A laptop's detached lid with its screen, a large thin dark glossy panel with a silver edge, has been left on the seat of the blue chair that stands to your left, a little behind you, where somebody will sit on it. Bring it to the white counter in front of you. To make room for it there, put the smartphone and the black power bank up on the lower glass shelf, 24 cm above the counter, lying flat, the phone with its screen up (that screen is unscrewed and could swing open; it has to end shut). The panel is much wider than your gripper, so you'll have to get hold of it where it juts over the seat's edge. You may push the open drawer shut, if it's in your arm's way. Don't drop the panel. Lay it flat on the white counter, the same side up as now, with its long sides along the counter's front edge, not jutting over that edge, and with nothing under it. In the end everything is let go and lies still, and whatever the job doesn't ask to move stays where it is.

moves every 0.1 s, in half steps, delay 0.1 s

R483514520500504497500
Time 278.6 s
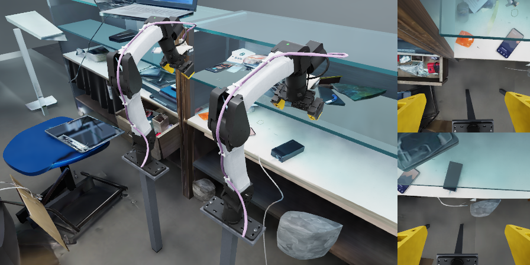C534 R577609453531588537576501435093 L478610538531589533577497436093

R468528542502510493500
R465528542503510492500
R466518540508518488500
R471512539511526482500
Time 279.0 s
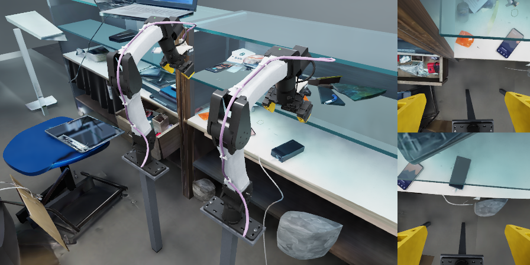C534 R570616460530589535577500436093 L478610538531589533577497436093

R462520547511526482500
R474514537511524485500
R478514533512530484500
R475516535514530482500
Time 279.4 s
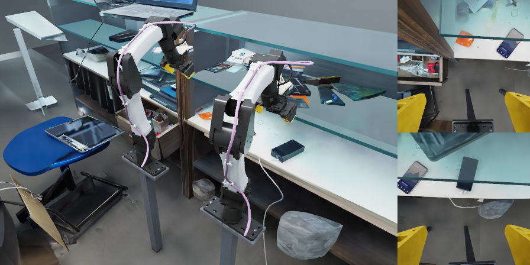C534 R563621467536587534573496432093 L478610538531589533577497436093

R459526541513528481500
R474516531512526484500
R477516528514530482500
R474524531514530482500
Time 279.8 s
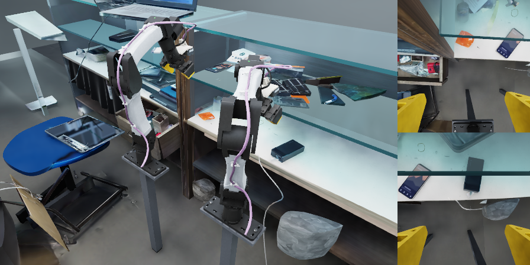C534 R555626474544583535568494427093 L478610538531589533577497436093

R459540538511528482500
R473534529508524485500
R475532530510526484500
R474532531513528481500
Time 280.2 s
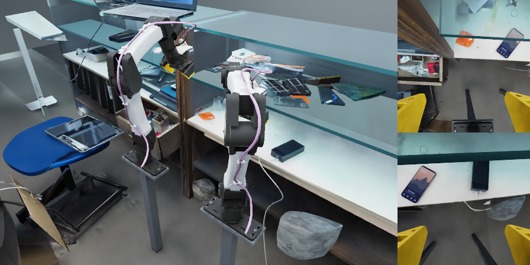C534 R547632480550580533563493423093 L478610538531589533577497436093

R461542537513526481500
R473536527511524482500
R477534528513524481500
R478534533513526478500
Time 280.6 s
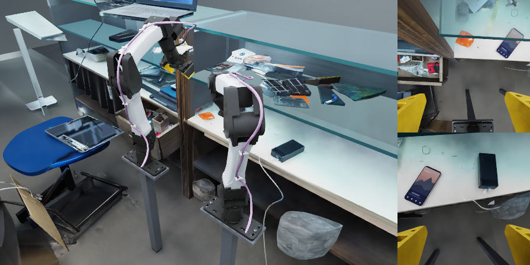C534 R539639486557576532557492418093 L478610538531589533577497436093

R469544541511526477500
R477534531511522479500
R482522540517522480500
R484512551521522479500
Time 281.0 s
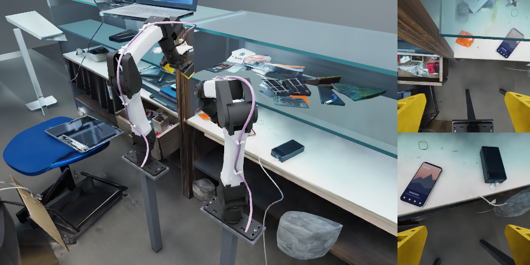C534 R533650491564572528550489414093 L478610538531589533577497436093

R479524564520522477500
R484522549514518480500
R493520549515516481500
R501516555517516480500
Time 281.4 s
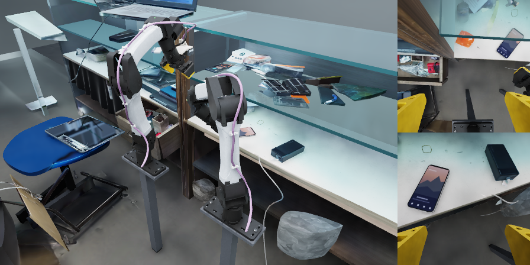C534 R529657500570566525542490410093 L478610538531589533577497436093

R500524569518516479500
R502522554514512480500
R511522555513512481500
R519516561514512482500
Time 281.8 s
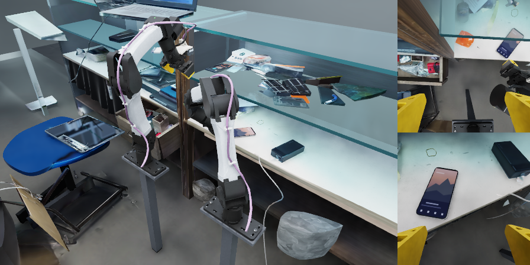C534 R528664509575562524536494407093 L478610538531589533577497436093

R522520574517512483500
R525520555512510484500
R532514546510510484500
R533504543508508485500
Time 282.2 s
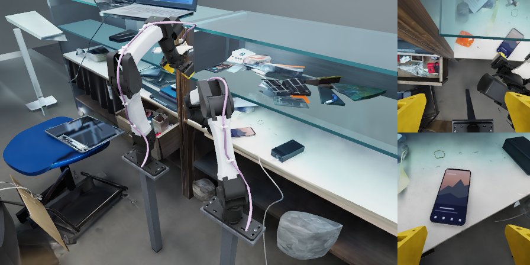C534 R529669519577558525532499405093 L478610538531589533577497436093

R530500546509508486500
R529502536504506486500
R527502527501506486500
R523502520499504487500
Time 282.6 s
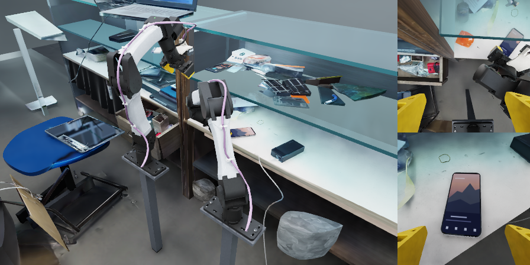C534 R531670525578557526529504404093 L478610538531589533577497436093

R523500517498504486500
R523500514498504486500
R523500514497504487500
R525502513497504487500
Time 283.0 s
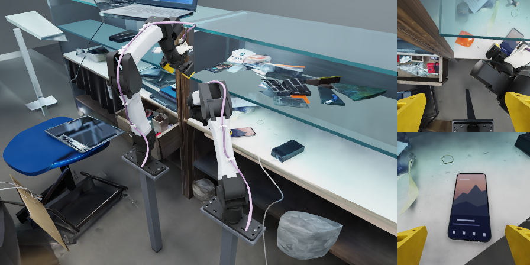C534 R531671529579556527528506404093 L478610538531589533577497436093

R524500509497502487500
R521498503494502487500
R518496500494502487500
R517496498494502487500
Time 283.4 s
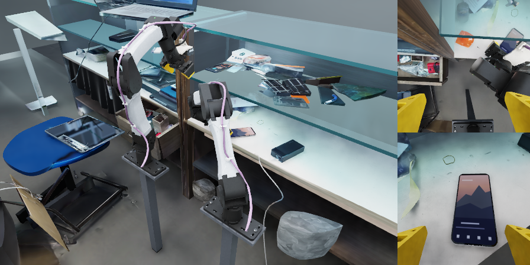C534 R532672530579556527528507404093 L478610538531589533577497436093

R519498497492502485500
R519498497492502485500
R516498494492502488500
R513498491492502491500
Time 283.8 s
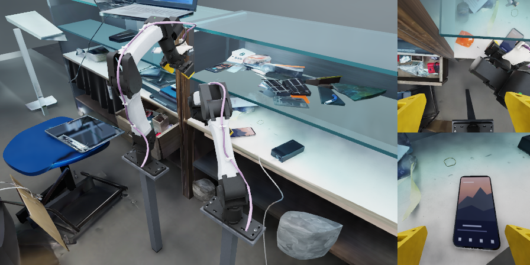C534 R533672531581553526527506404093 L478610538531589533577497436093

R508496491493500495500
R503498495
hold
hold
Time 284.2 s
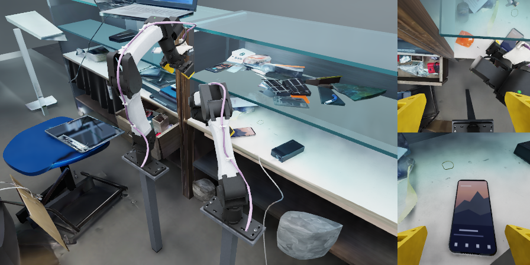C534 R534671530582551525527503404093 L478610538531589533577497436093

hold
hold
hold
R526512499498506501500
R551522498496514498500
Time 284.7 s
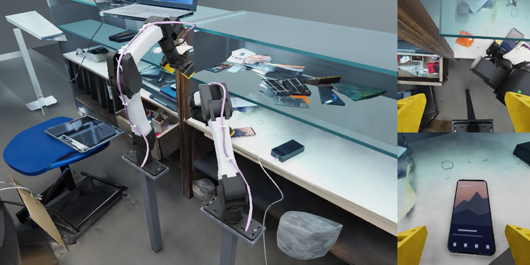C534 R535671530582552524527502404093 L478610538531589533577497436093

R558534499494514500500
R551540500496512498500
R530536500497506500500
R511530506
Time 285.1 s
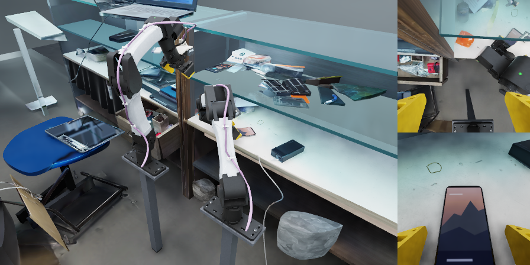C534 R545677529584552515519497402093 L478610538531589533577497436093

R505530509
R506532510507498502500
R507528508506500500500
R505526503
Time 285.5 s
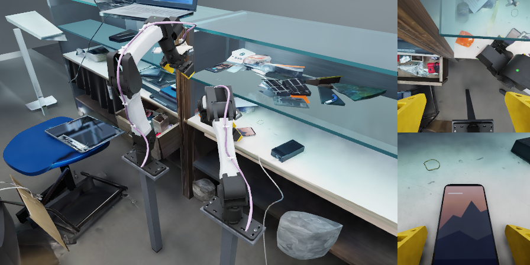C534 R546679530584552516520498402093 L478610538531589533577497436093

R501520504504500502495
R498520501503500503495
R498520501501500502490
R500520500501500502490
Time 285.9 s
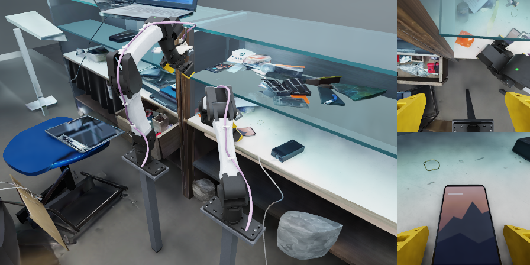C534 R546679530584551516520499402085 L478610538531589533577497436093

R499518498501500502490
R499518496498500501490
R499518496498500504490
R497518497498500504490
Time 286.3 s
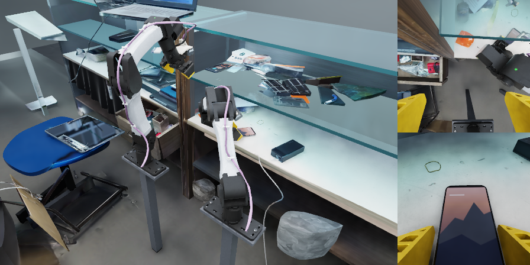C534 R546679531585549517520500402072 L478610538531589533577497436093

R496518495497500505490
R496518495497500505495
R496518495497500505495
R493502495497500505495
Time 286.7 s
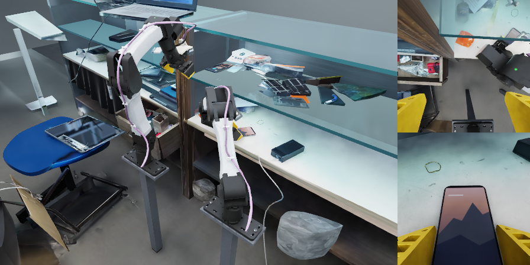C534 R546679531585549517520500402070 L478610538531589533577497436093

R490484495497500505505
R476464491497500505500
R461442489497500505500
R465444491
R469446495
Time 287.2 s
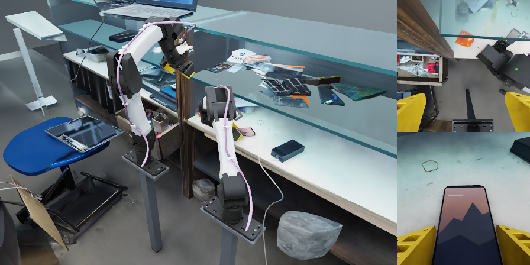C534 R545679529584552514519497402070 L478610538531589533577497436093

R477450501
R484450503507498499500
R484450506507498499500
R484450506507498499500
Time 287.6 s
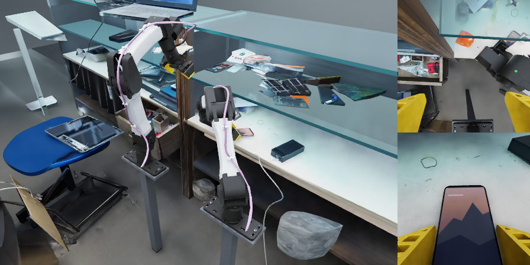C534 R544679528584553514519496402070 L478610538531589533577497436093

R487450506507498499500
R491454508509498498500
R497458508509500498500
R502462509509500498500
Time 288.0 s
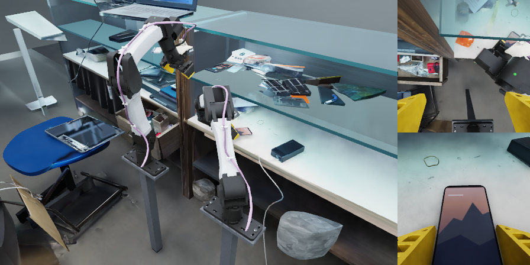C534 R542677528584553514520495402070 L478610538531589533577497436093

R504468507509500498500
R504480505506500498500
R504492502
R506504500
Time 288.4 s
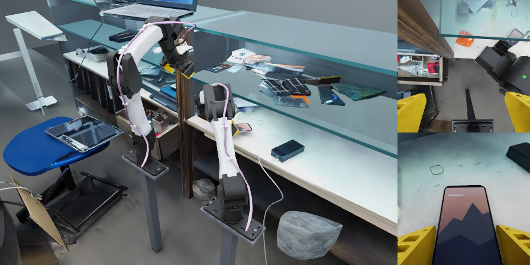C534 R542672529583553516520499402070 L478610538531589533577497436093

R503506500
R503506500
R503508500
R503508500
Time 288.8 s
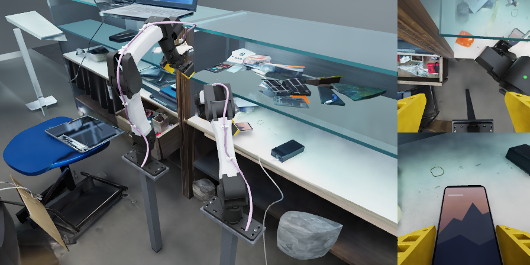C534 R542671529584552517520499402070 L478610538531589533577497436093

R503510500
R502510499
R502510499
R502510499
R502510499
R502510499
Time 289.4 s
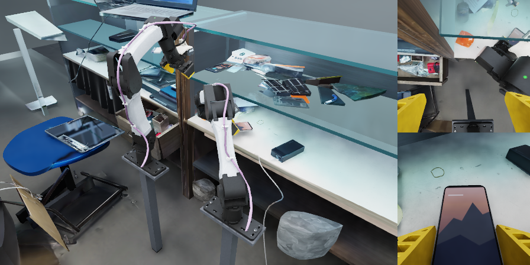C534 R542671530584552517520500402070 L478610538531589533577497436093

R502510496
R502510496
R500508497
R500504500
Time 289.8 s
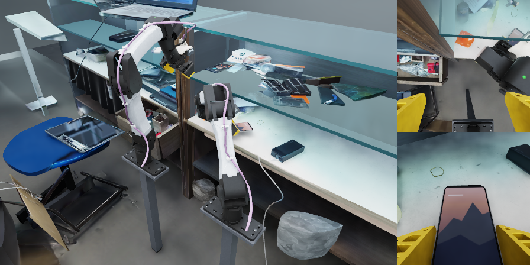C534 R542672529584552517520500402070 L478610538531589533577497436093

R500504500
hold
R502496472
R504486444498496501500
R505474418
R502444424511494504500
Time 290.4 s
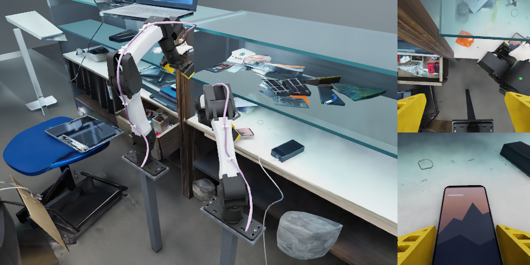C534 R544677519585551512520490403070 L478610538531589533577497436093

R497428439521494506500
R491440463520494504500
R493452461514494504500
R496460450511494504500
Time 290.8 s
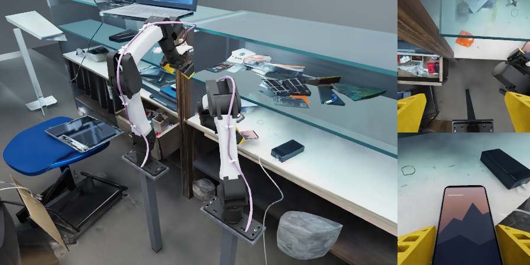C534 R545670510584551516521495402070 L478610538531589533577497436093

R503458428507494502500
R502454451510494502500
R503448458511494504500
R507448454511494504500
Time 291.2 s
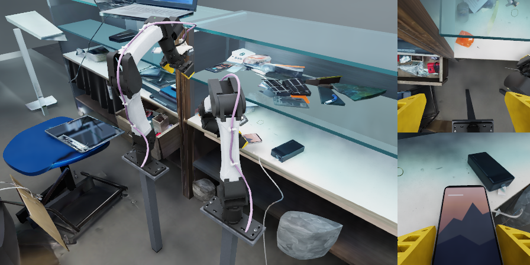C534 R547666498584551518523496403070 L478610538531589533577497436093

R515446436508494503500
R512452453508496503500
R516450457508496503500
R522452452505496503500
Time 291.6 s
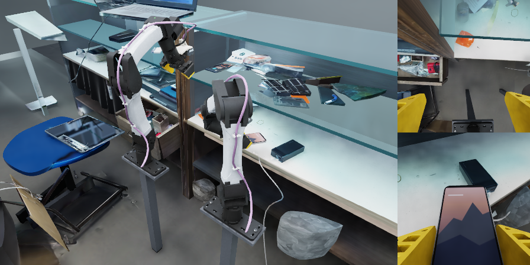C534 R548659490583551521526498403070 L478610538531589533577497436093

R531450433
R526454451
R532448440
R541444419497494503500
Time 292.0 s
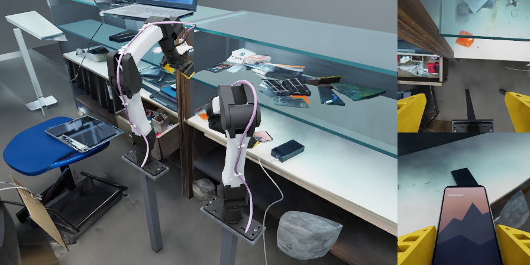C534 R553652481583550523526501403070 L478610538531589533577497436093

R547444405495494504500
R542444412497494505500
R533456426494492505500
R519484449488490505500
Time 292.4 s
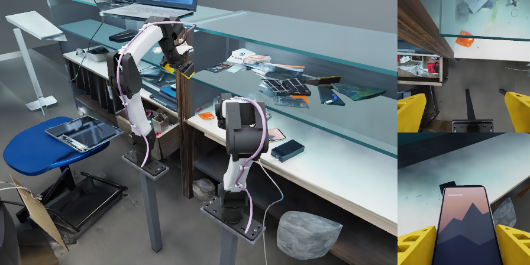C534 R561641466584548523525504403070 L478610538531589533577497436093

R518486447490488506500
R521484445491488508500
R528474432495490510500
R519478452498490507500
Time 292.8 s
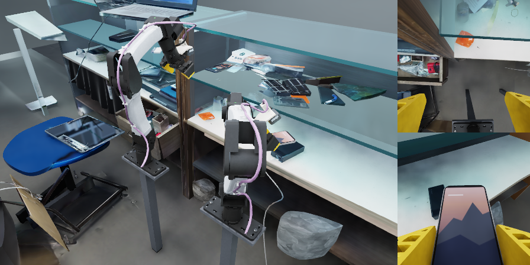C534 R567637456584549522525500403070 L478610538531589533577497436093

R516480457495486507500
R514482458494482508500
R522472446497482508500
R514474464501482507500
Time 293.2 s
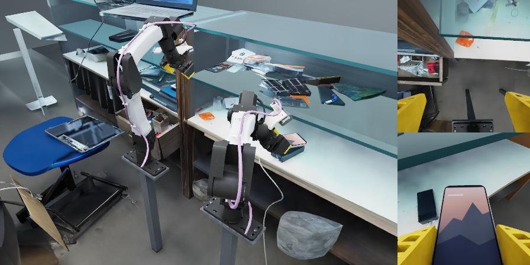C534 R572632444584550519523498403070 L478610538531589533577497436093

R516454467501476507500
R526432466502472506500
R545394466508470503500
R552362486513462497500
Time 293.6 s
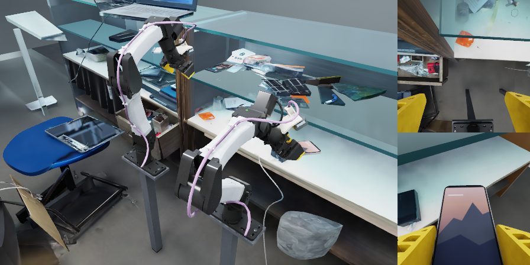C534 R579628429582556511517494402070 L478610538531589533577497436093

R565354523516448491500
R581368546513442491500
R585404561512442492500
R582420566514446488500
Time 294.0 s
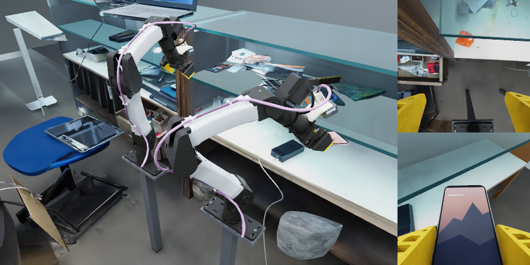C534 R593613424578560516523496403070 L478610538531589533577497436093

R577422563517452483500
R556414555519462476500
R566412551519468470500
R576418553519470470500
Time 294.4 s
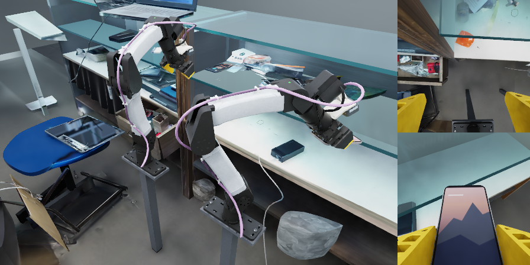C534 R602614427572565525534498406070 L478610538531589533577497436093

R596424554519470470500
R581424546518474469500
R580426549519476467500
R583424552518476466500
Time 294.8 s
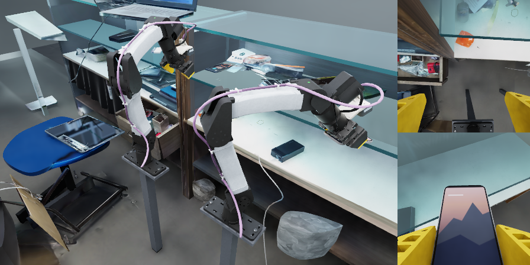C534 R613616430569566529539499408070 L478610538531589533577497436093

R600426556519474467500
R582428551519476467500
R577438552518476469500
R576448553517478471500
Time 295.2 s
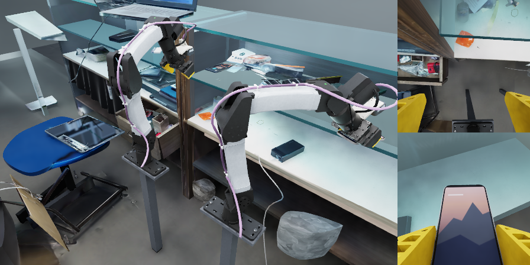C534 R624617433570564532542499409070 L478610538531589533577497436093

R586458558517478471500
R573458556517478474500
R559466552517480477500
R546470550515480481500
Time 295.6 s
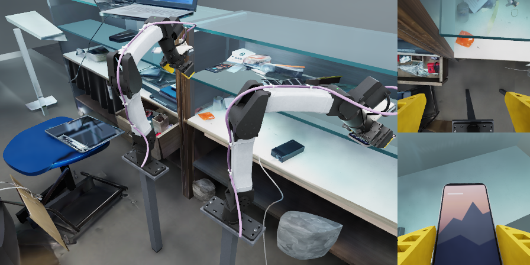C534 R635619436572561533543499410070 L478610538531589533577497436093

R542476551514480482500
R536478551514480485500
R531482550512482487500
R527486548512482489500
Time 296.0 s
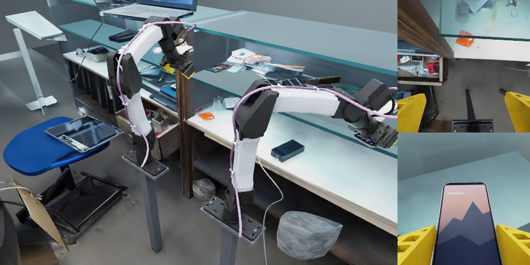C534 R640620437574558535544498410070 L478610538531589533577497436093

R523490547512482489500
R521494545512482492500
R520498544510482494500
R520502544510482496500
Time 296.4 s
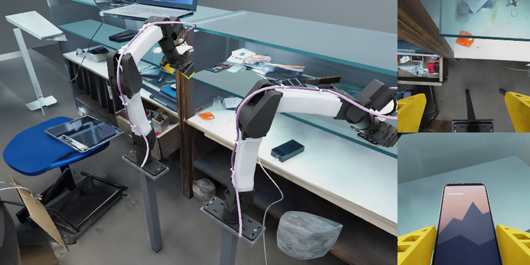C534 R642620439575555536544498410070 L478610538531589533577497436093

R513504542509482498500
R509504540509482498500
R503502537508484501500
R503504537508484501500
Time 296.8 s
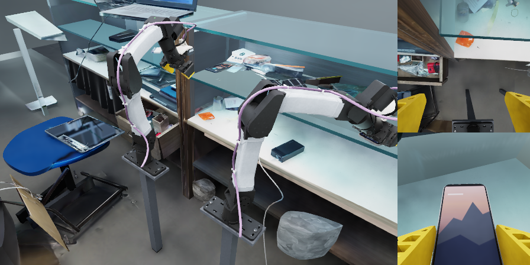C534 R644620439576554536545497411070 L478610538531589533577497436093

R502504538508484501500
R502502538508482501500
R501504534508484501500
R495504528507486502500
R493502519504490502500
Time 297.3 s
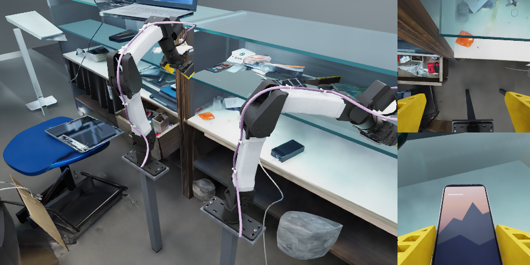C534 R645620442575553539547499412070 L478610538531589533577497436093

R493502517504490502500
R492502515504492502500
R494502511504494502500
R495502507
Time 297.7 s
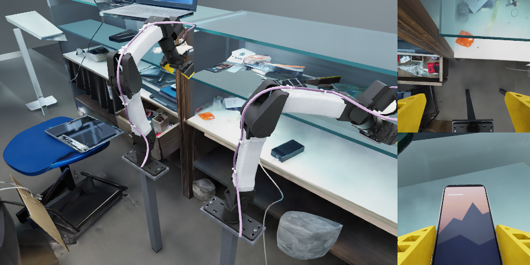C534 R645620444574552543551499414070 L478610538531589533577497436093

R496502501
R497502500
R499502498
R497504497
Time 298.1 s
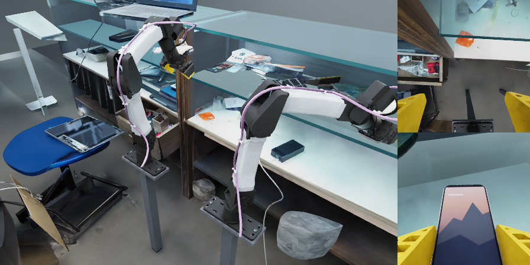C534 R644620444573552544552500415070 L478610538531589533577497436093

R497504497
R497502497
R497502497
R497502497
R497504497
R497502497
R497504497
R497504497
R497504497500502503523
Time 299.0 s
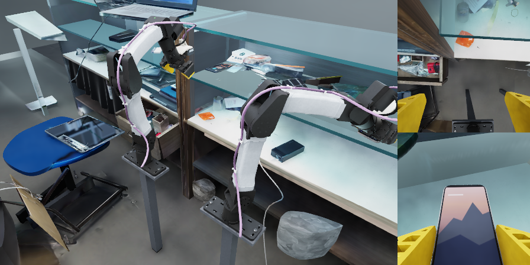C534 R645620444573552544552500414070 L478610538531589533577497436093

R497504497500502503523
R498504494497502503514
R498504491
R499504493
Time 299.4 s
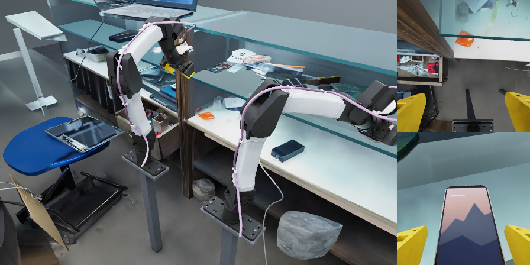C534 R644620445573551545552501415092 L478610538531589533577497436093

R499504493
R483484483
R466464474
R444454461
R428444451
R430440447499500493500
R429434453501498486500
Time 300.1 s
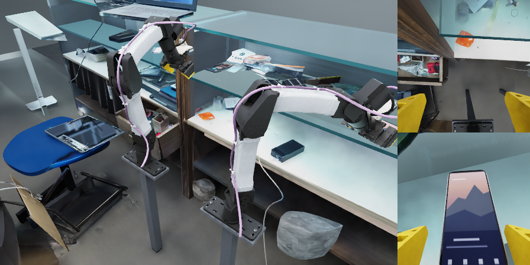C534 R634619439569558542549504413092 L478610538531589533577497436093

R427434460501496483500
R423434464501494480500
R450438477501494480500
R448444490501492477500
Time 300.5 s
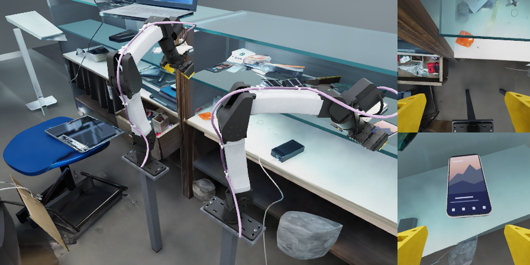C534 R621615432569559541548505412092 L478610538531589533577497436093

R440456502500492479500
R422464502500494479500
R443450502500494476500
R448456508502496475500
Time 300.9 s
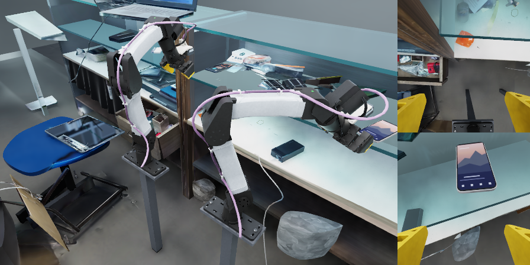C534 R610616431569559542548505413092 L478610538531589533577497436093

R449472518501496477500
R435490523501496477500
R458472516502498475500
R473476518502500475500
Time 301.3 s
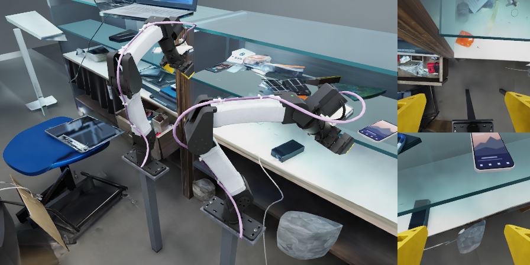C534 R599620434567559545552506415092 L478610538531589533577497436093

R484490527503502476500
R479512540503500479500
R495486528504502475500
R508474527506506468500
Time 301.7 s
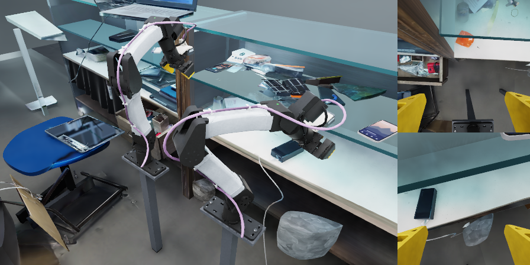C534 R589631440562563546555507417092 L478610538531589533577497436093

R516476534508506466500
R507496547508502469500
R516476534510504469500
R518472532513506467500
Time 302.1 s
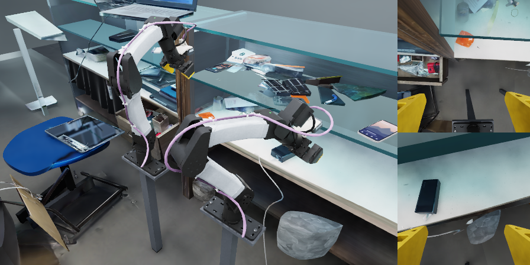C534 R585641446561565546557505418092 L478610538531589533577497436093

R516472536515508466500
R504488550516504467500
R515472538515506468500
R516470536518508469500
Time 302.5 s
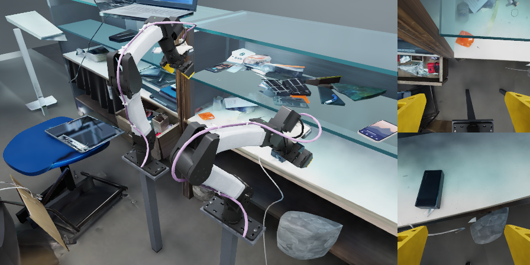C534 R580650450560566545558503419092 L478610538531589533577497436093

R516470542522508467500
R504488553522504470500
R511472543520506472500
R518466551523508472500
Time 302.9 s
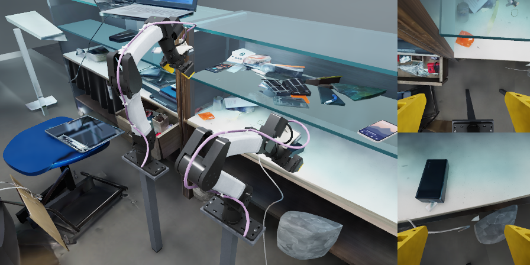C534 R576658455561565546560501420092 L478610538531589533577497436093

R517470562524508473500
R508488573521506476500
R513478558521508479500
R527466567526510478500
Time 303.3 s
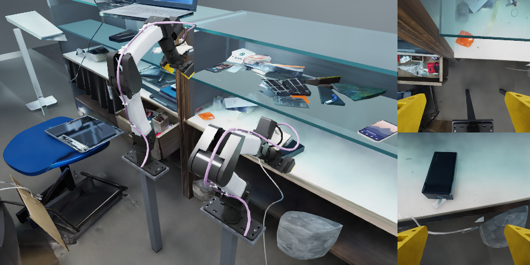C534 R572667461560566545562498421092 L478610538531589533577497436093

R533458583530510474500
R531466598529508475500
R530460586528508478500
R542442581533510477500
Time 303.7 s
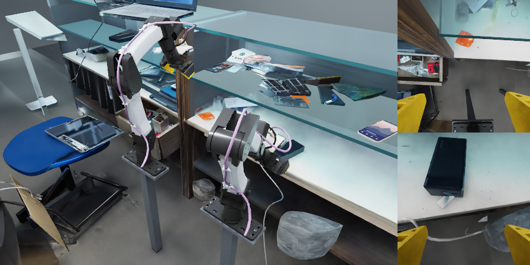C534 R571675468561567542562494422092 L478610538531589533577497436093

R550426584537510475500
R548432585533510477500
R544432581533508477500
R540430576531506478500
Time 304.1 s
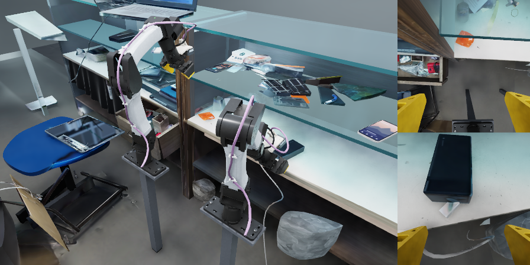C534 R573676472563565542559494420092 L478610538531589533577497436093

R540430569530506479500
R538430568530506479500
R536434565528506481500
R534438563527506482500
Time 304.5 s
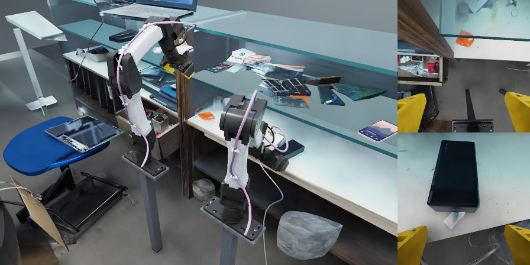C534 R575676476565563542558494419092 L478610538531589533577497436093

R534438563527504482500
R533436559527504482500
R531434553527504482500
R528432550527504482500
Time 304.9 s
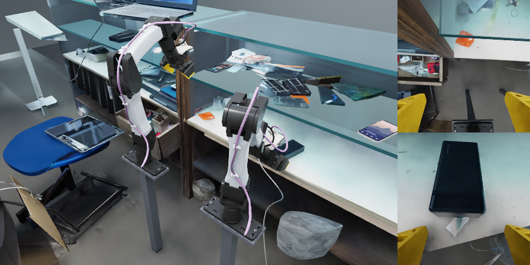C534 R576677478565563542558494419092 L478610538531589533577497436093

R527432548527504482500
R527434548525504483500
R528434547525504483500
R523442541524504485500
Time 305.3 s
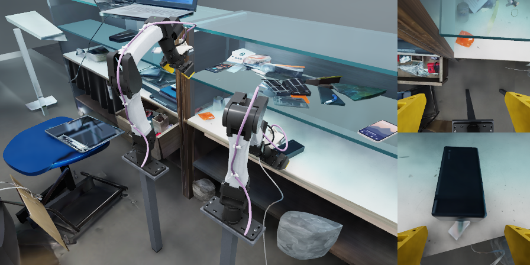C534 R578674481567559544557496418092 L478610538531589533577497436093

R517460528518502490500
R509476516510500494500
R505486509507500496500
R504492505
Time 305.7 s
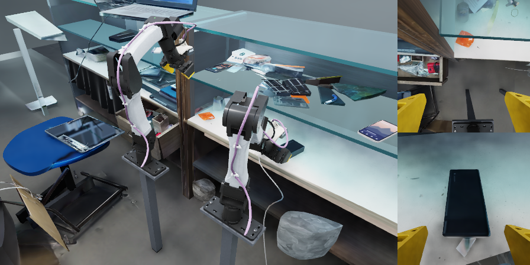C534 R580669484570553547556499417092 L478610538531589533577497436093

hold
hold
R499504498
R500504497
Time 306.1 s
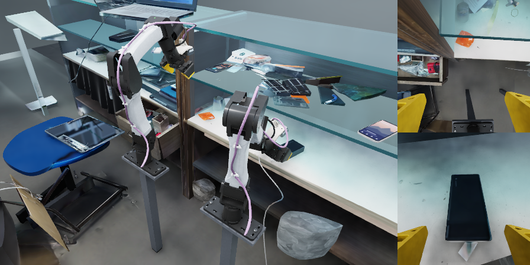C534 R580668485571552548556500417092 L478610538531589533577497436093

R500504497
R500504497
R499504498
R499504498
R499504498
R500504497
R499504498
R499502498
R497502500
R499502498
hold
R515512508
R530520519
R542524530
R550514539506496498500
R544504541510496496500
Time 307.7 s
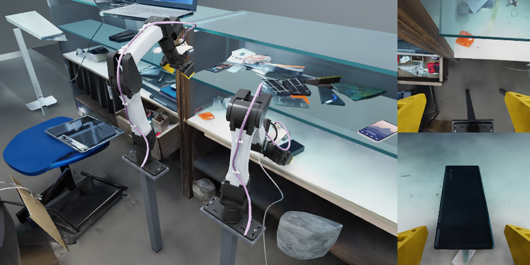C534 R584675486570556544555497417092 L478610538531589533577497436093

R536502538510494496500
R526502533510494496500
R524500530510496496500
R518496524510496496500
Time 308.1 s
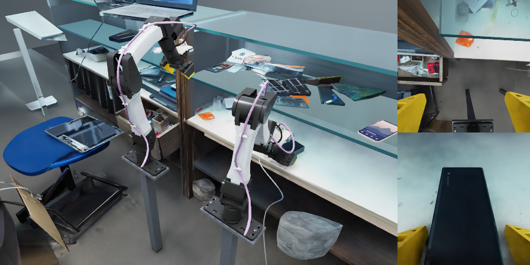C534 R588679489570556545556497417092 L478610538531589533577497436093

R513488521510498496500
R509488513509498498494
R506488510507498499494
R506488510506498498488
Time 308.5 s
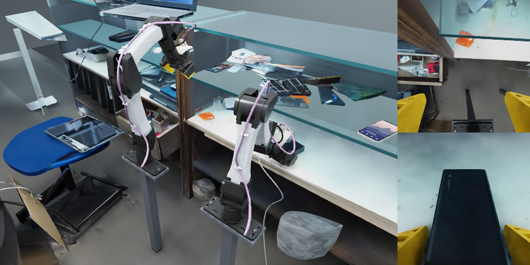C534 R589679490570555546557498418086 L478610538531589533577497436093

R506488510506498498488
R506490510506500498488
R504492507504500499488
R503498503503500500488
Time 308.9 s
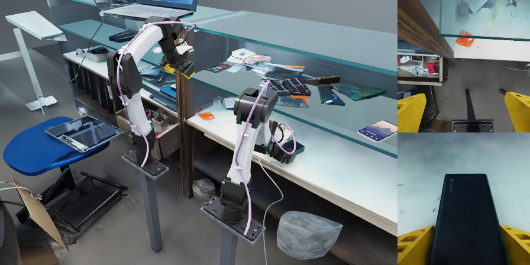C534 R590677491570553548557499418068 L478610538531589533577497436093

R500500500500500500488
R498500501500500500488
R498500501500500500488
R498500501500500500494
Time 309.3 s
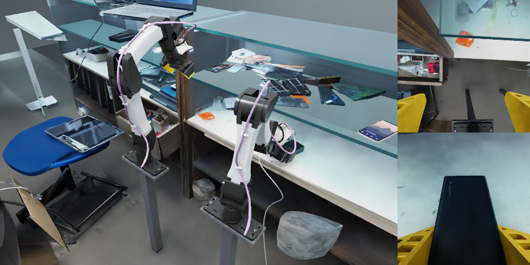C534 R590677491570553548557499418063 L478610538531589533577497436093

R498500501500500500494
R496488498500500500494
R495476497500500500504
R482462489
R470446478
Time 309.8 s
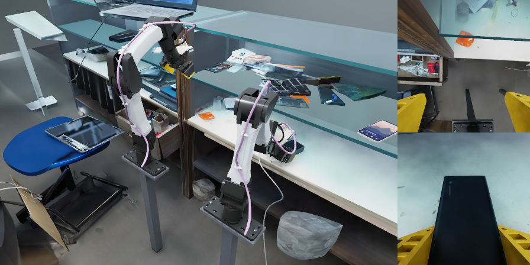C534 R590677491570553548557499418063 L478610538531589533577497436093

R474448480
R480460486
R485482486
R490494485
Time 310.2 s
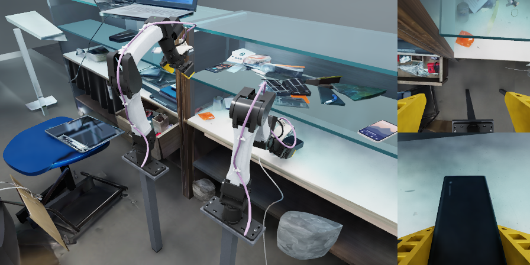C534 R588672490569553549558499419063 L478610538531589533577497436093

R491490487
R492486488
R495484491
R500480494505504496500
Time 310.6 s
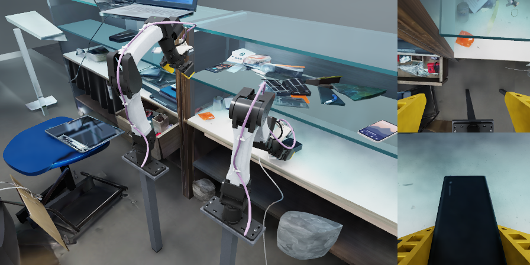C534 R587673489569555548558499419063 L478610538531589533577497436093

R503484497
R503494497
hold
hold
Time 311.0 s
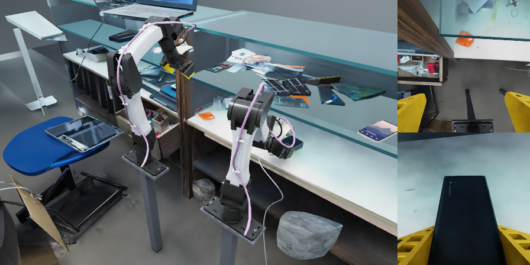C534 R587670489570553548557499418063 L478610538531589533577497436093

hold
hold
R486496475
R476490449500502500500
R468484427500504500500
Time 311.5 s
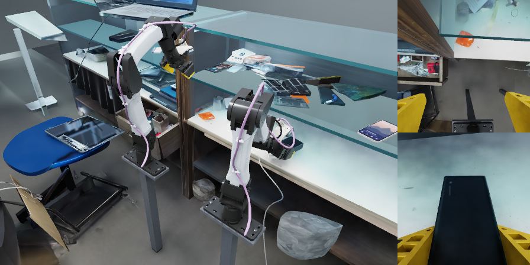C534 R585671485570553547556499417063 L478610538531589533577497436093

R468478424503506500500
R467484423500506500500
R477498443497506503500
R480500441494506502500
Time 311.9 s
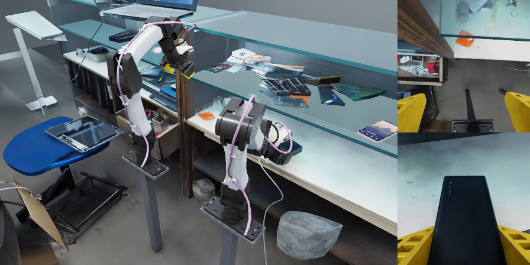C534 R580665473573550547554501416063 L478610538531589533577497436093

R479500433493506504500
R474494416493506504500
R483498435494506502500
R489496435491508505500
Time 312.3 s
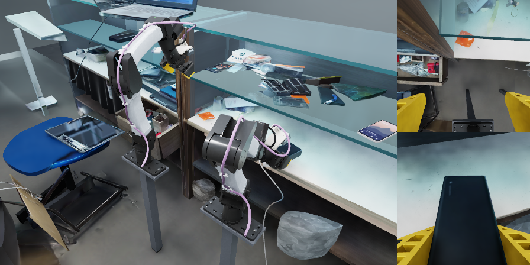C534 R576661464574548548553502415063 L478610538531589533577497436093

R491498426488510508500
R490488410488510508500
R490496431488506508500
R482492422485504510500
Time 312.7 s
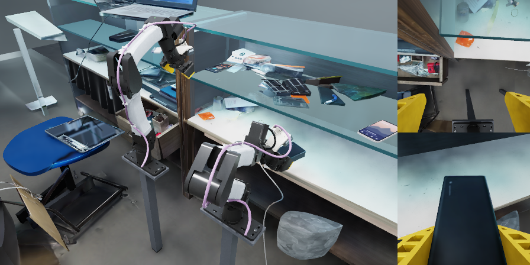C534 R575654453578544544547505412063 L478610538531589533577497436093

R475482411482502513500
R477442401484504512500
R479398412490502506500
R485378447488496508500
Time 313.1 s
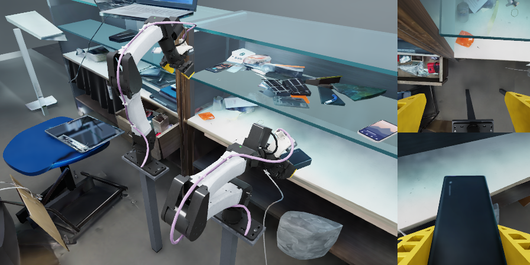C534 R574649439581547537540503408063 L478610538531589533577497436093

R488384471488490511500
R493382495489484512500
R501378510492482512500
R517376525492478509500
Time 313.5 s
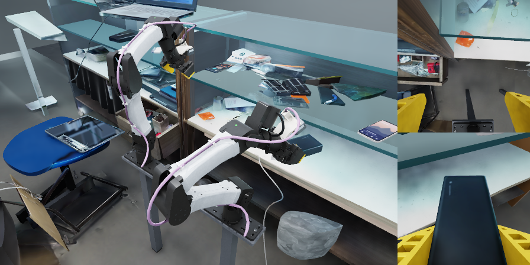C534 R575625431581549532536501407063 L478610538531589533577497436093

R530376537495478507500
R547404547497478505500
R556432555498478504500
R562452555500478503500
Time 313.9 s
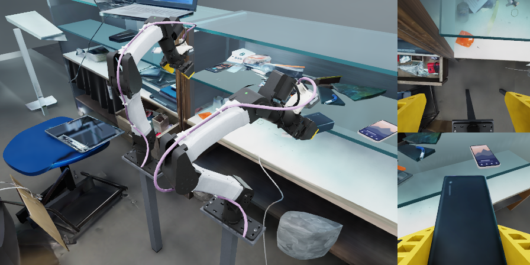C534 R581609436578552535541499409063 L478610538531589533577497436093

R544460544503482500500
R552458547505482496500
R563458554506484492500
R581450562508484488500
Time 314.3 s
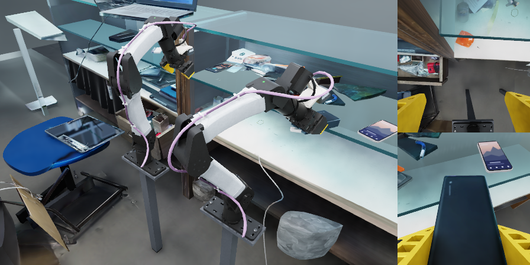C534 R588610441572559536545499411063 L478610538531589533577497436093

R569450551509486486500
R572460554509484486500
R573464556512482484500
R587464565514480482500
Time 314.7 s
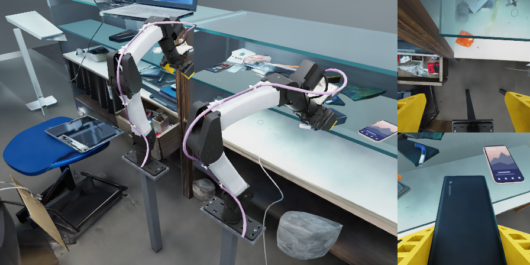C534 R597611447571560538548499412063 L478610538531589533577497436093

R573464556512482484500
R571470557511484482500
R574472557513484481500
R581480562513484481500
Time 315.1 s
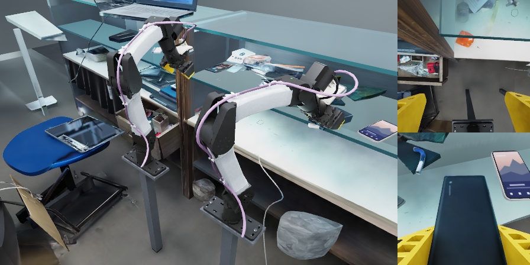C534 R606614453570559541551500414063 L478610538531589533577497436093

R570480556512486484500
R559480552511488485500
R551476549511490485500
R548482546509490486500
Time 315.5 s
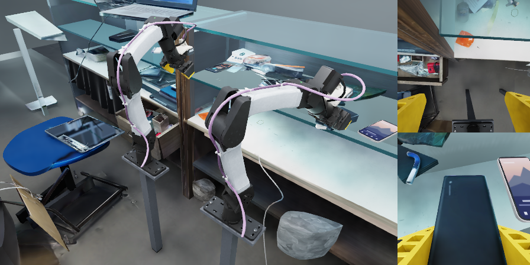C534 R614617458570557543552500415063 L478610538531589533577497436093

R544486544508490491500
R537488542506492492500
R533490538506492495500
R529494536506492495500
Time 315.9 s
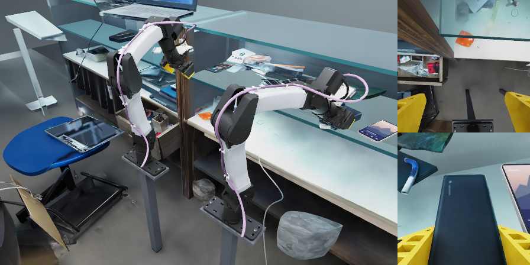C534 R617618461571555544553500416063 L478610538531589533577497436093

R528496532505492496500
R528500532505494496500
R528504532503494497500
R524504527503494500500
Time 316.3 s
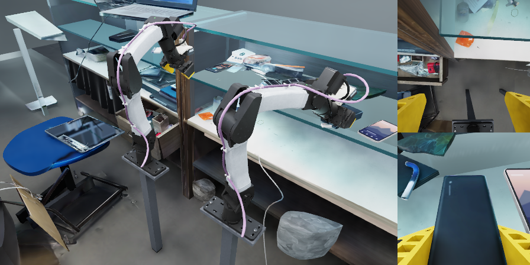C534 R619618463571553545554499416063 L478610538531589533577497436093

R521504524503494500500
R517504520501494502500
R514504519501494502500
R514504519501494502500
R516502518501494502500
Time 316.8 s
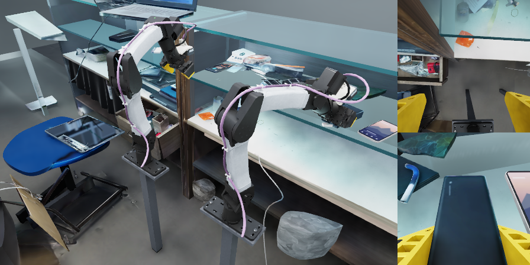C534 R620618464572553545554499416063 L478610538531589533577497436093

R512504516501494502500
R505504512
R498504507
R497504505
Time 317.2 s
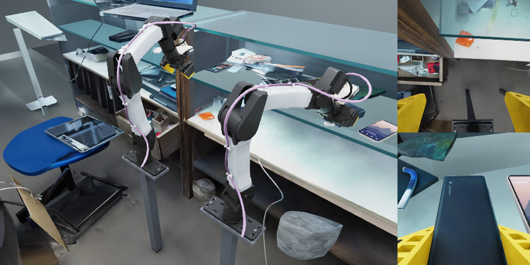C534 R622618465572552546554499416063 L478610538531589533577497436093

R497504505
R497502503
R498504501
R497504500
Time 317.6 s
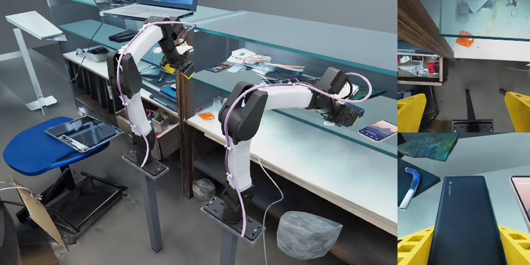C534 R622618466571552547556500417063 L478610538531589533577497436093

hold
R499504498
hold
hold
hold
hold
R499504498
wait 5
R499502498500500503530
R499502498500500503530
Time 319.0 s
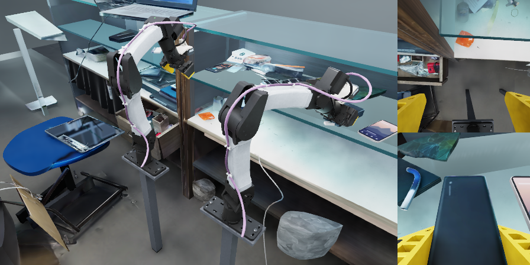C534 R622618466571552548556500417068 L478610538531589533577497436093

R500502497500502500519
R500498497
R502496496
R502496496
R479482482 L475510493503490500487
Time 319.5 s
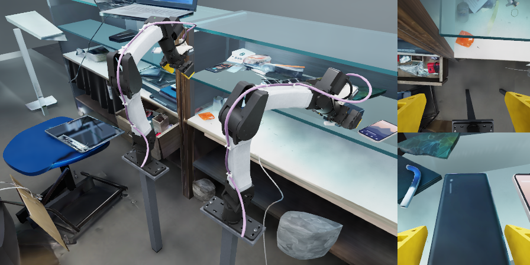C534 R622619466570553548556500417092 L478610538531589533577497436093

R457470466 L449522484506478500487
R434464452 L428530491506468500476
R417466439 L422522505507464499483
R413480438 L426520519509464498491
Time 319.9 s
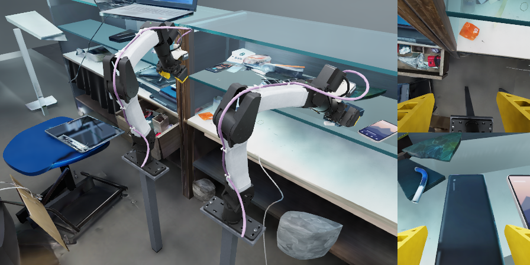C534 R616614463571551548556500417092 L471615535527590535582497443069

R436502452497500505500 L451518520506474500500
R451512442494504511500 L449522524506474500484
R458516431495508515500 L441522530506470500484
R454514421495510515500 L427528535504466499492
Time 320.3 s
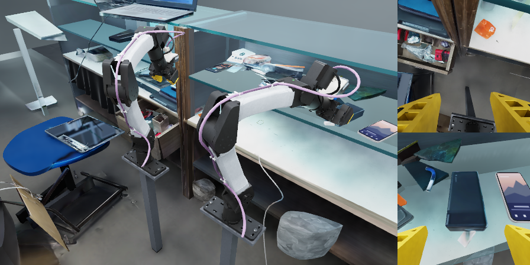C534 R608610454572551547554501416092 L460620538520590539591498459049

R462506411495516515500 L424526535504466499483
R473504409495518518500 L425526536506468500483
R486506406494522521500 L427528538504470499491
R487500437496514517500 L453520528504482499500
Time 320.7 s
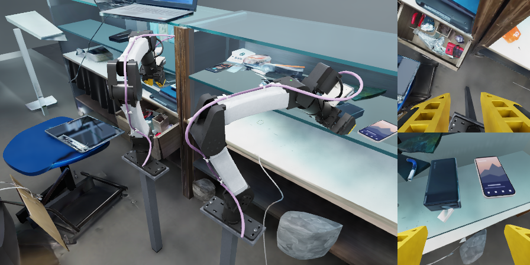C534 R605609439573557537542503410092 L447625543511590541598498479033

R492500446498514515500 L452520534503484500483
R498506446496514520500 L448524541501482502483
R506508428494522521500 L430532548500476500491
R503508446496516517500 L448528538500482500500
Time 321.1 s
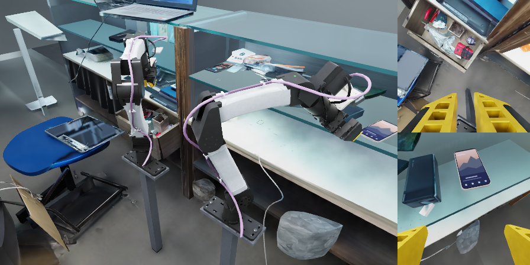C534 R607608429573563528532505405092 L437628547505590542600498491016

R500512449495514518500 L449524542500484500490
R502512445496516520500 L447522549500484500490
R510508433494522521500 L432524559500478500500
R503510449495516518500 L449512551503484500500
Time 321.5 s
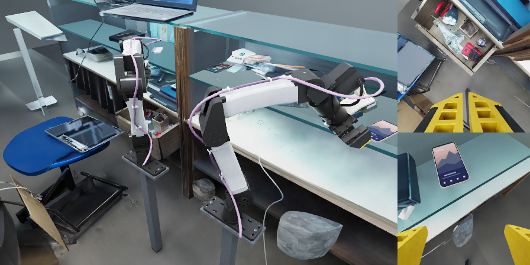C534 R608608422570568521523506403092 L430633552502592540600498501003

R502510451495516518500 L447500555510484502496
R502510442494520521500 L440496558510482502500
R508508427493526522500 L425504566508476503500
R502510442493522519500 L443504553507480502500
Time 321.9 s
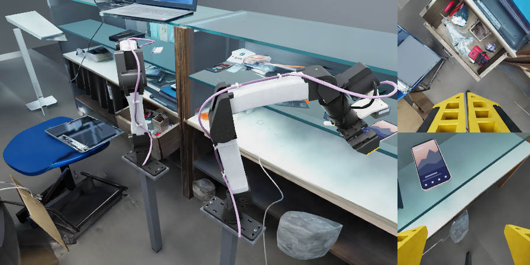C534 R612608413566574513512507401092 L420636560498592539599497511000

R498514443493522519500 L441506552507480502500
R497512439493524522500 L434502552507478502500
R505508424493530522500 L419506563507474502500
R501510441494526521500 L437506550505478503500
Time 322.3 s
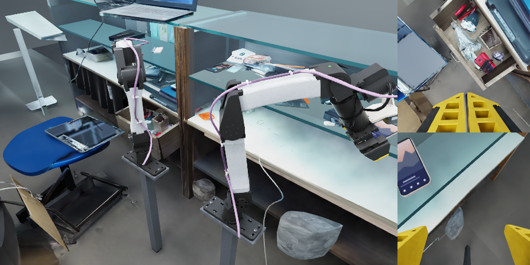C534 R615608405562578505502505400092 L412639566495592539598497520000

R495514443494526524500 L439508549505478503500
R493510440496526525500 L433508551505476503500
R495506430494530527500 L421510559505474503500
R490510440494526524500 L432512547505478503500
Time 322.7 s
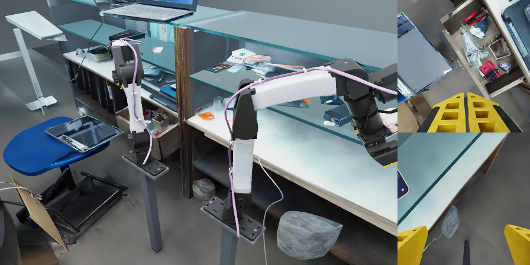C534 R617608398557582499493503400092 L405642572492592539596496528000

R481516463496516520500 L444510539504480505500
R474516480498510515500 L452504534504482505500
R478512484498508513500 L449500536505484503500
R482508486498508510500 L453504531504484505500
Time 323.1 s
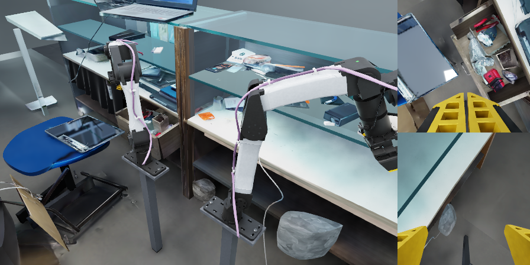C534 R617608394551586495487502401092 L398644578489592538593496536000

R487508485497508508500 L457506524503486503500
R487510485498508507500 L463504522503488503500
R489510488498506507500 L466502522503488503500
R492508491498504504500 L466504519503488503500
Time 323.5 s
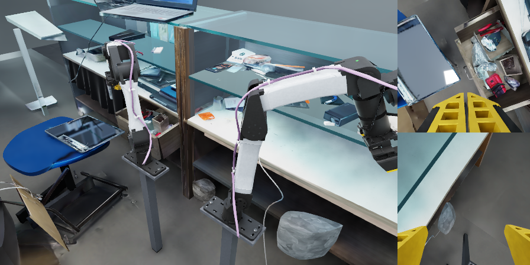C534 R616609393549587493484501401092 L394645580487592538592496539000

R496506495 L468504518503488503500
R499504498 L468506518503490503500
L471502515503490503500
L475500514503492503500
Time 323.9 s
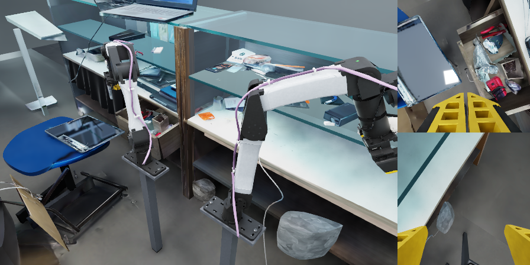C534 R615609392549587492483500401092 L392646582487592538591496542000

L480498510503494503500
L481498509501494504500
L481500509501494504500
L481500509501494504500
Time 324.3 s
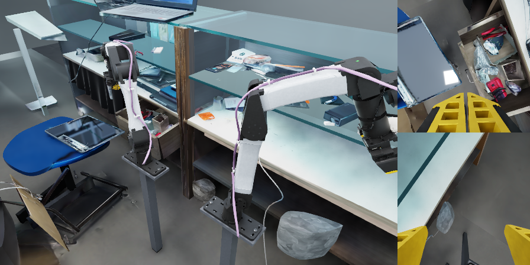C534 R615609392549587492483500401092 L391646582486592538591496542000

L484502506
L490502504
L494500502
hold
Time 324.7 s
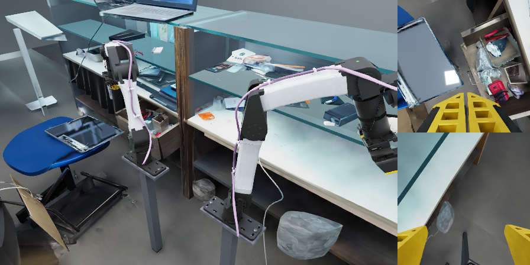C534 R615609392548587492483500401092 L389646583484591538590498544000

hold
hold
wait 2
L504522499506510498500
L506542498512518495500
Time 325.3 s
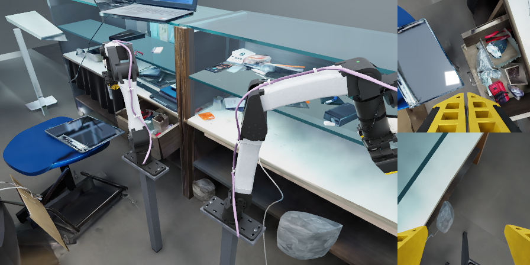C534 R615609392548587492483500401092 L389646584483591539590498544000

L511572491517530493500
L518576487525540492500
L518532500529538496500
L521514511538540498500
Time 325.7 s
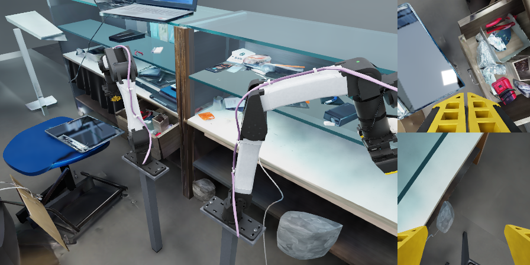C534 R615609392548587492483500401092 L389665578494591540593491536000

L525510516545544500500
L527512506537538500500
L530524498537540500500
L533526501541544501500
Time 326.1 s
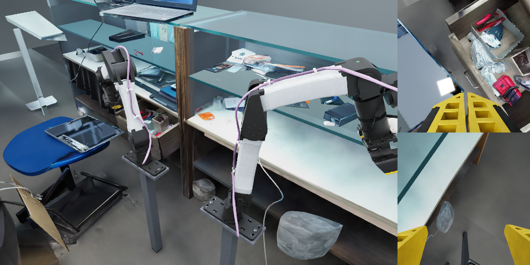C534 R615609392548587492483500401092 L390672578501585552597485521000

L534524497537540500500
L534526494538540501500
L537530494541542501500
L539534490537538500500
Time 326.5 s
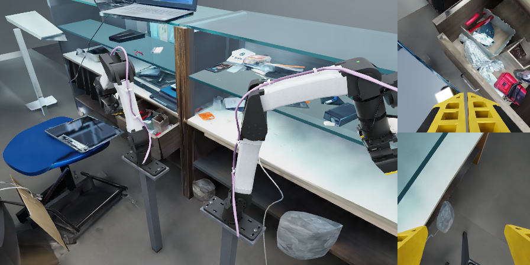C534 R615609392548587492483500401092 L392680575510577563598483505000

L545548482536540498500
L549554480536542498500
L550550478533540498500
L554548471534540499500
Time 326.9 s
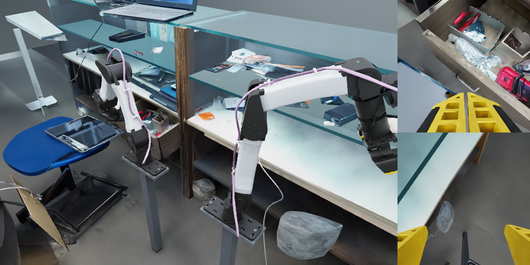C534 R615609392548587492483500401092 L396690571520569570598482490000

L559544470540540500500
L559540467538538501500
L563542466538538501500
L566536469541538501500
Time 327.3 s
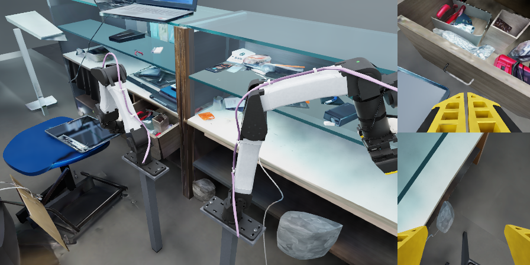C534 R615609392548587492483500401092 L401700566529560574596483476000

L569536469541538501500
L570536468541536501500
L569530469541534501500
L567528470541534501500
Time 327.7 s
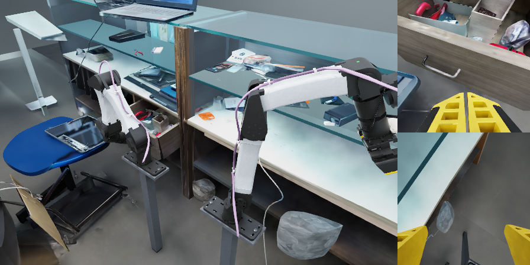C534 R615609392548587492483500401092 L408710561539550578592488462000

L565512486535530501500
L562500498528526499500
L561484515523522499500
L564480524519520497500
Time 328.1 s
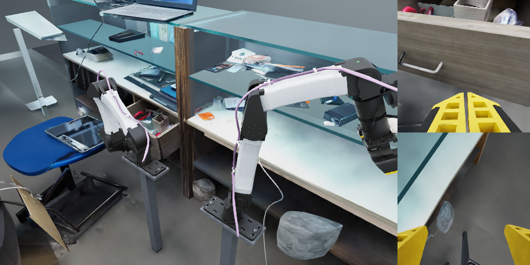C534 R615609392548587492483500401092 L413715561544542580589496454000

L568482528513518494500
L565484528508516491500
L570486537505512490500
L578488549505512493500
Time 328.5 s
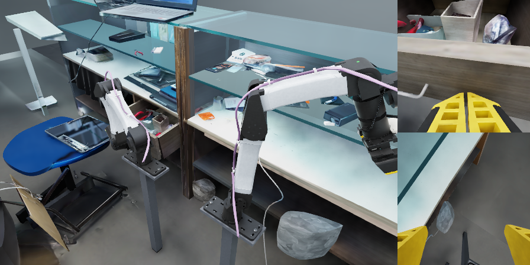C534 R615609392548587492483500401092 L419714566547539579586497450000

L574488544506514495500
L579484550508516493500
L580484549506514492500
L566486535505510493500
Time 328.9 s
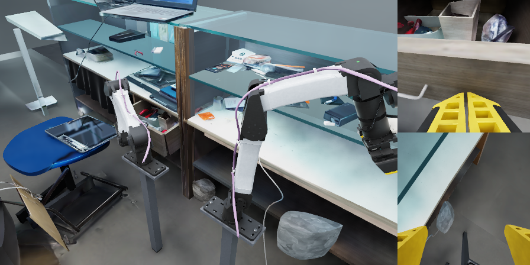C534 R615609392548587492483500401092 L428715574550539578585498447000

L571486541508510493500
L576484547508510493500
L566486538506510495500
L571482541507512496500
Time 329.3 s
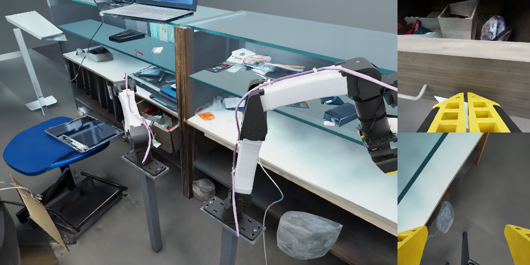C534 R615609392548587492483500401092 L434715581551537578584498446000

L568482538509512495500
L566482538509510495500
L555482526509510495500
L551482522509510498500
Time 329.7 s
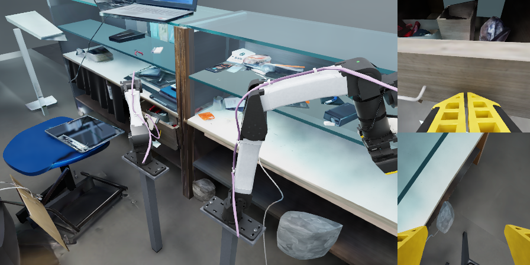C534 R615609392548587492483500401092 L441714588552536577583499445000

L546482519509510498500
L543484518509510498500
L543484516509510498500
L543482516509510498500
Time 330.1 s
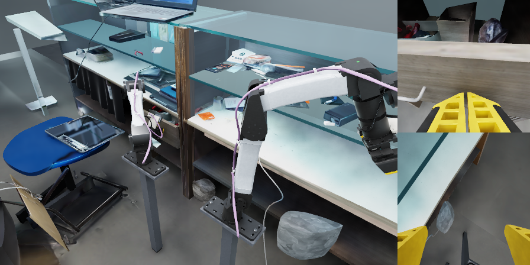C534 R615609392548587492483500401092 L444714591553535577583499444000

L542482514507510499500
L540482512507510499500
L542482514509512498500
L540482512509512498500
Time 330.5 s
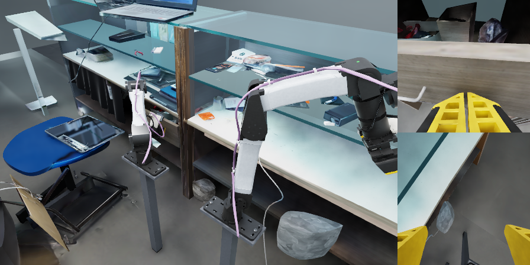C534 R615609392548587492483500401092 L446714593553535578583499444000

L538482509509512498500
L535482506507512499500
L535482506507512499500
L535482506507512499500
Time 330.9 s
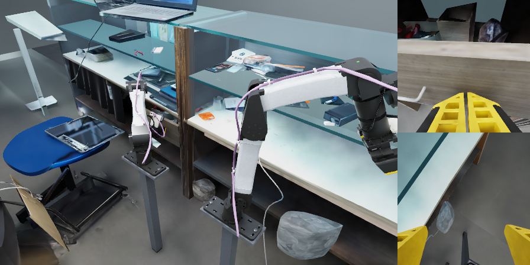C534 R615609392548587492483500401092 L446714593553535578583499444000

L534482505507512499500
L535482506507512499500
L535482506507512499500
L534482505507512499500
L510478494503502500500
L488474481498492501500
L464472465493480501500
L442464458491470502500
L441454472497472503500
L431446500502472517514
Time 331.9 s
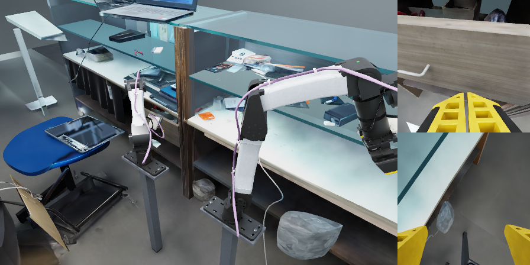C534 R615609392548587492483500401092 L440715586543542580589494455000

L431446515504474529508
L425448521502474538510
L418458516496472544500
L416470507490472546510
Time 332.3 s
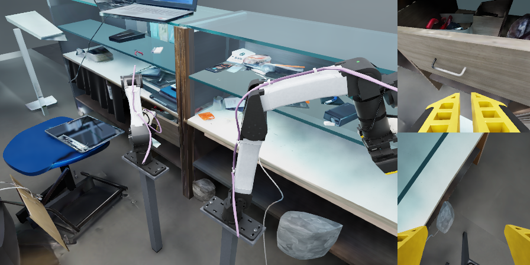C534 R615609392548587492483500401092 L429708591524544586595509469013

L416476507488472547507
L417476509488472547511
L417472517490472549507
L415466521491470550510
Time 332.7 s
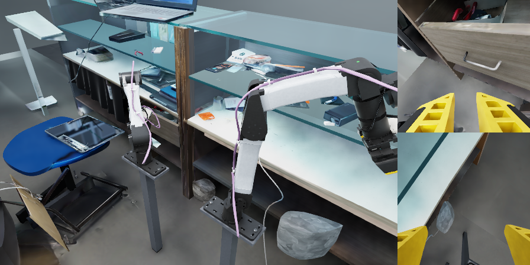C534 R615609392548587492483500401092 L417707593501552585594528482026

L415462524491470550507
L416464523491470550510
L419464520490470549507
L422468518490468549510
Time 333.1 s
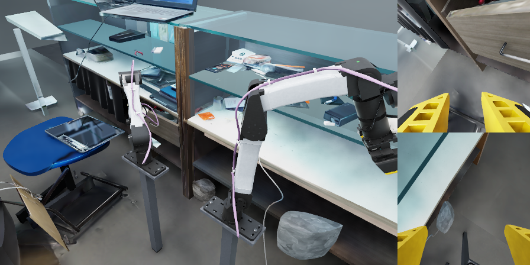C534 R615609392548587492483500401092 L404705597476553581588548495038

L423476512488468547507
L423486506486468547511
L429502501481468546508
L434514492477466544510
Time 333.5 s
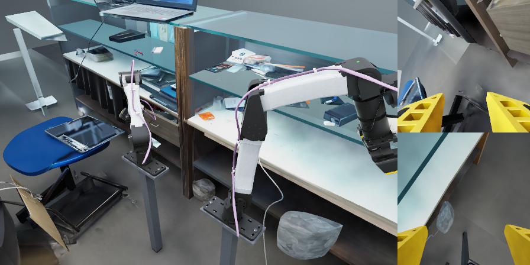C534 R615609392548587492483500401092 L391700602451545575574567508052

L437514489476466542507
L443508489476466542510
L444502491476466542507
L453502488476464542505
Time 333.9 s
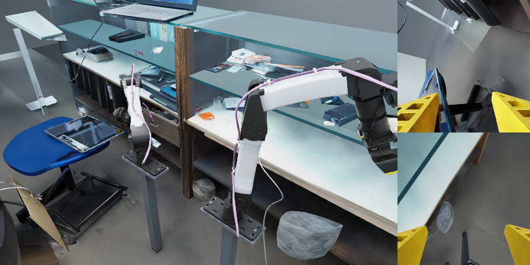C534 R615609392548587492483500401092 L380701603431538561557581514064

L457504484473464542500
L466508482472464541500
L472508480473464539500
L477504480475462538500
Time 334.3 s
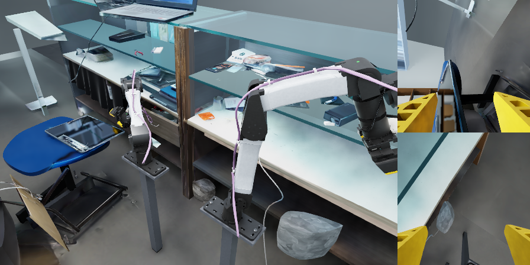C534 R615609392548587492483500401092 L372702602415529544538592514065

L483500480475460538500
L490498482476458537500
L495498483478458535500
L503500479477456531500
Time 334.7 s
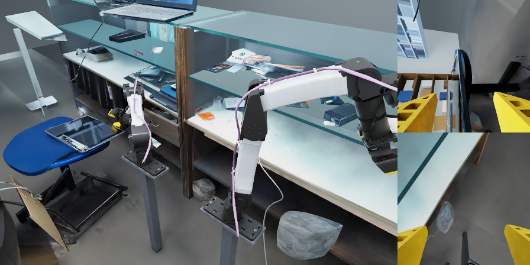C534 R615609392548587492483500401092 L368703602404515524518598510065

L507500475474454528500
L503498470479460518500
L499498466482468510500
L497498466486474505500
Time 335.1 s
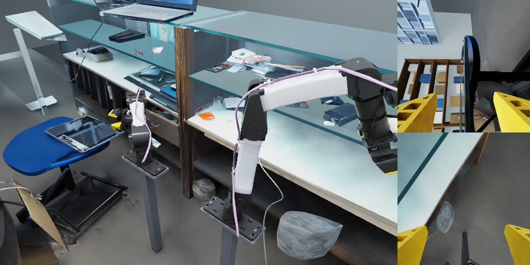C534 R615609392548587492483500401092 L367703600400504505505600504065

L495498473490480504500
L496506477491484502500
L494510476490486501500
L489512475490486501500
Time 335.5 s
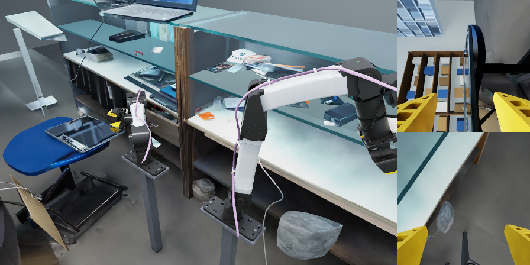C534 R615609392548587492483500401092 L367702598400502497502600503065

L490510480492488499500
L494510484493492501500
L501510489493496498500
L502510493493498498500
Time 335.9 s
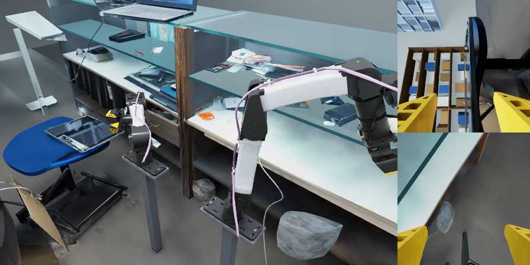C534 R615609392548587492483500401092 L365702596400502492502600502065

L502510493493500498500
L503510495493500498500
L503510495493500498500
L503510495493500498500
L503508495493500498500
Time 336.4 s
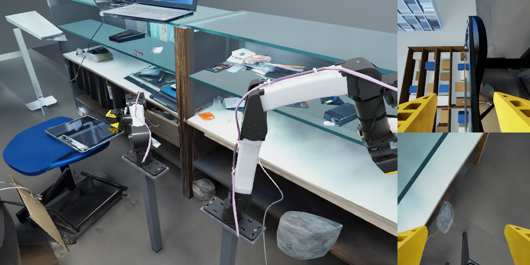C534 R615609392548587492483500401092 L365702596400502491502600501065

L502506496
hold
hold
L501496502
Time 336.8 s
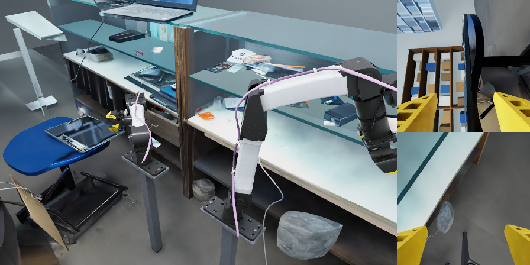C534 R615609392548587492483500401092 L366704595400502491503600499065

L501496502
L501496502
L500496503
L500496503
L500496503
L500496503
L500496503
L500496503
L500496503
L500496503
L500496503
L500496503
L500496503
L493496495
L487498488501496502500
L479500479501494502495
L469502471501490502495
L465504464501488502481
L466508461500488500483
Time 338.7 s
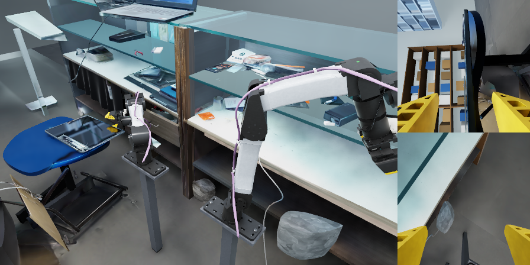C534 R615609392548587492483500401092 L362703593401502488502600499053

L471510464500490500475
L474510467500492500483
L479512470500492500488
L482512471500494500495
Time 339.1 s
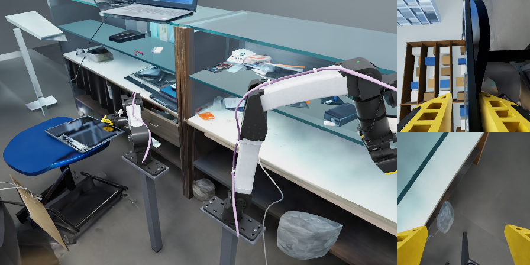C534 R615609392548587492483500401092 L358703589401502483502600499027

L489510478
L493512483
L494510484500498500476
L494508484501498502476
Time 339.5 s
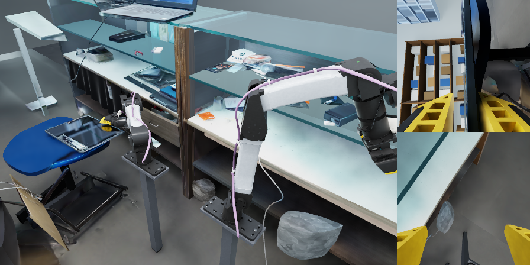C534 R615609392548587492483500401092 L358704588402502482502600499010

L492508485501498502491
L492504488500498500492
L493498492501498502492
L498498494
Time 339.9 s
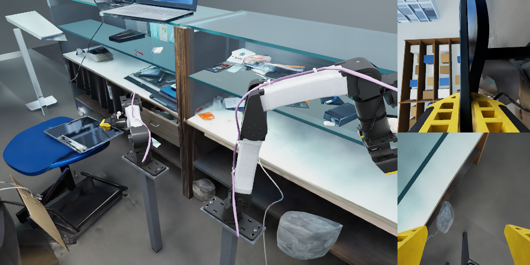C534 R615609392548587492483500401092 L357705587402502482502600500009

L497482497
L500468500
L503438503
L500408506
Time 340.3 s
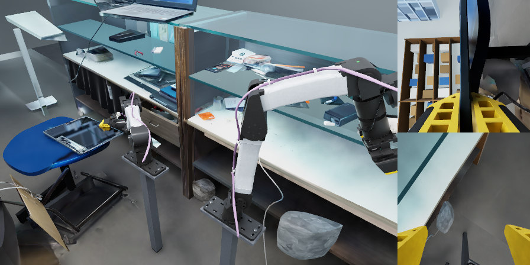C534 R615609392548587492483500401092 L357705585402502481502600499009

L498376513
L494344524
L493358528510500502492
L493386528511500504492
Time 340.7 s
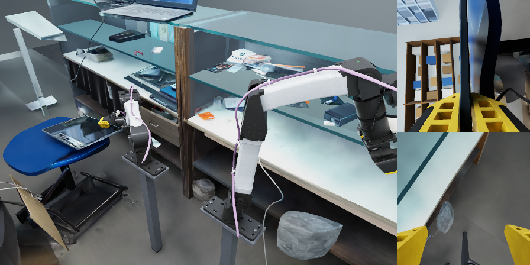C534 R615609392548587492483500401092 L357697583402503481504600495009

L496426522508500503492
L499456514
L499462514
L498462513
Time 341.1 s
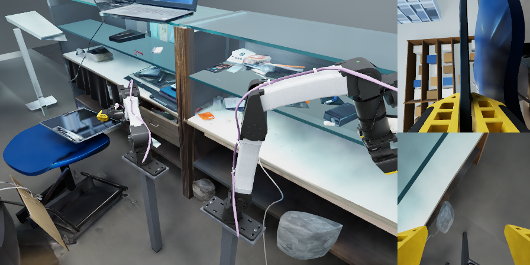C534 R615609392548587492483500401092 L357690585402502481503600497009

L498462513
L498462513
L499464511507500502492
L499470511507500502492
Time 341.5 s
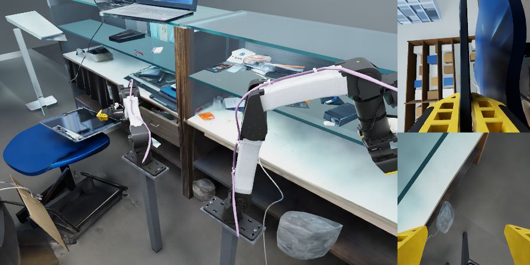C534 R615609392548587492483500401092 L357688585402502481503600497009

L501482507
L501498504
L501508502
L501508502
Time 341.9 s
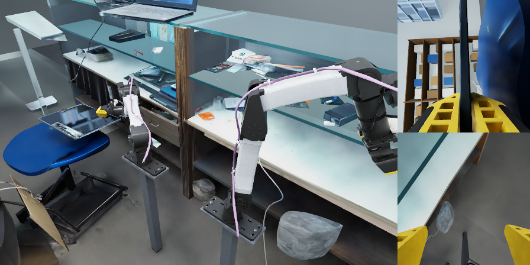C534 R615609392548587492483500401092 L356684586402502481502600499009

L501506502
L501506502
L500506500
L494490502500506497492
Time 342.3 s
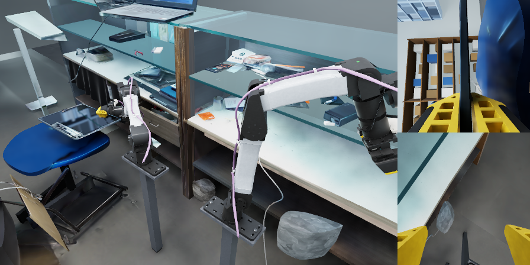C534 R615609392548587492483500401092 L356684586402502481502600500009

L489476502502514496492
L491450502502528487492
L490422501507538481492
L503406497510542472492
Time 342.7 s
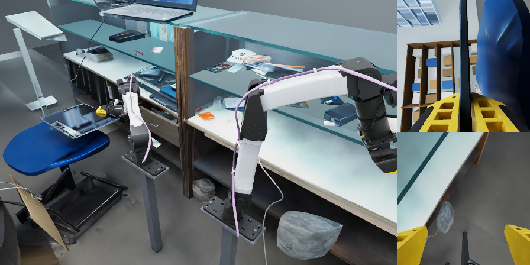C534 R615609392548587492483500401092 L356680586401507491507600498009

L519406491512542465492
L548418479505540461492
L573432468497536457492
L591436458488532460492
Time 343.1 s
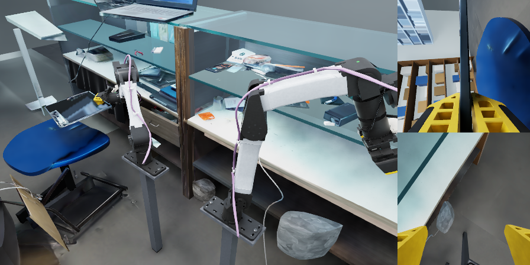C534 R615609392548587492483500401092 L360661584404525513525597500009

L602434450484530464492
L611428448479528470492
L609426442477526477492
L601426430471524485492
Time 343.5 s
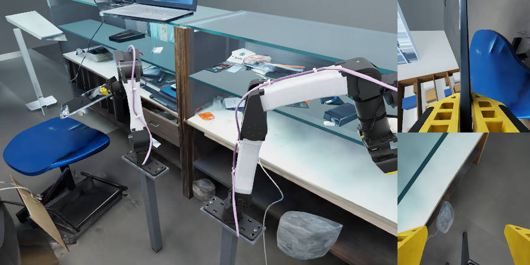C534 R615609392548587492483500401092 L377645579414543529541590489009

L594428420469524492492
L589432411463526498492
L585432406462528502492
L571448411460526506492
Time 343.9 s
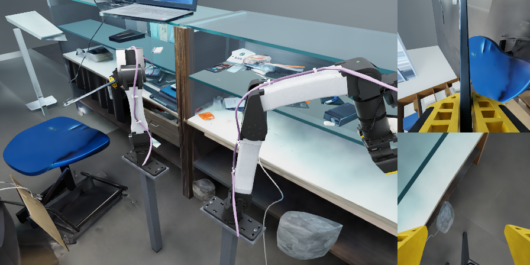C534 R615609392548587492483500401092 L394630569424552538544585472009

L558464417460524509492
L547474426462522512492
L544482426461524510492
L543482425462526512492
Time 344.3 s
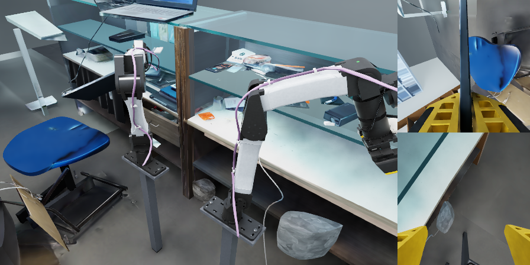C534 R615609392548587492483500401092 L405624557431559542539579452009

L530486437470522511492
L528496438467524511492
L531510435463526509492
L523512453468520509492
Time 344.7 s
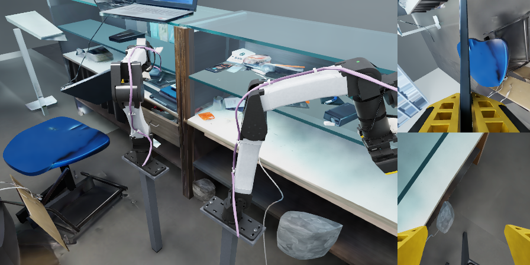C534 R615609392548587492483500401092 L412622547438566544531571437009

L526522451467524508492
L529532448464526508492
L540542443460532503492
L548552439457534500492
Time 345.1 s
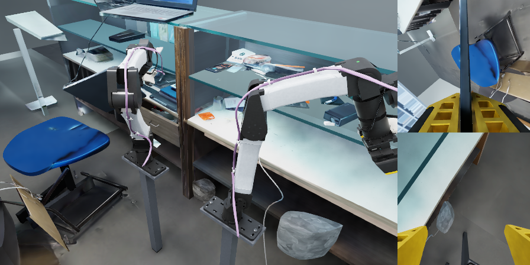C534 R615609392548587492483500401092 L420624539448573544522561424009

L528546456466524503492
L531550459466524501492
L537552460467526499492
L532542469473522503492
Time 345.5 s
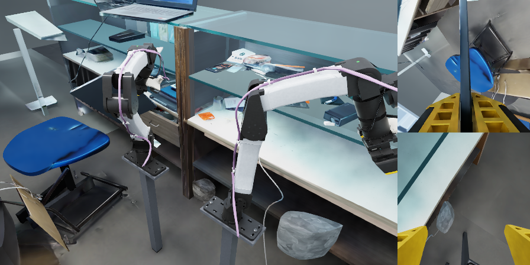C534 R615609392548587492483500401092 L428629532459582541513549414009

L542544469473526500492
L546544468473528497492
L539542471477522499492
L548540466479524494492
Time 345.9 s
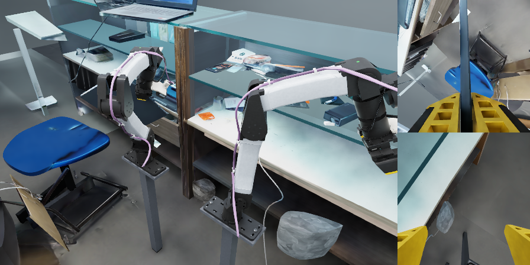C534 R615609392548587492483500401092 L437633528472588539502541409009

L555536465481526493492
L550534469482522495492
L556530467484522490492
L559528464485520489492
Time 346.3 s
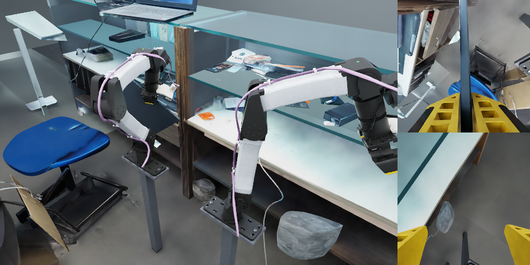C534 R615609392548587492483500401092 L447635523486591538490537408009

L555526465486518491492
L559522461487520488492
L561518460487520488492
L556516461488518489492
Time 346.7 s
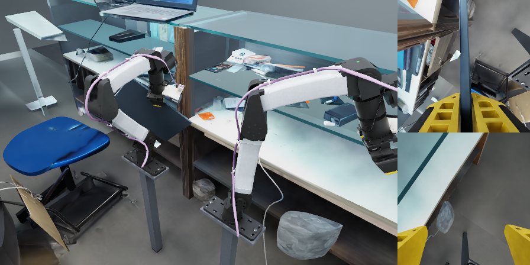C534 R615609392548587492483500401092 L457635518500593537480536409009

L559510458491518487492
L560506456491516484492
L557502458492516485492
L558498454490516482492
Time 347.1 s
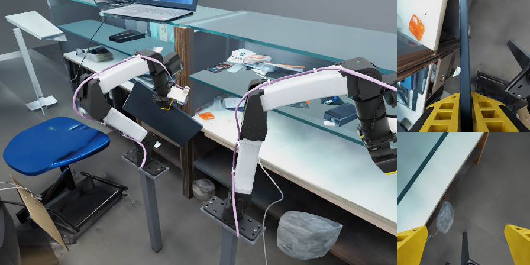C534 R615609392548587492483500401092 L469634509517593532468536412009

L560492453490516482492
L558488454491514481492
L563480450491516478492
L563472447492516475492
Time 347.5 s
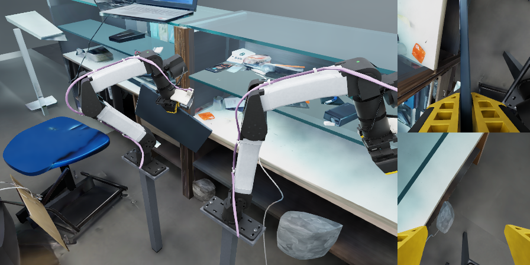C534 R615609392548587492483500401092 L476634500528593525459535416009

L566470448492514475492
L566464445492514473492
L569462442491512471492
L571458438491514468492
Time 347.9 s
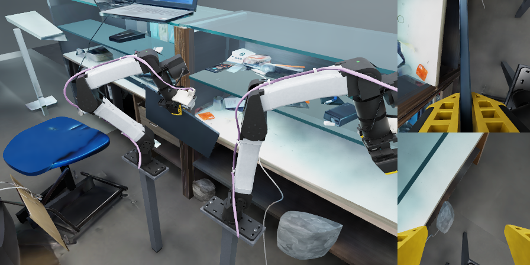C534 R615609392548587492483500401092 L482630489540590516451535420009

L572452437492510467492
L573448438494508466492
L573446441495506467492
L569454458496500471492
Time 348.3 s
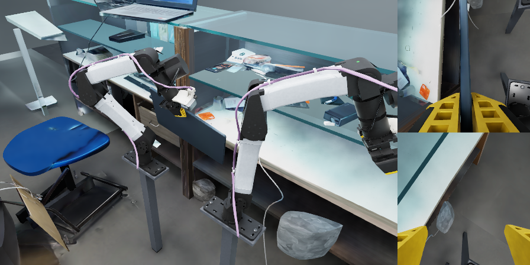C534 R615609392548587492483500401092 L487625478550586506445537425009

L572458466500494473492
L571462472503492473492
L573464473506492473492
L570462476505492472492
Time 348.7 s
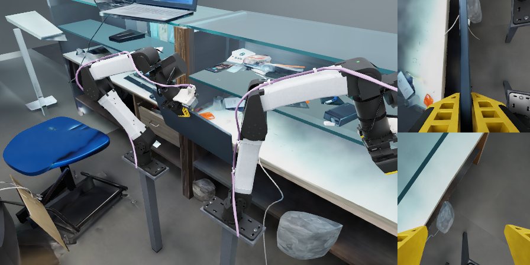C534 R615609392548587492483500401092 L491622471557582503444541428009

L566462482503490473492
L561462484503490473492
L559464485503490476492
L556468485503492476492
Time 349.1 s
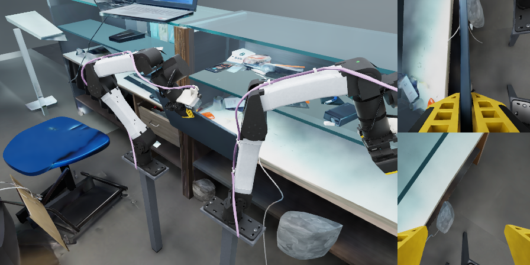C534 R615609392548587492483500401092 L494620468560580504446545429009

L556468485503492479492
L555468484503492476492
L553470488503492479492
L550472490501492480492
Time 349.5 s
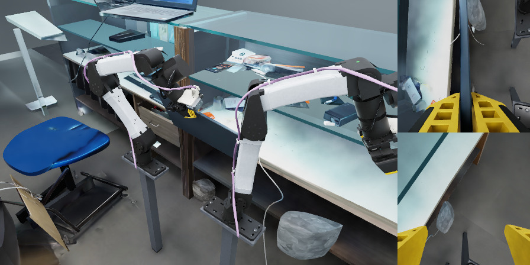C534 R615609392548587492483500401092 L496619466563578504446547430009

L546474494501492483492
L544474496501492483492
L544474496501492483492
L544474496501492483492
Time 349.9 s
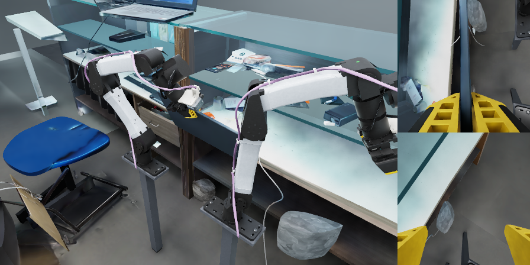C534 R615609392548587492483500401092 L497618466563577505447548430009

L539476495501492483492
L529480496498494486492
L519484497498496489492
L510490496498498494492
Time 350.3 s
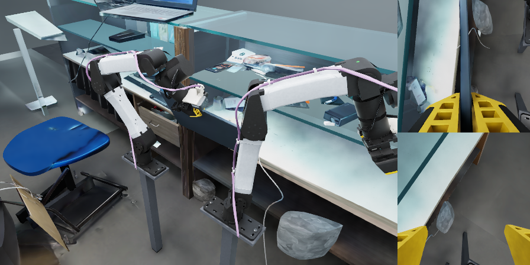C534 R615609392548587492483500401092 L501616466568573507452551429009

L506496498
hold
hold
hold
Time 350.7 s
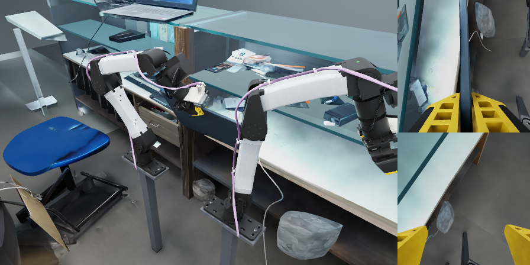C534 R615609392548587492483500401092 L502615466569572507453552428009

hold
L515492487506500492492
L533482477511500482492
L556474464519500470492
L575468464524498460492
L580478467531500457492
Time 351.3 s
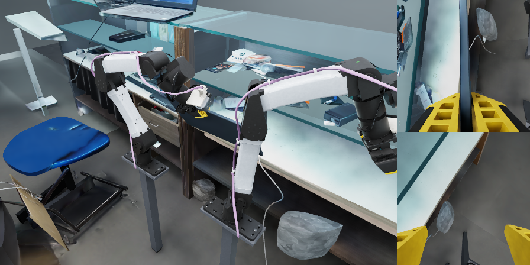C534 R615609392548587492483500401092 L508613459575565509456560433009

L580494470538504459492
L580516473542510466492
L583524470544514472492
L573518473537514475492
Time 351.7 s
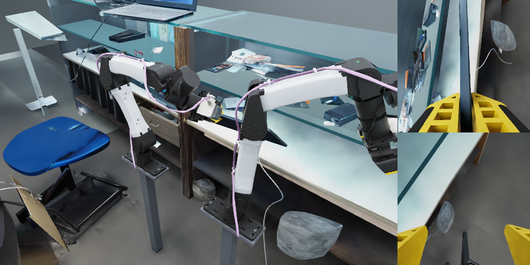C534 R615609392548587492483500401092 L520615453586550514464576447009

L575512474530514476492
L578510474527514476492
L586514477526512478492
L566512484520510483492
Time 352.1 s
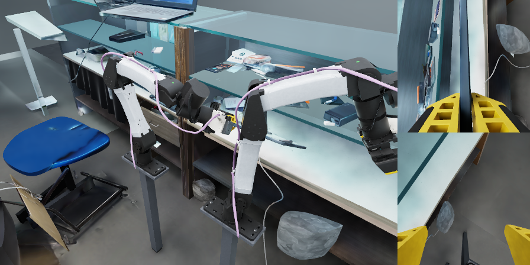C534 R615609392548587492483500401092 L531619447590541513467585460009

L566512484517512483492
L571512480514514480492
L584518477514516480492
L565516480511514485492
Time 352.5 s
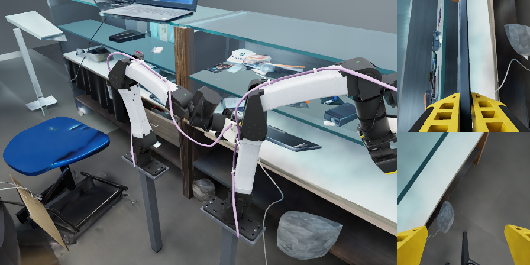C534 R615609392548587492483500401092 L542623445593534514471590468009

L564516481510516484492
L568510483508516479492
L583514483509518476492
L563510484507516481492
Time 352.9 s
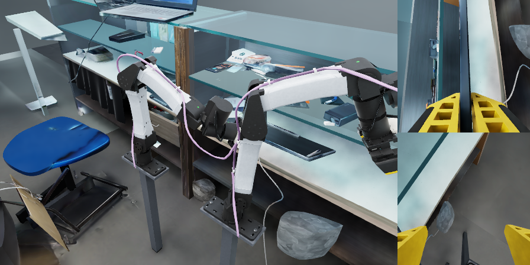C534 R615609392548587492483500401092 L553629444594531512473593474009

L562506486507518478492
L568496486506518473492
L580498488506518468492
L566490490505516472492
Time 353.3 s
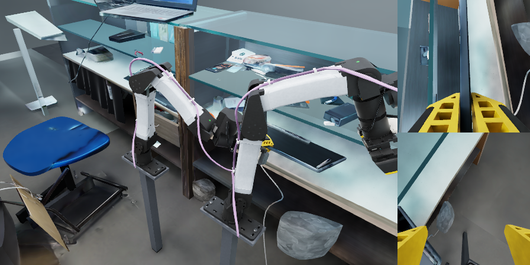C534 R615609392548587492483500401092 L562639444595528511474595480009

L564486491505516469492
L567474492504518465492
L578476492504518459492
L561468494502518463492
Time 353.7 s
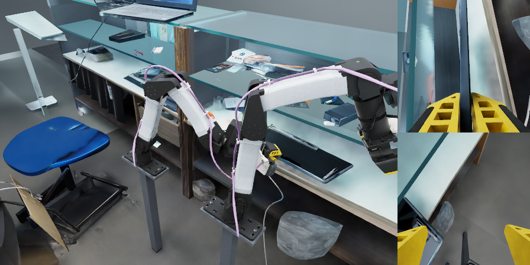C534 R615609392548587492483500401092 L571648445597524509477596486009

L551478498504516465492
L550482499505518463492
L558492502507518459492
L545480500505518463492
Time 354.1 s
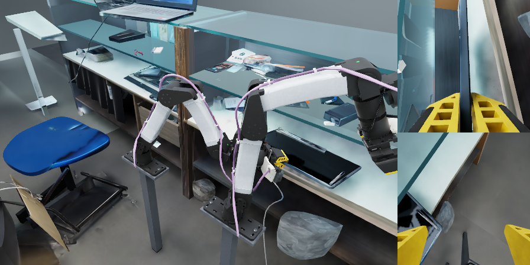C534 R615609392548587492483500401092 L578657447598519508482598490009

L537484502505516463492
L532482503505518461492
L531470499504518459492
L525480502505518463492
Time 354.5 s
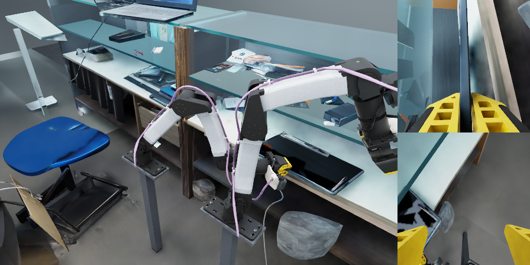C534 R615609392548587492483500401092 L583667450599514508486599494009

L520484501506516465492
L518482500505516463492
L513486499505516466492
L505492496505516472492
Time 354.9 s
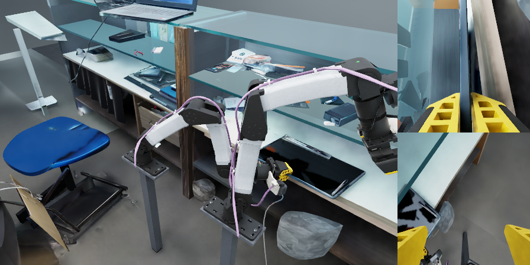C534 R615609392548587492483500401092 L585673453599509508491600496009

L502496493504516478492
L501488492504516480492
L501494489504516486492
L499498487505516490492
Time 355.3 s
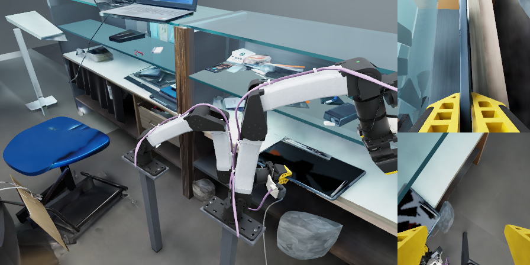C534 R615609392548587492483500401092 L586677454600504507496600496009

L499504487505516493492
L498508489505516496492
L498512489503516497492
L497516487503516500492
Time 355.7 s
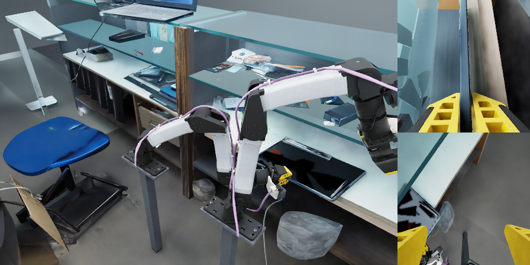C534 R615609392548587492483500401092 L586678454600503507497600497009

L497520487501516502492
L495526488501516504492
L495526488501516504492
L495526488501516504492
L495524488501516504492
L495524488501516504492
L495524488501516504492
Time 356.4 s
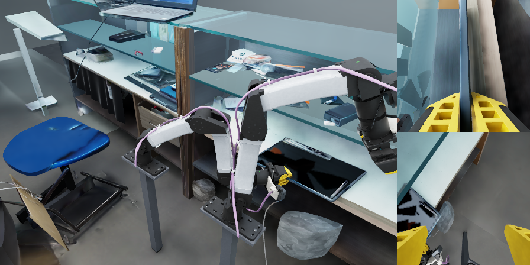C534 R615609392548587492483500401092 L586678453600503507497600497009

L495524488501516504492
L494524487501516504492
L495522486500514506492
L495520483500512506492
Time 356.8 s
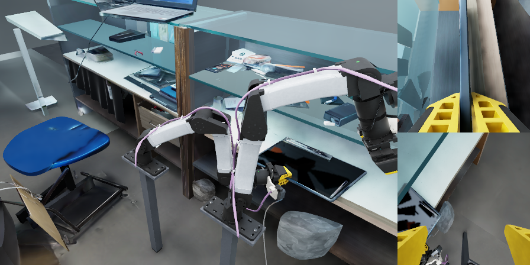C534 R615609392548587492483500401092 L586679454600502505498600498009

L494518481500512506492
L494518481500510506492
L494518487500508506492
L493518492500504506492
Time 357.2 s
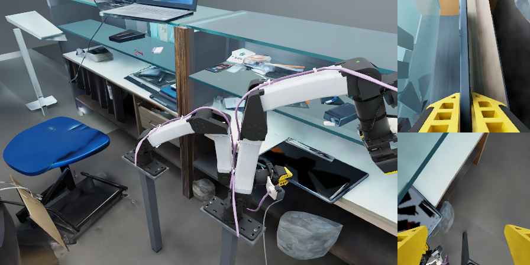C534 R615609392548587492483500401092 L586679453600502501498600498009

L494518500500500506492
L496518501500498506492
L494516502500498506492
L499496508503494503514
L502474514506492500500
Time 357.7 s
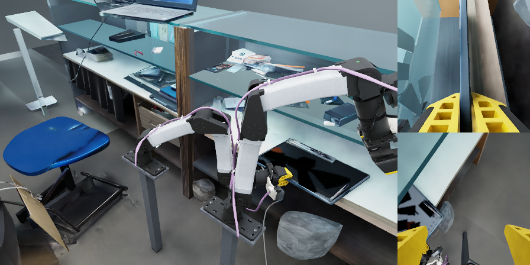C534 R615609392548587492483500401092 L586679453600502500498600498010

L505470517507490499540
L507462517507488496540
L504454507508490503540
L498448501506492510534
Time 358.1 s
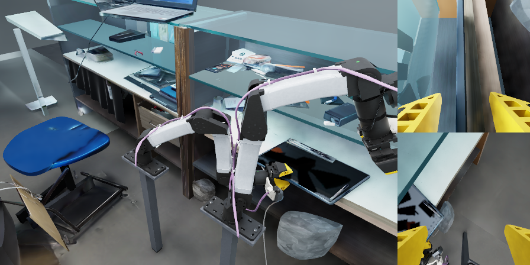C534 R615609392548587492483500401092 L585680453600503500497600498067

L487436488507494520521
L478422472505498527507
L467418457505500533500
L459428453505500539500
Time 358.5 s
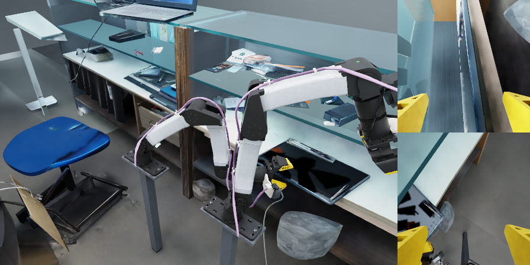C534 R615609392548587492483500401092 L581672447599514496486599498088

L455456457506500546500
L453484464507500553500
L465504488462484547460
L477512507418466537460
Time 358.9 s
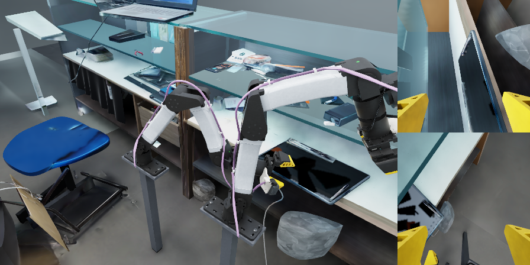C534 R615609392548587492483500401092 L576666438594532489467594493069

L490502516382450526478
L498484515364440518500
L502472514356436512500
L503466513351434509500
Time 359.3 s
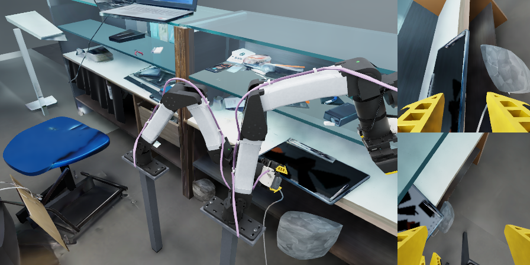C534 R615609392548587492483500401092 L573671438591539490464566434048

L522460528387446517500
L538456546422460526500
L553450557450476534500
L558446569465482536500
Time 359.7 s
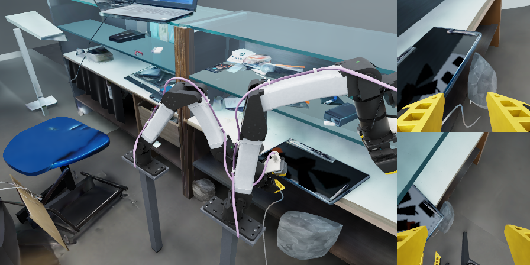C534 R615609392548587492483500401092 L578671441589545488477521405048

L532460552480490528500
L504494523492496521500
L487522506502498514500
L489526502507500508500
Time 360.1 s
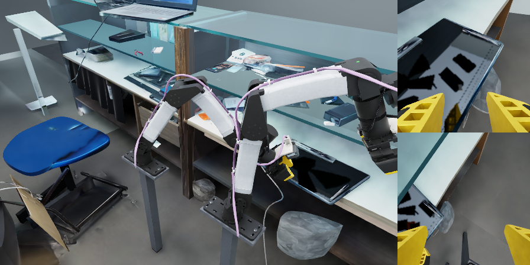C534 R615609392548587492483500401092 L583668448585552486480506402048

L491532505508498506500
L491538505510498505500
L494534505511498504500
L497524505511498501500
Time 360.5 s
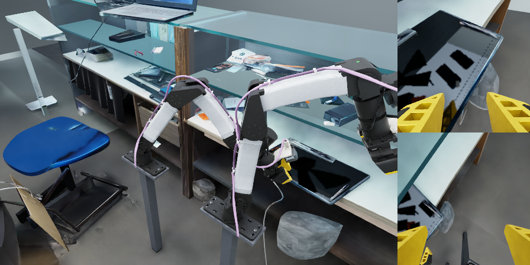C534 R615609392548587492483500401092 L582673447583554486480505402048

L500514506510498499500
L501514507510498499500
L498516507510498499500
L498514507510498499500
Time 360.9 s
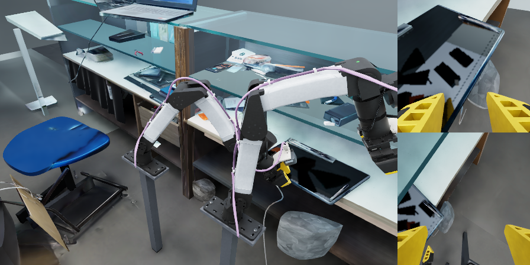C534 R615609392548587492483500401092 L582675447583554485479505402048

L497510508510498499500
L499502508510498499500
L499500508510498499500
L499500508511498501500
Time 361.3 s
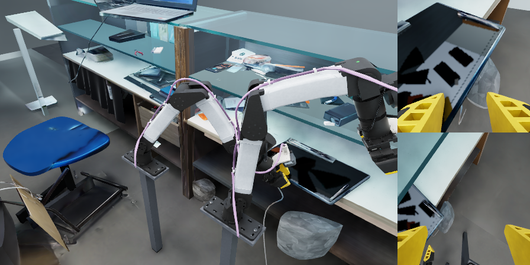C534 R615609392548587492483500401092 L582677447583554485479505402048

L499502508511496501500
L499502508511496501500
L499502508508498501500
L499502508508498501500
L499502508506498500500
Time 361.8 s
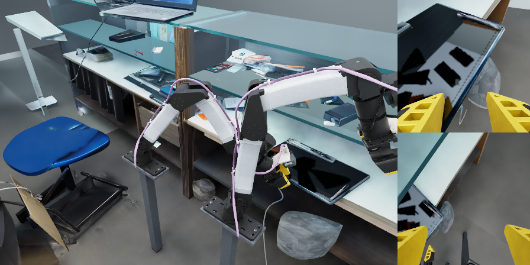C534 R615609392548587492483500401092 L582677447583554486479507402048

L500502506
L500502503
hold
hold
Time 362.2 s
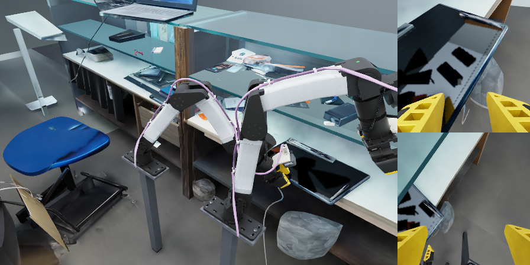C534 R615609392548587492483500401092 L582677448584554488480509402048

hold
hold
hold
hold
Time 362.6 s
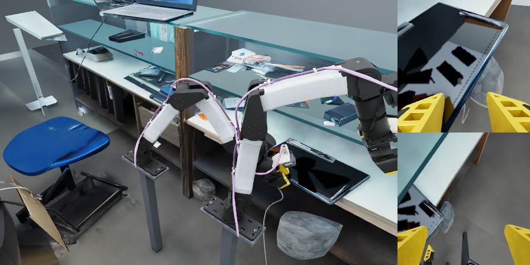C534 R615609392548587492483500401092 L581677448583554488480509402048

L501514502500500503500
L501528502500500506500
L503540500501500507500
L504552502501500510500
L500566503502500514500
L493580504503500519500
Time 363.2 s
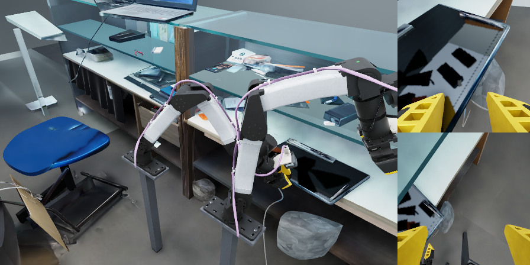C534 R615609392548587492483500401092 L584677447584553488480510402048

L493576519503496519500
L495572534503490519500
L497568545503488519500
L501564558503484516500
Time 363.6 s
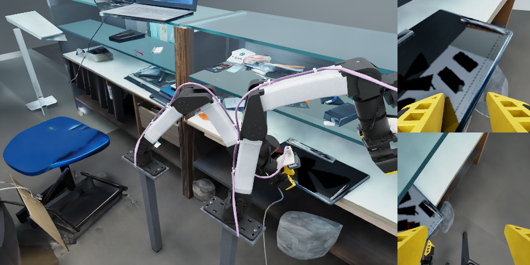C534 R615609392548587492483500401092 L587677447586549489482511402048

L508562570503482516500
L516560582502480514500
L522558592502478514500
L525558598501476513500
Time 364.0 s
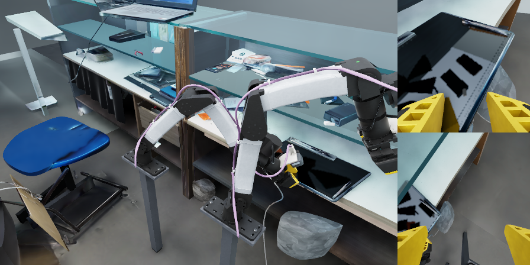C534 R615609392548587492483500401092 L591677451588547492485511402048

L524556596501478513500
L524556594501478513500
L524554591499478511500
L524552588499478511500
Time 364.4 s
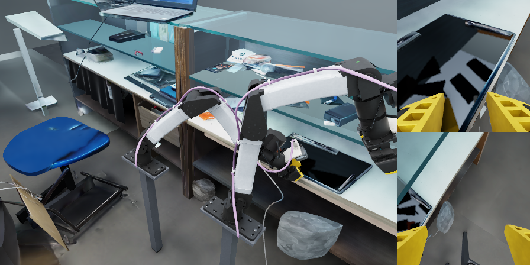C534 R615609392548587492483500401092 L599677461590544498492511401048

L510552571501482513500
L498554555500484516500
L485522529498492510500
L482490510495496504500
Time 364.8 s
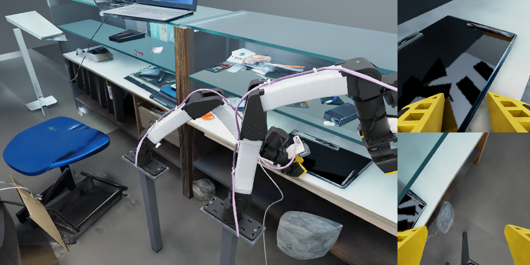C534 R615609392548587492483500401092 L602677466590543500495511401048

L468456485494498500500
L456424462493500498500
L442416447494498502500
L442406434494496502500
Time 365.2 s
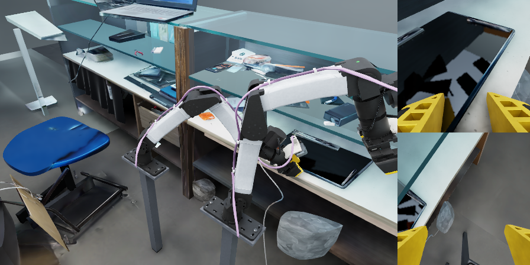C534 R615609392548587492483500401092 L596676463588547501495511401048

L443408435494492502500
L454426460496490501500
L459442478497486505500
L461454486497486505500
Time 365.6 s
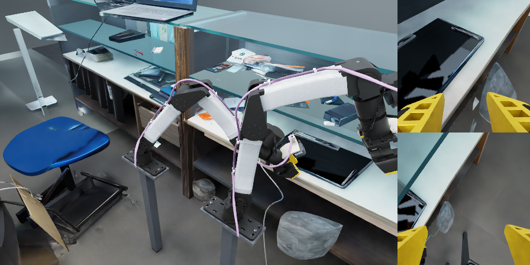C534 R615609392548587492483500401092 L589667451587549500494511401048

L461456486497488505500
L467450487497490503500
L471446485497492500500
L475448490496492498500
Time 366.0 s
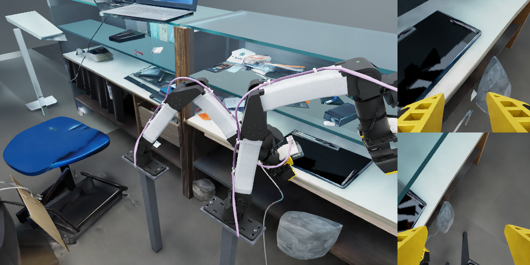C534 R615609392548587492483500401092 L584667449584554504497512401048

L479448494495492497500
L482448495495492497500
L482448495495492497500
L482448492495492494500
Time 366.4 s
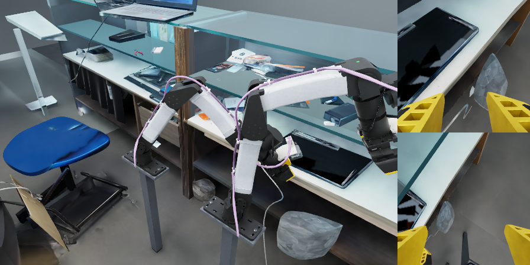C534 R615609392548587492483500401092 L582667448582556505498512401048

L486446493495494494500
L492444497495494491500
L494446502495496491500
L498448504494496490500
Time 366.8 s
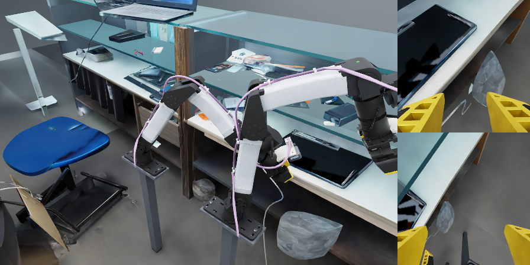C534 R615609392548587492483500401092 L580666446581558507499513401048

L497448503494496490500
L497448503494496490500
L498452504495496491500
L498470501498498494500
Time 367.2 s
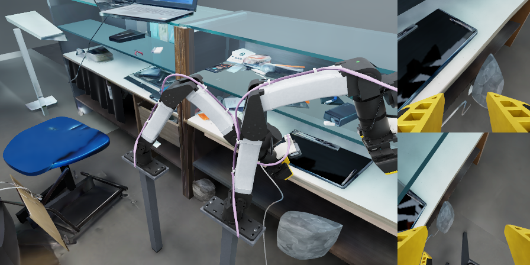C534 R615609392548587492483500401092 L581660446584555506501510401048

L498496501
L498512501
L497512500
L500512500
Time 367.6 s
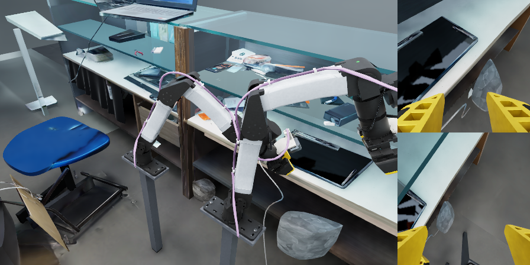C534 R615609392548587492483500401092 L580658447584554506501510400048

L500510500
L500508500
L500508500
L500508500
L500508500
L500508500
L500508500
L500508500
L500508500
L500508500
L500508500
L500508500
L500508500
L500506500
L500506500
L500506500
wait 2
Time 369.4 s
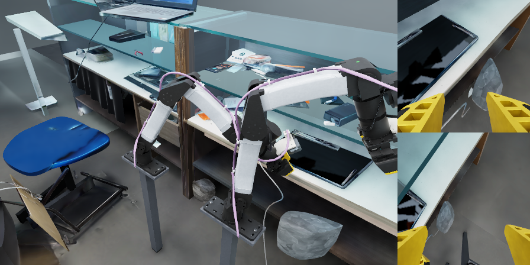C534 R615609392548587492483500401092 L580659447584554507501510401048

hold
hold
hold
hold
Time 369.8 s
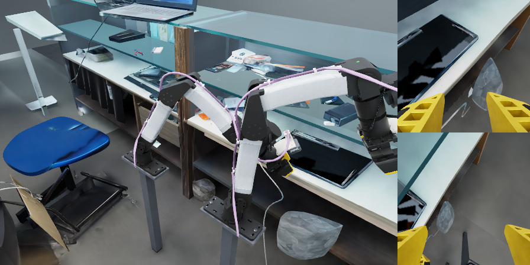C534 R615609392548587492483500401092 L580660447584554507501510401048

hold
hold
hold
hold
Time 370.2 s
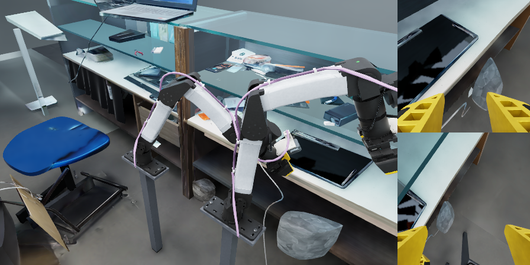C534 R615609392548587492483500401092 L580660447584554507501510401047

done
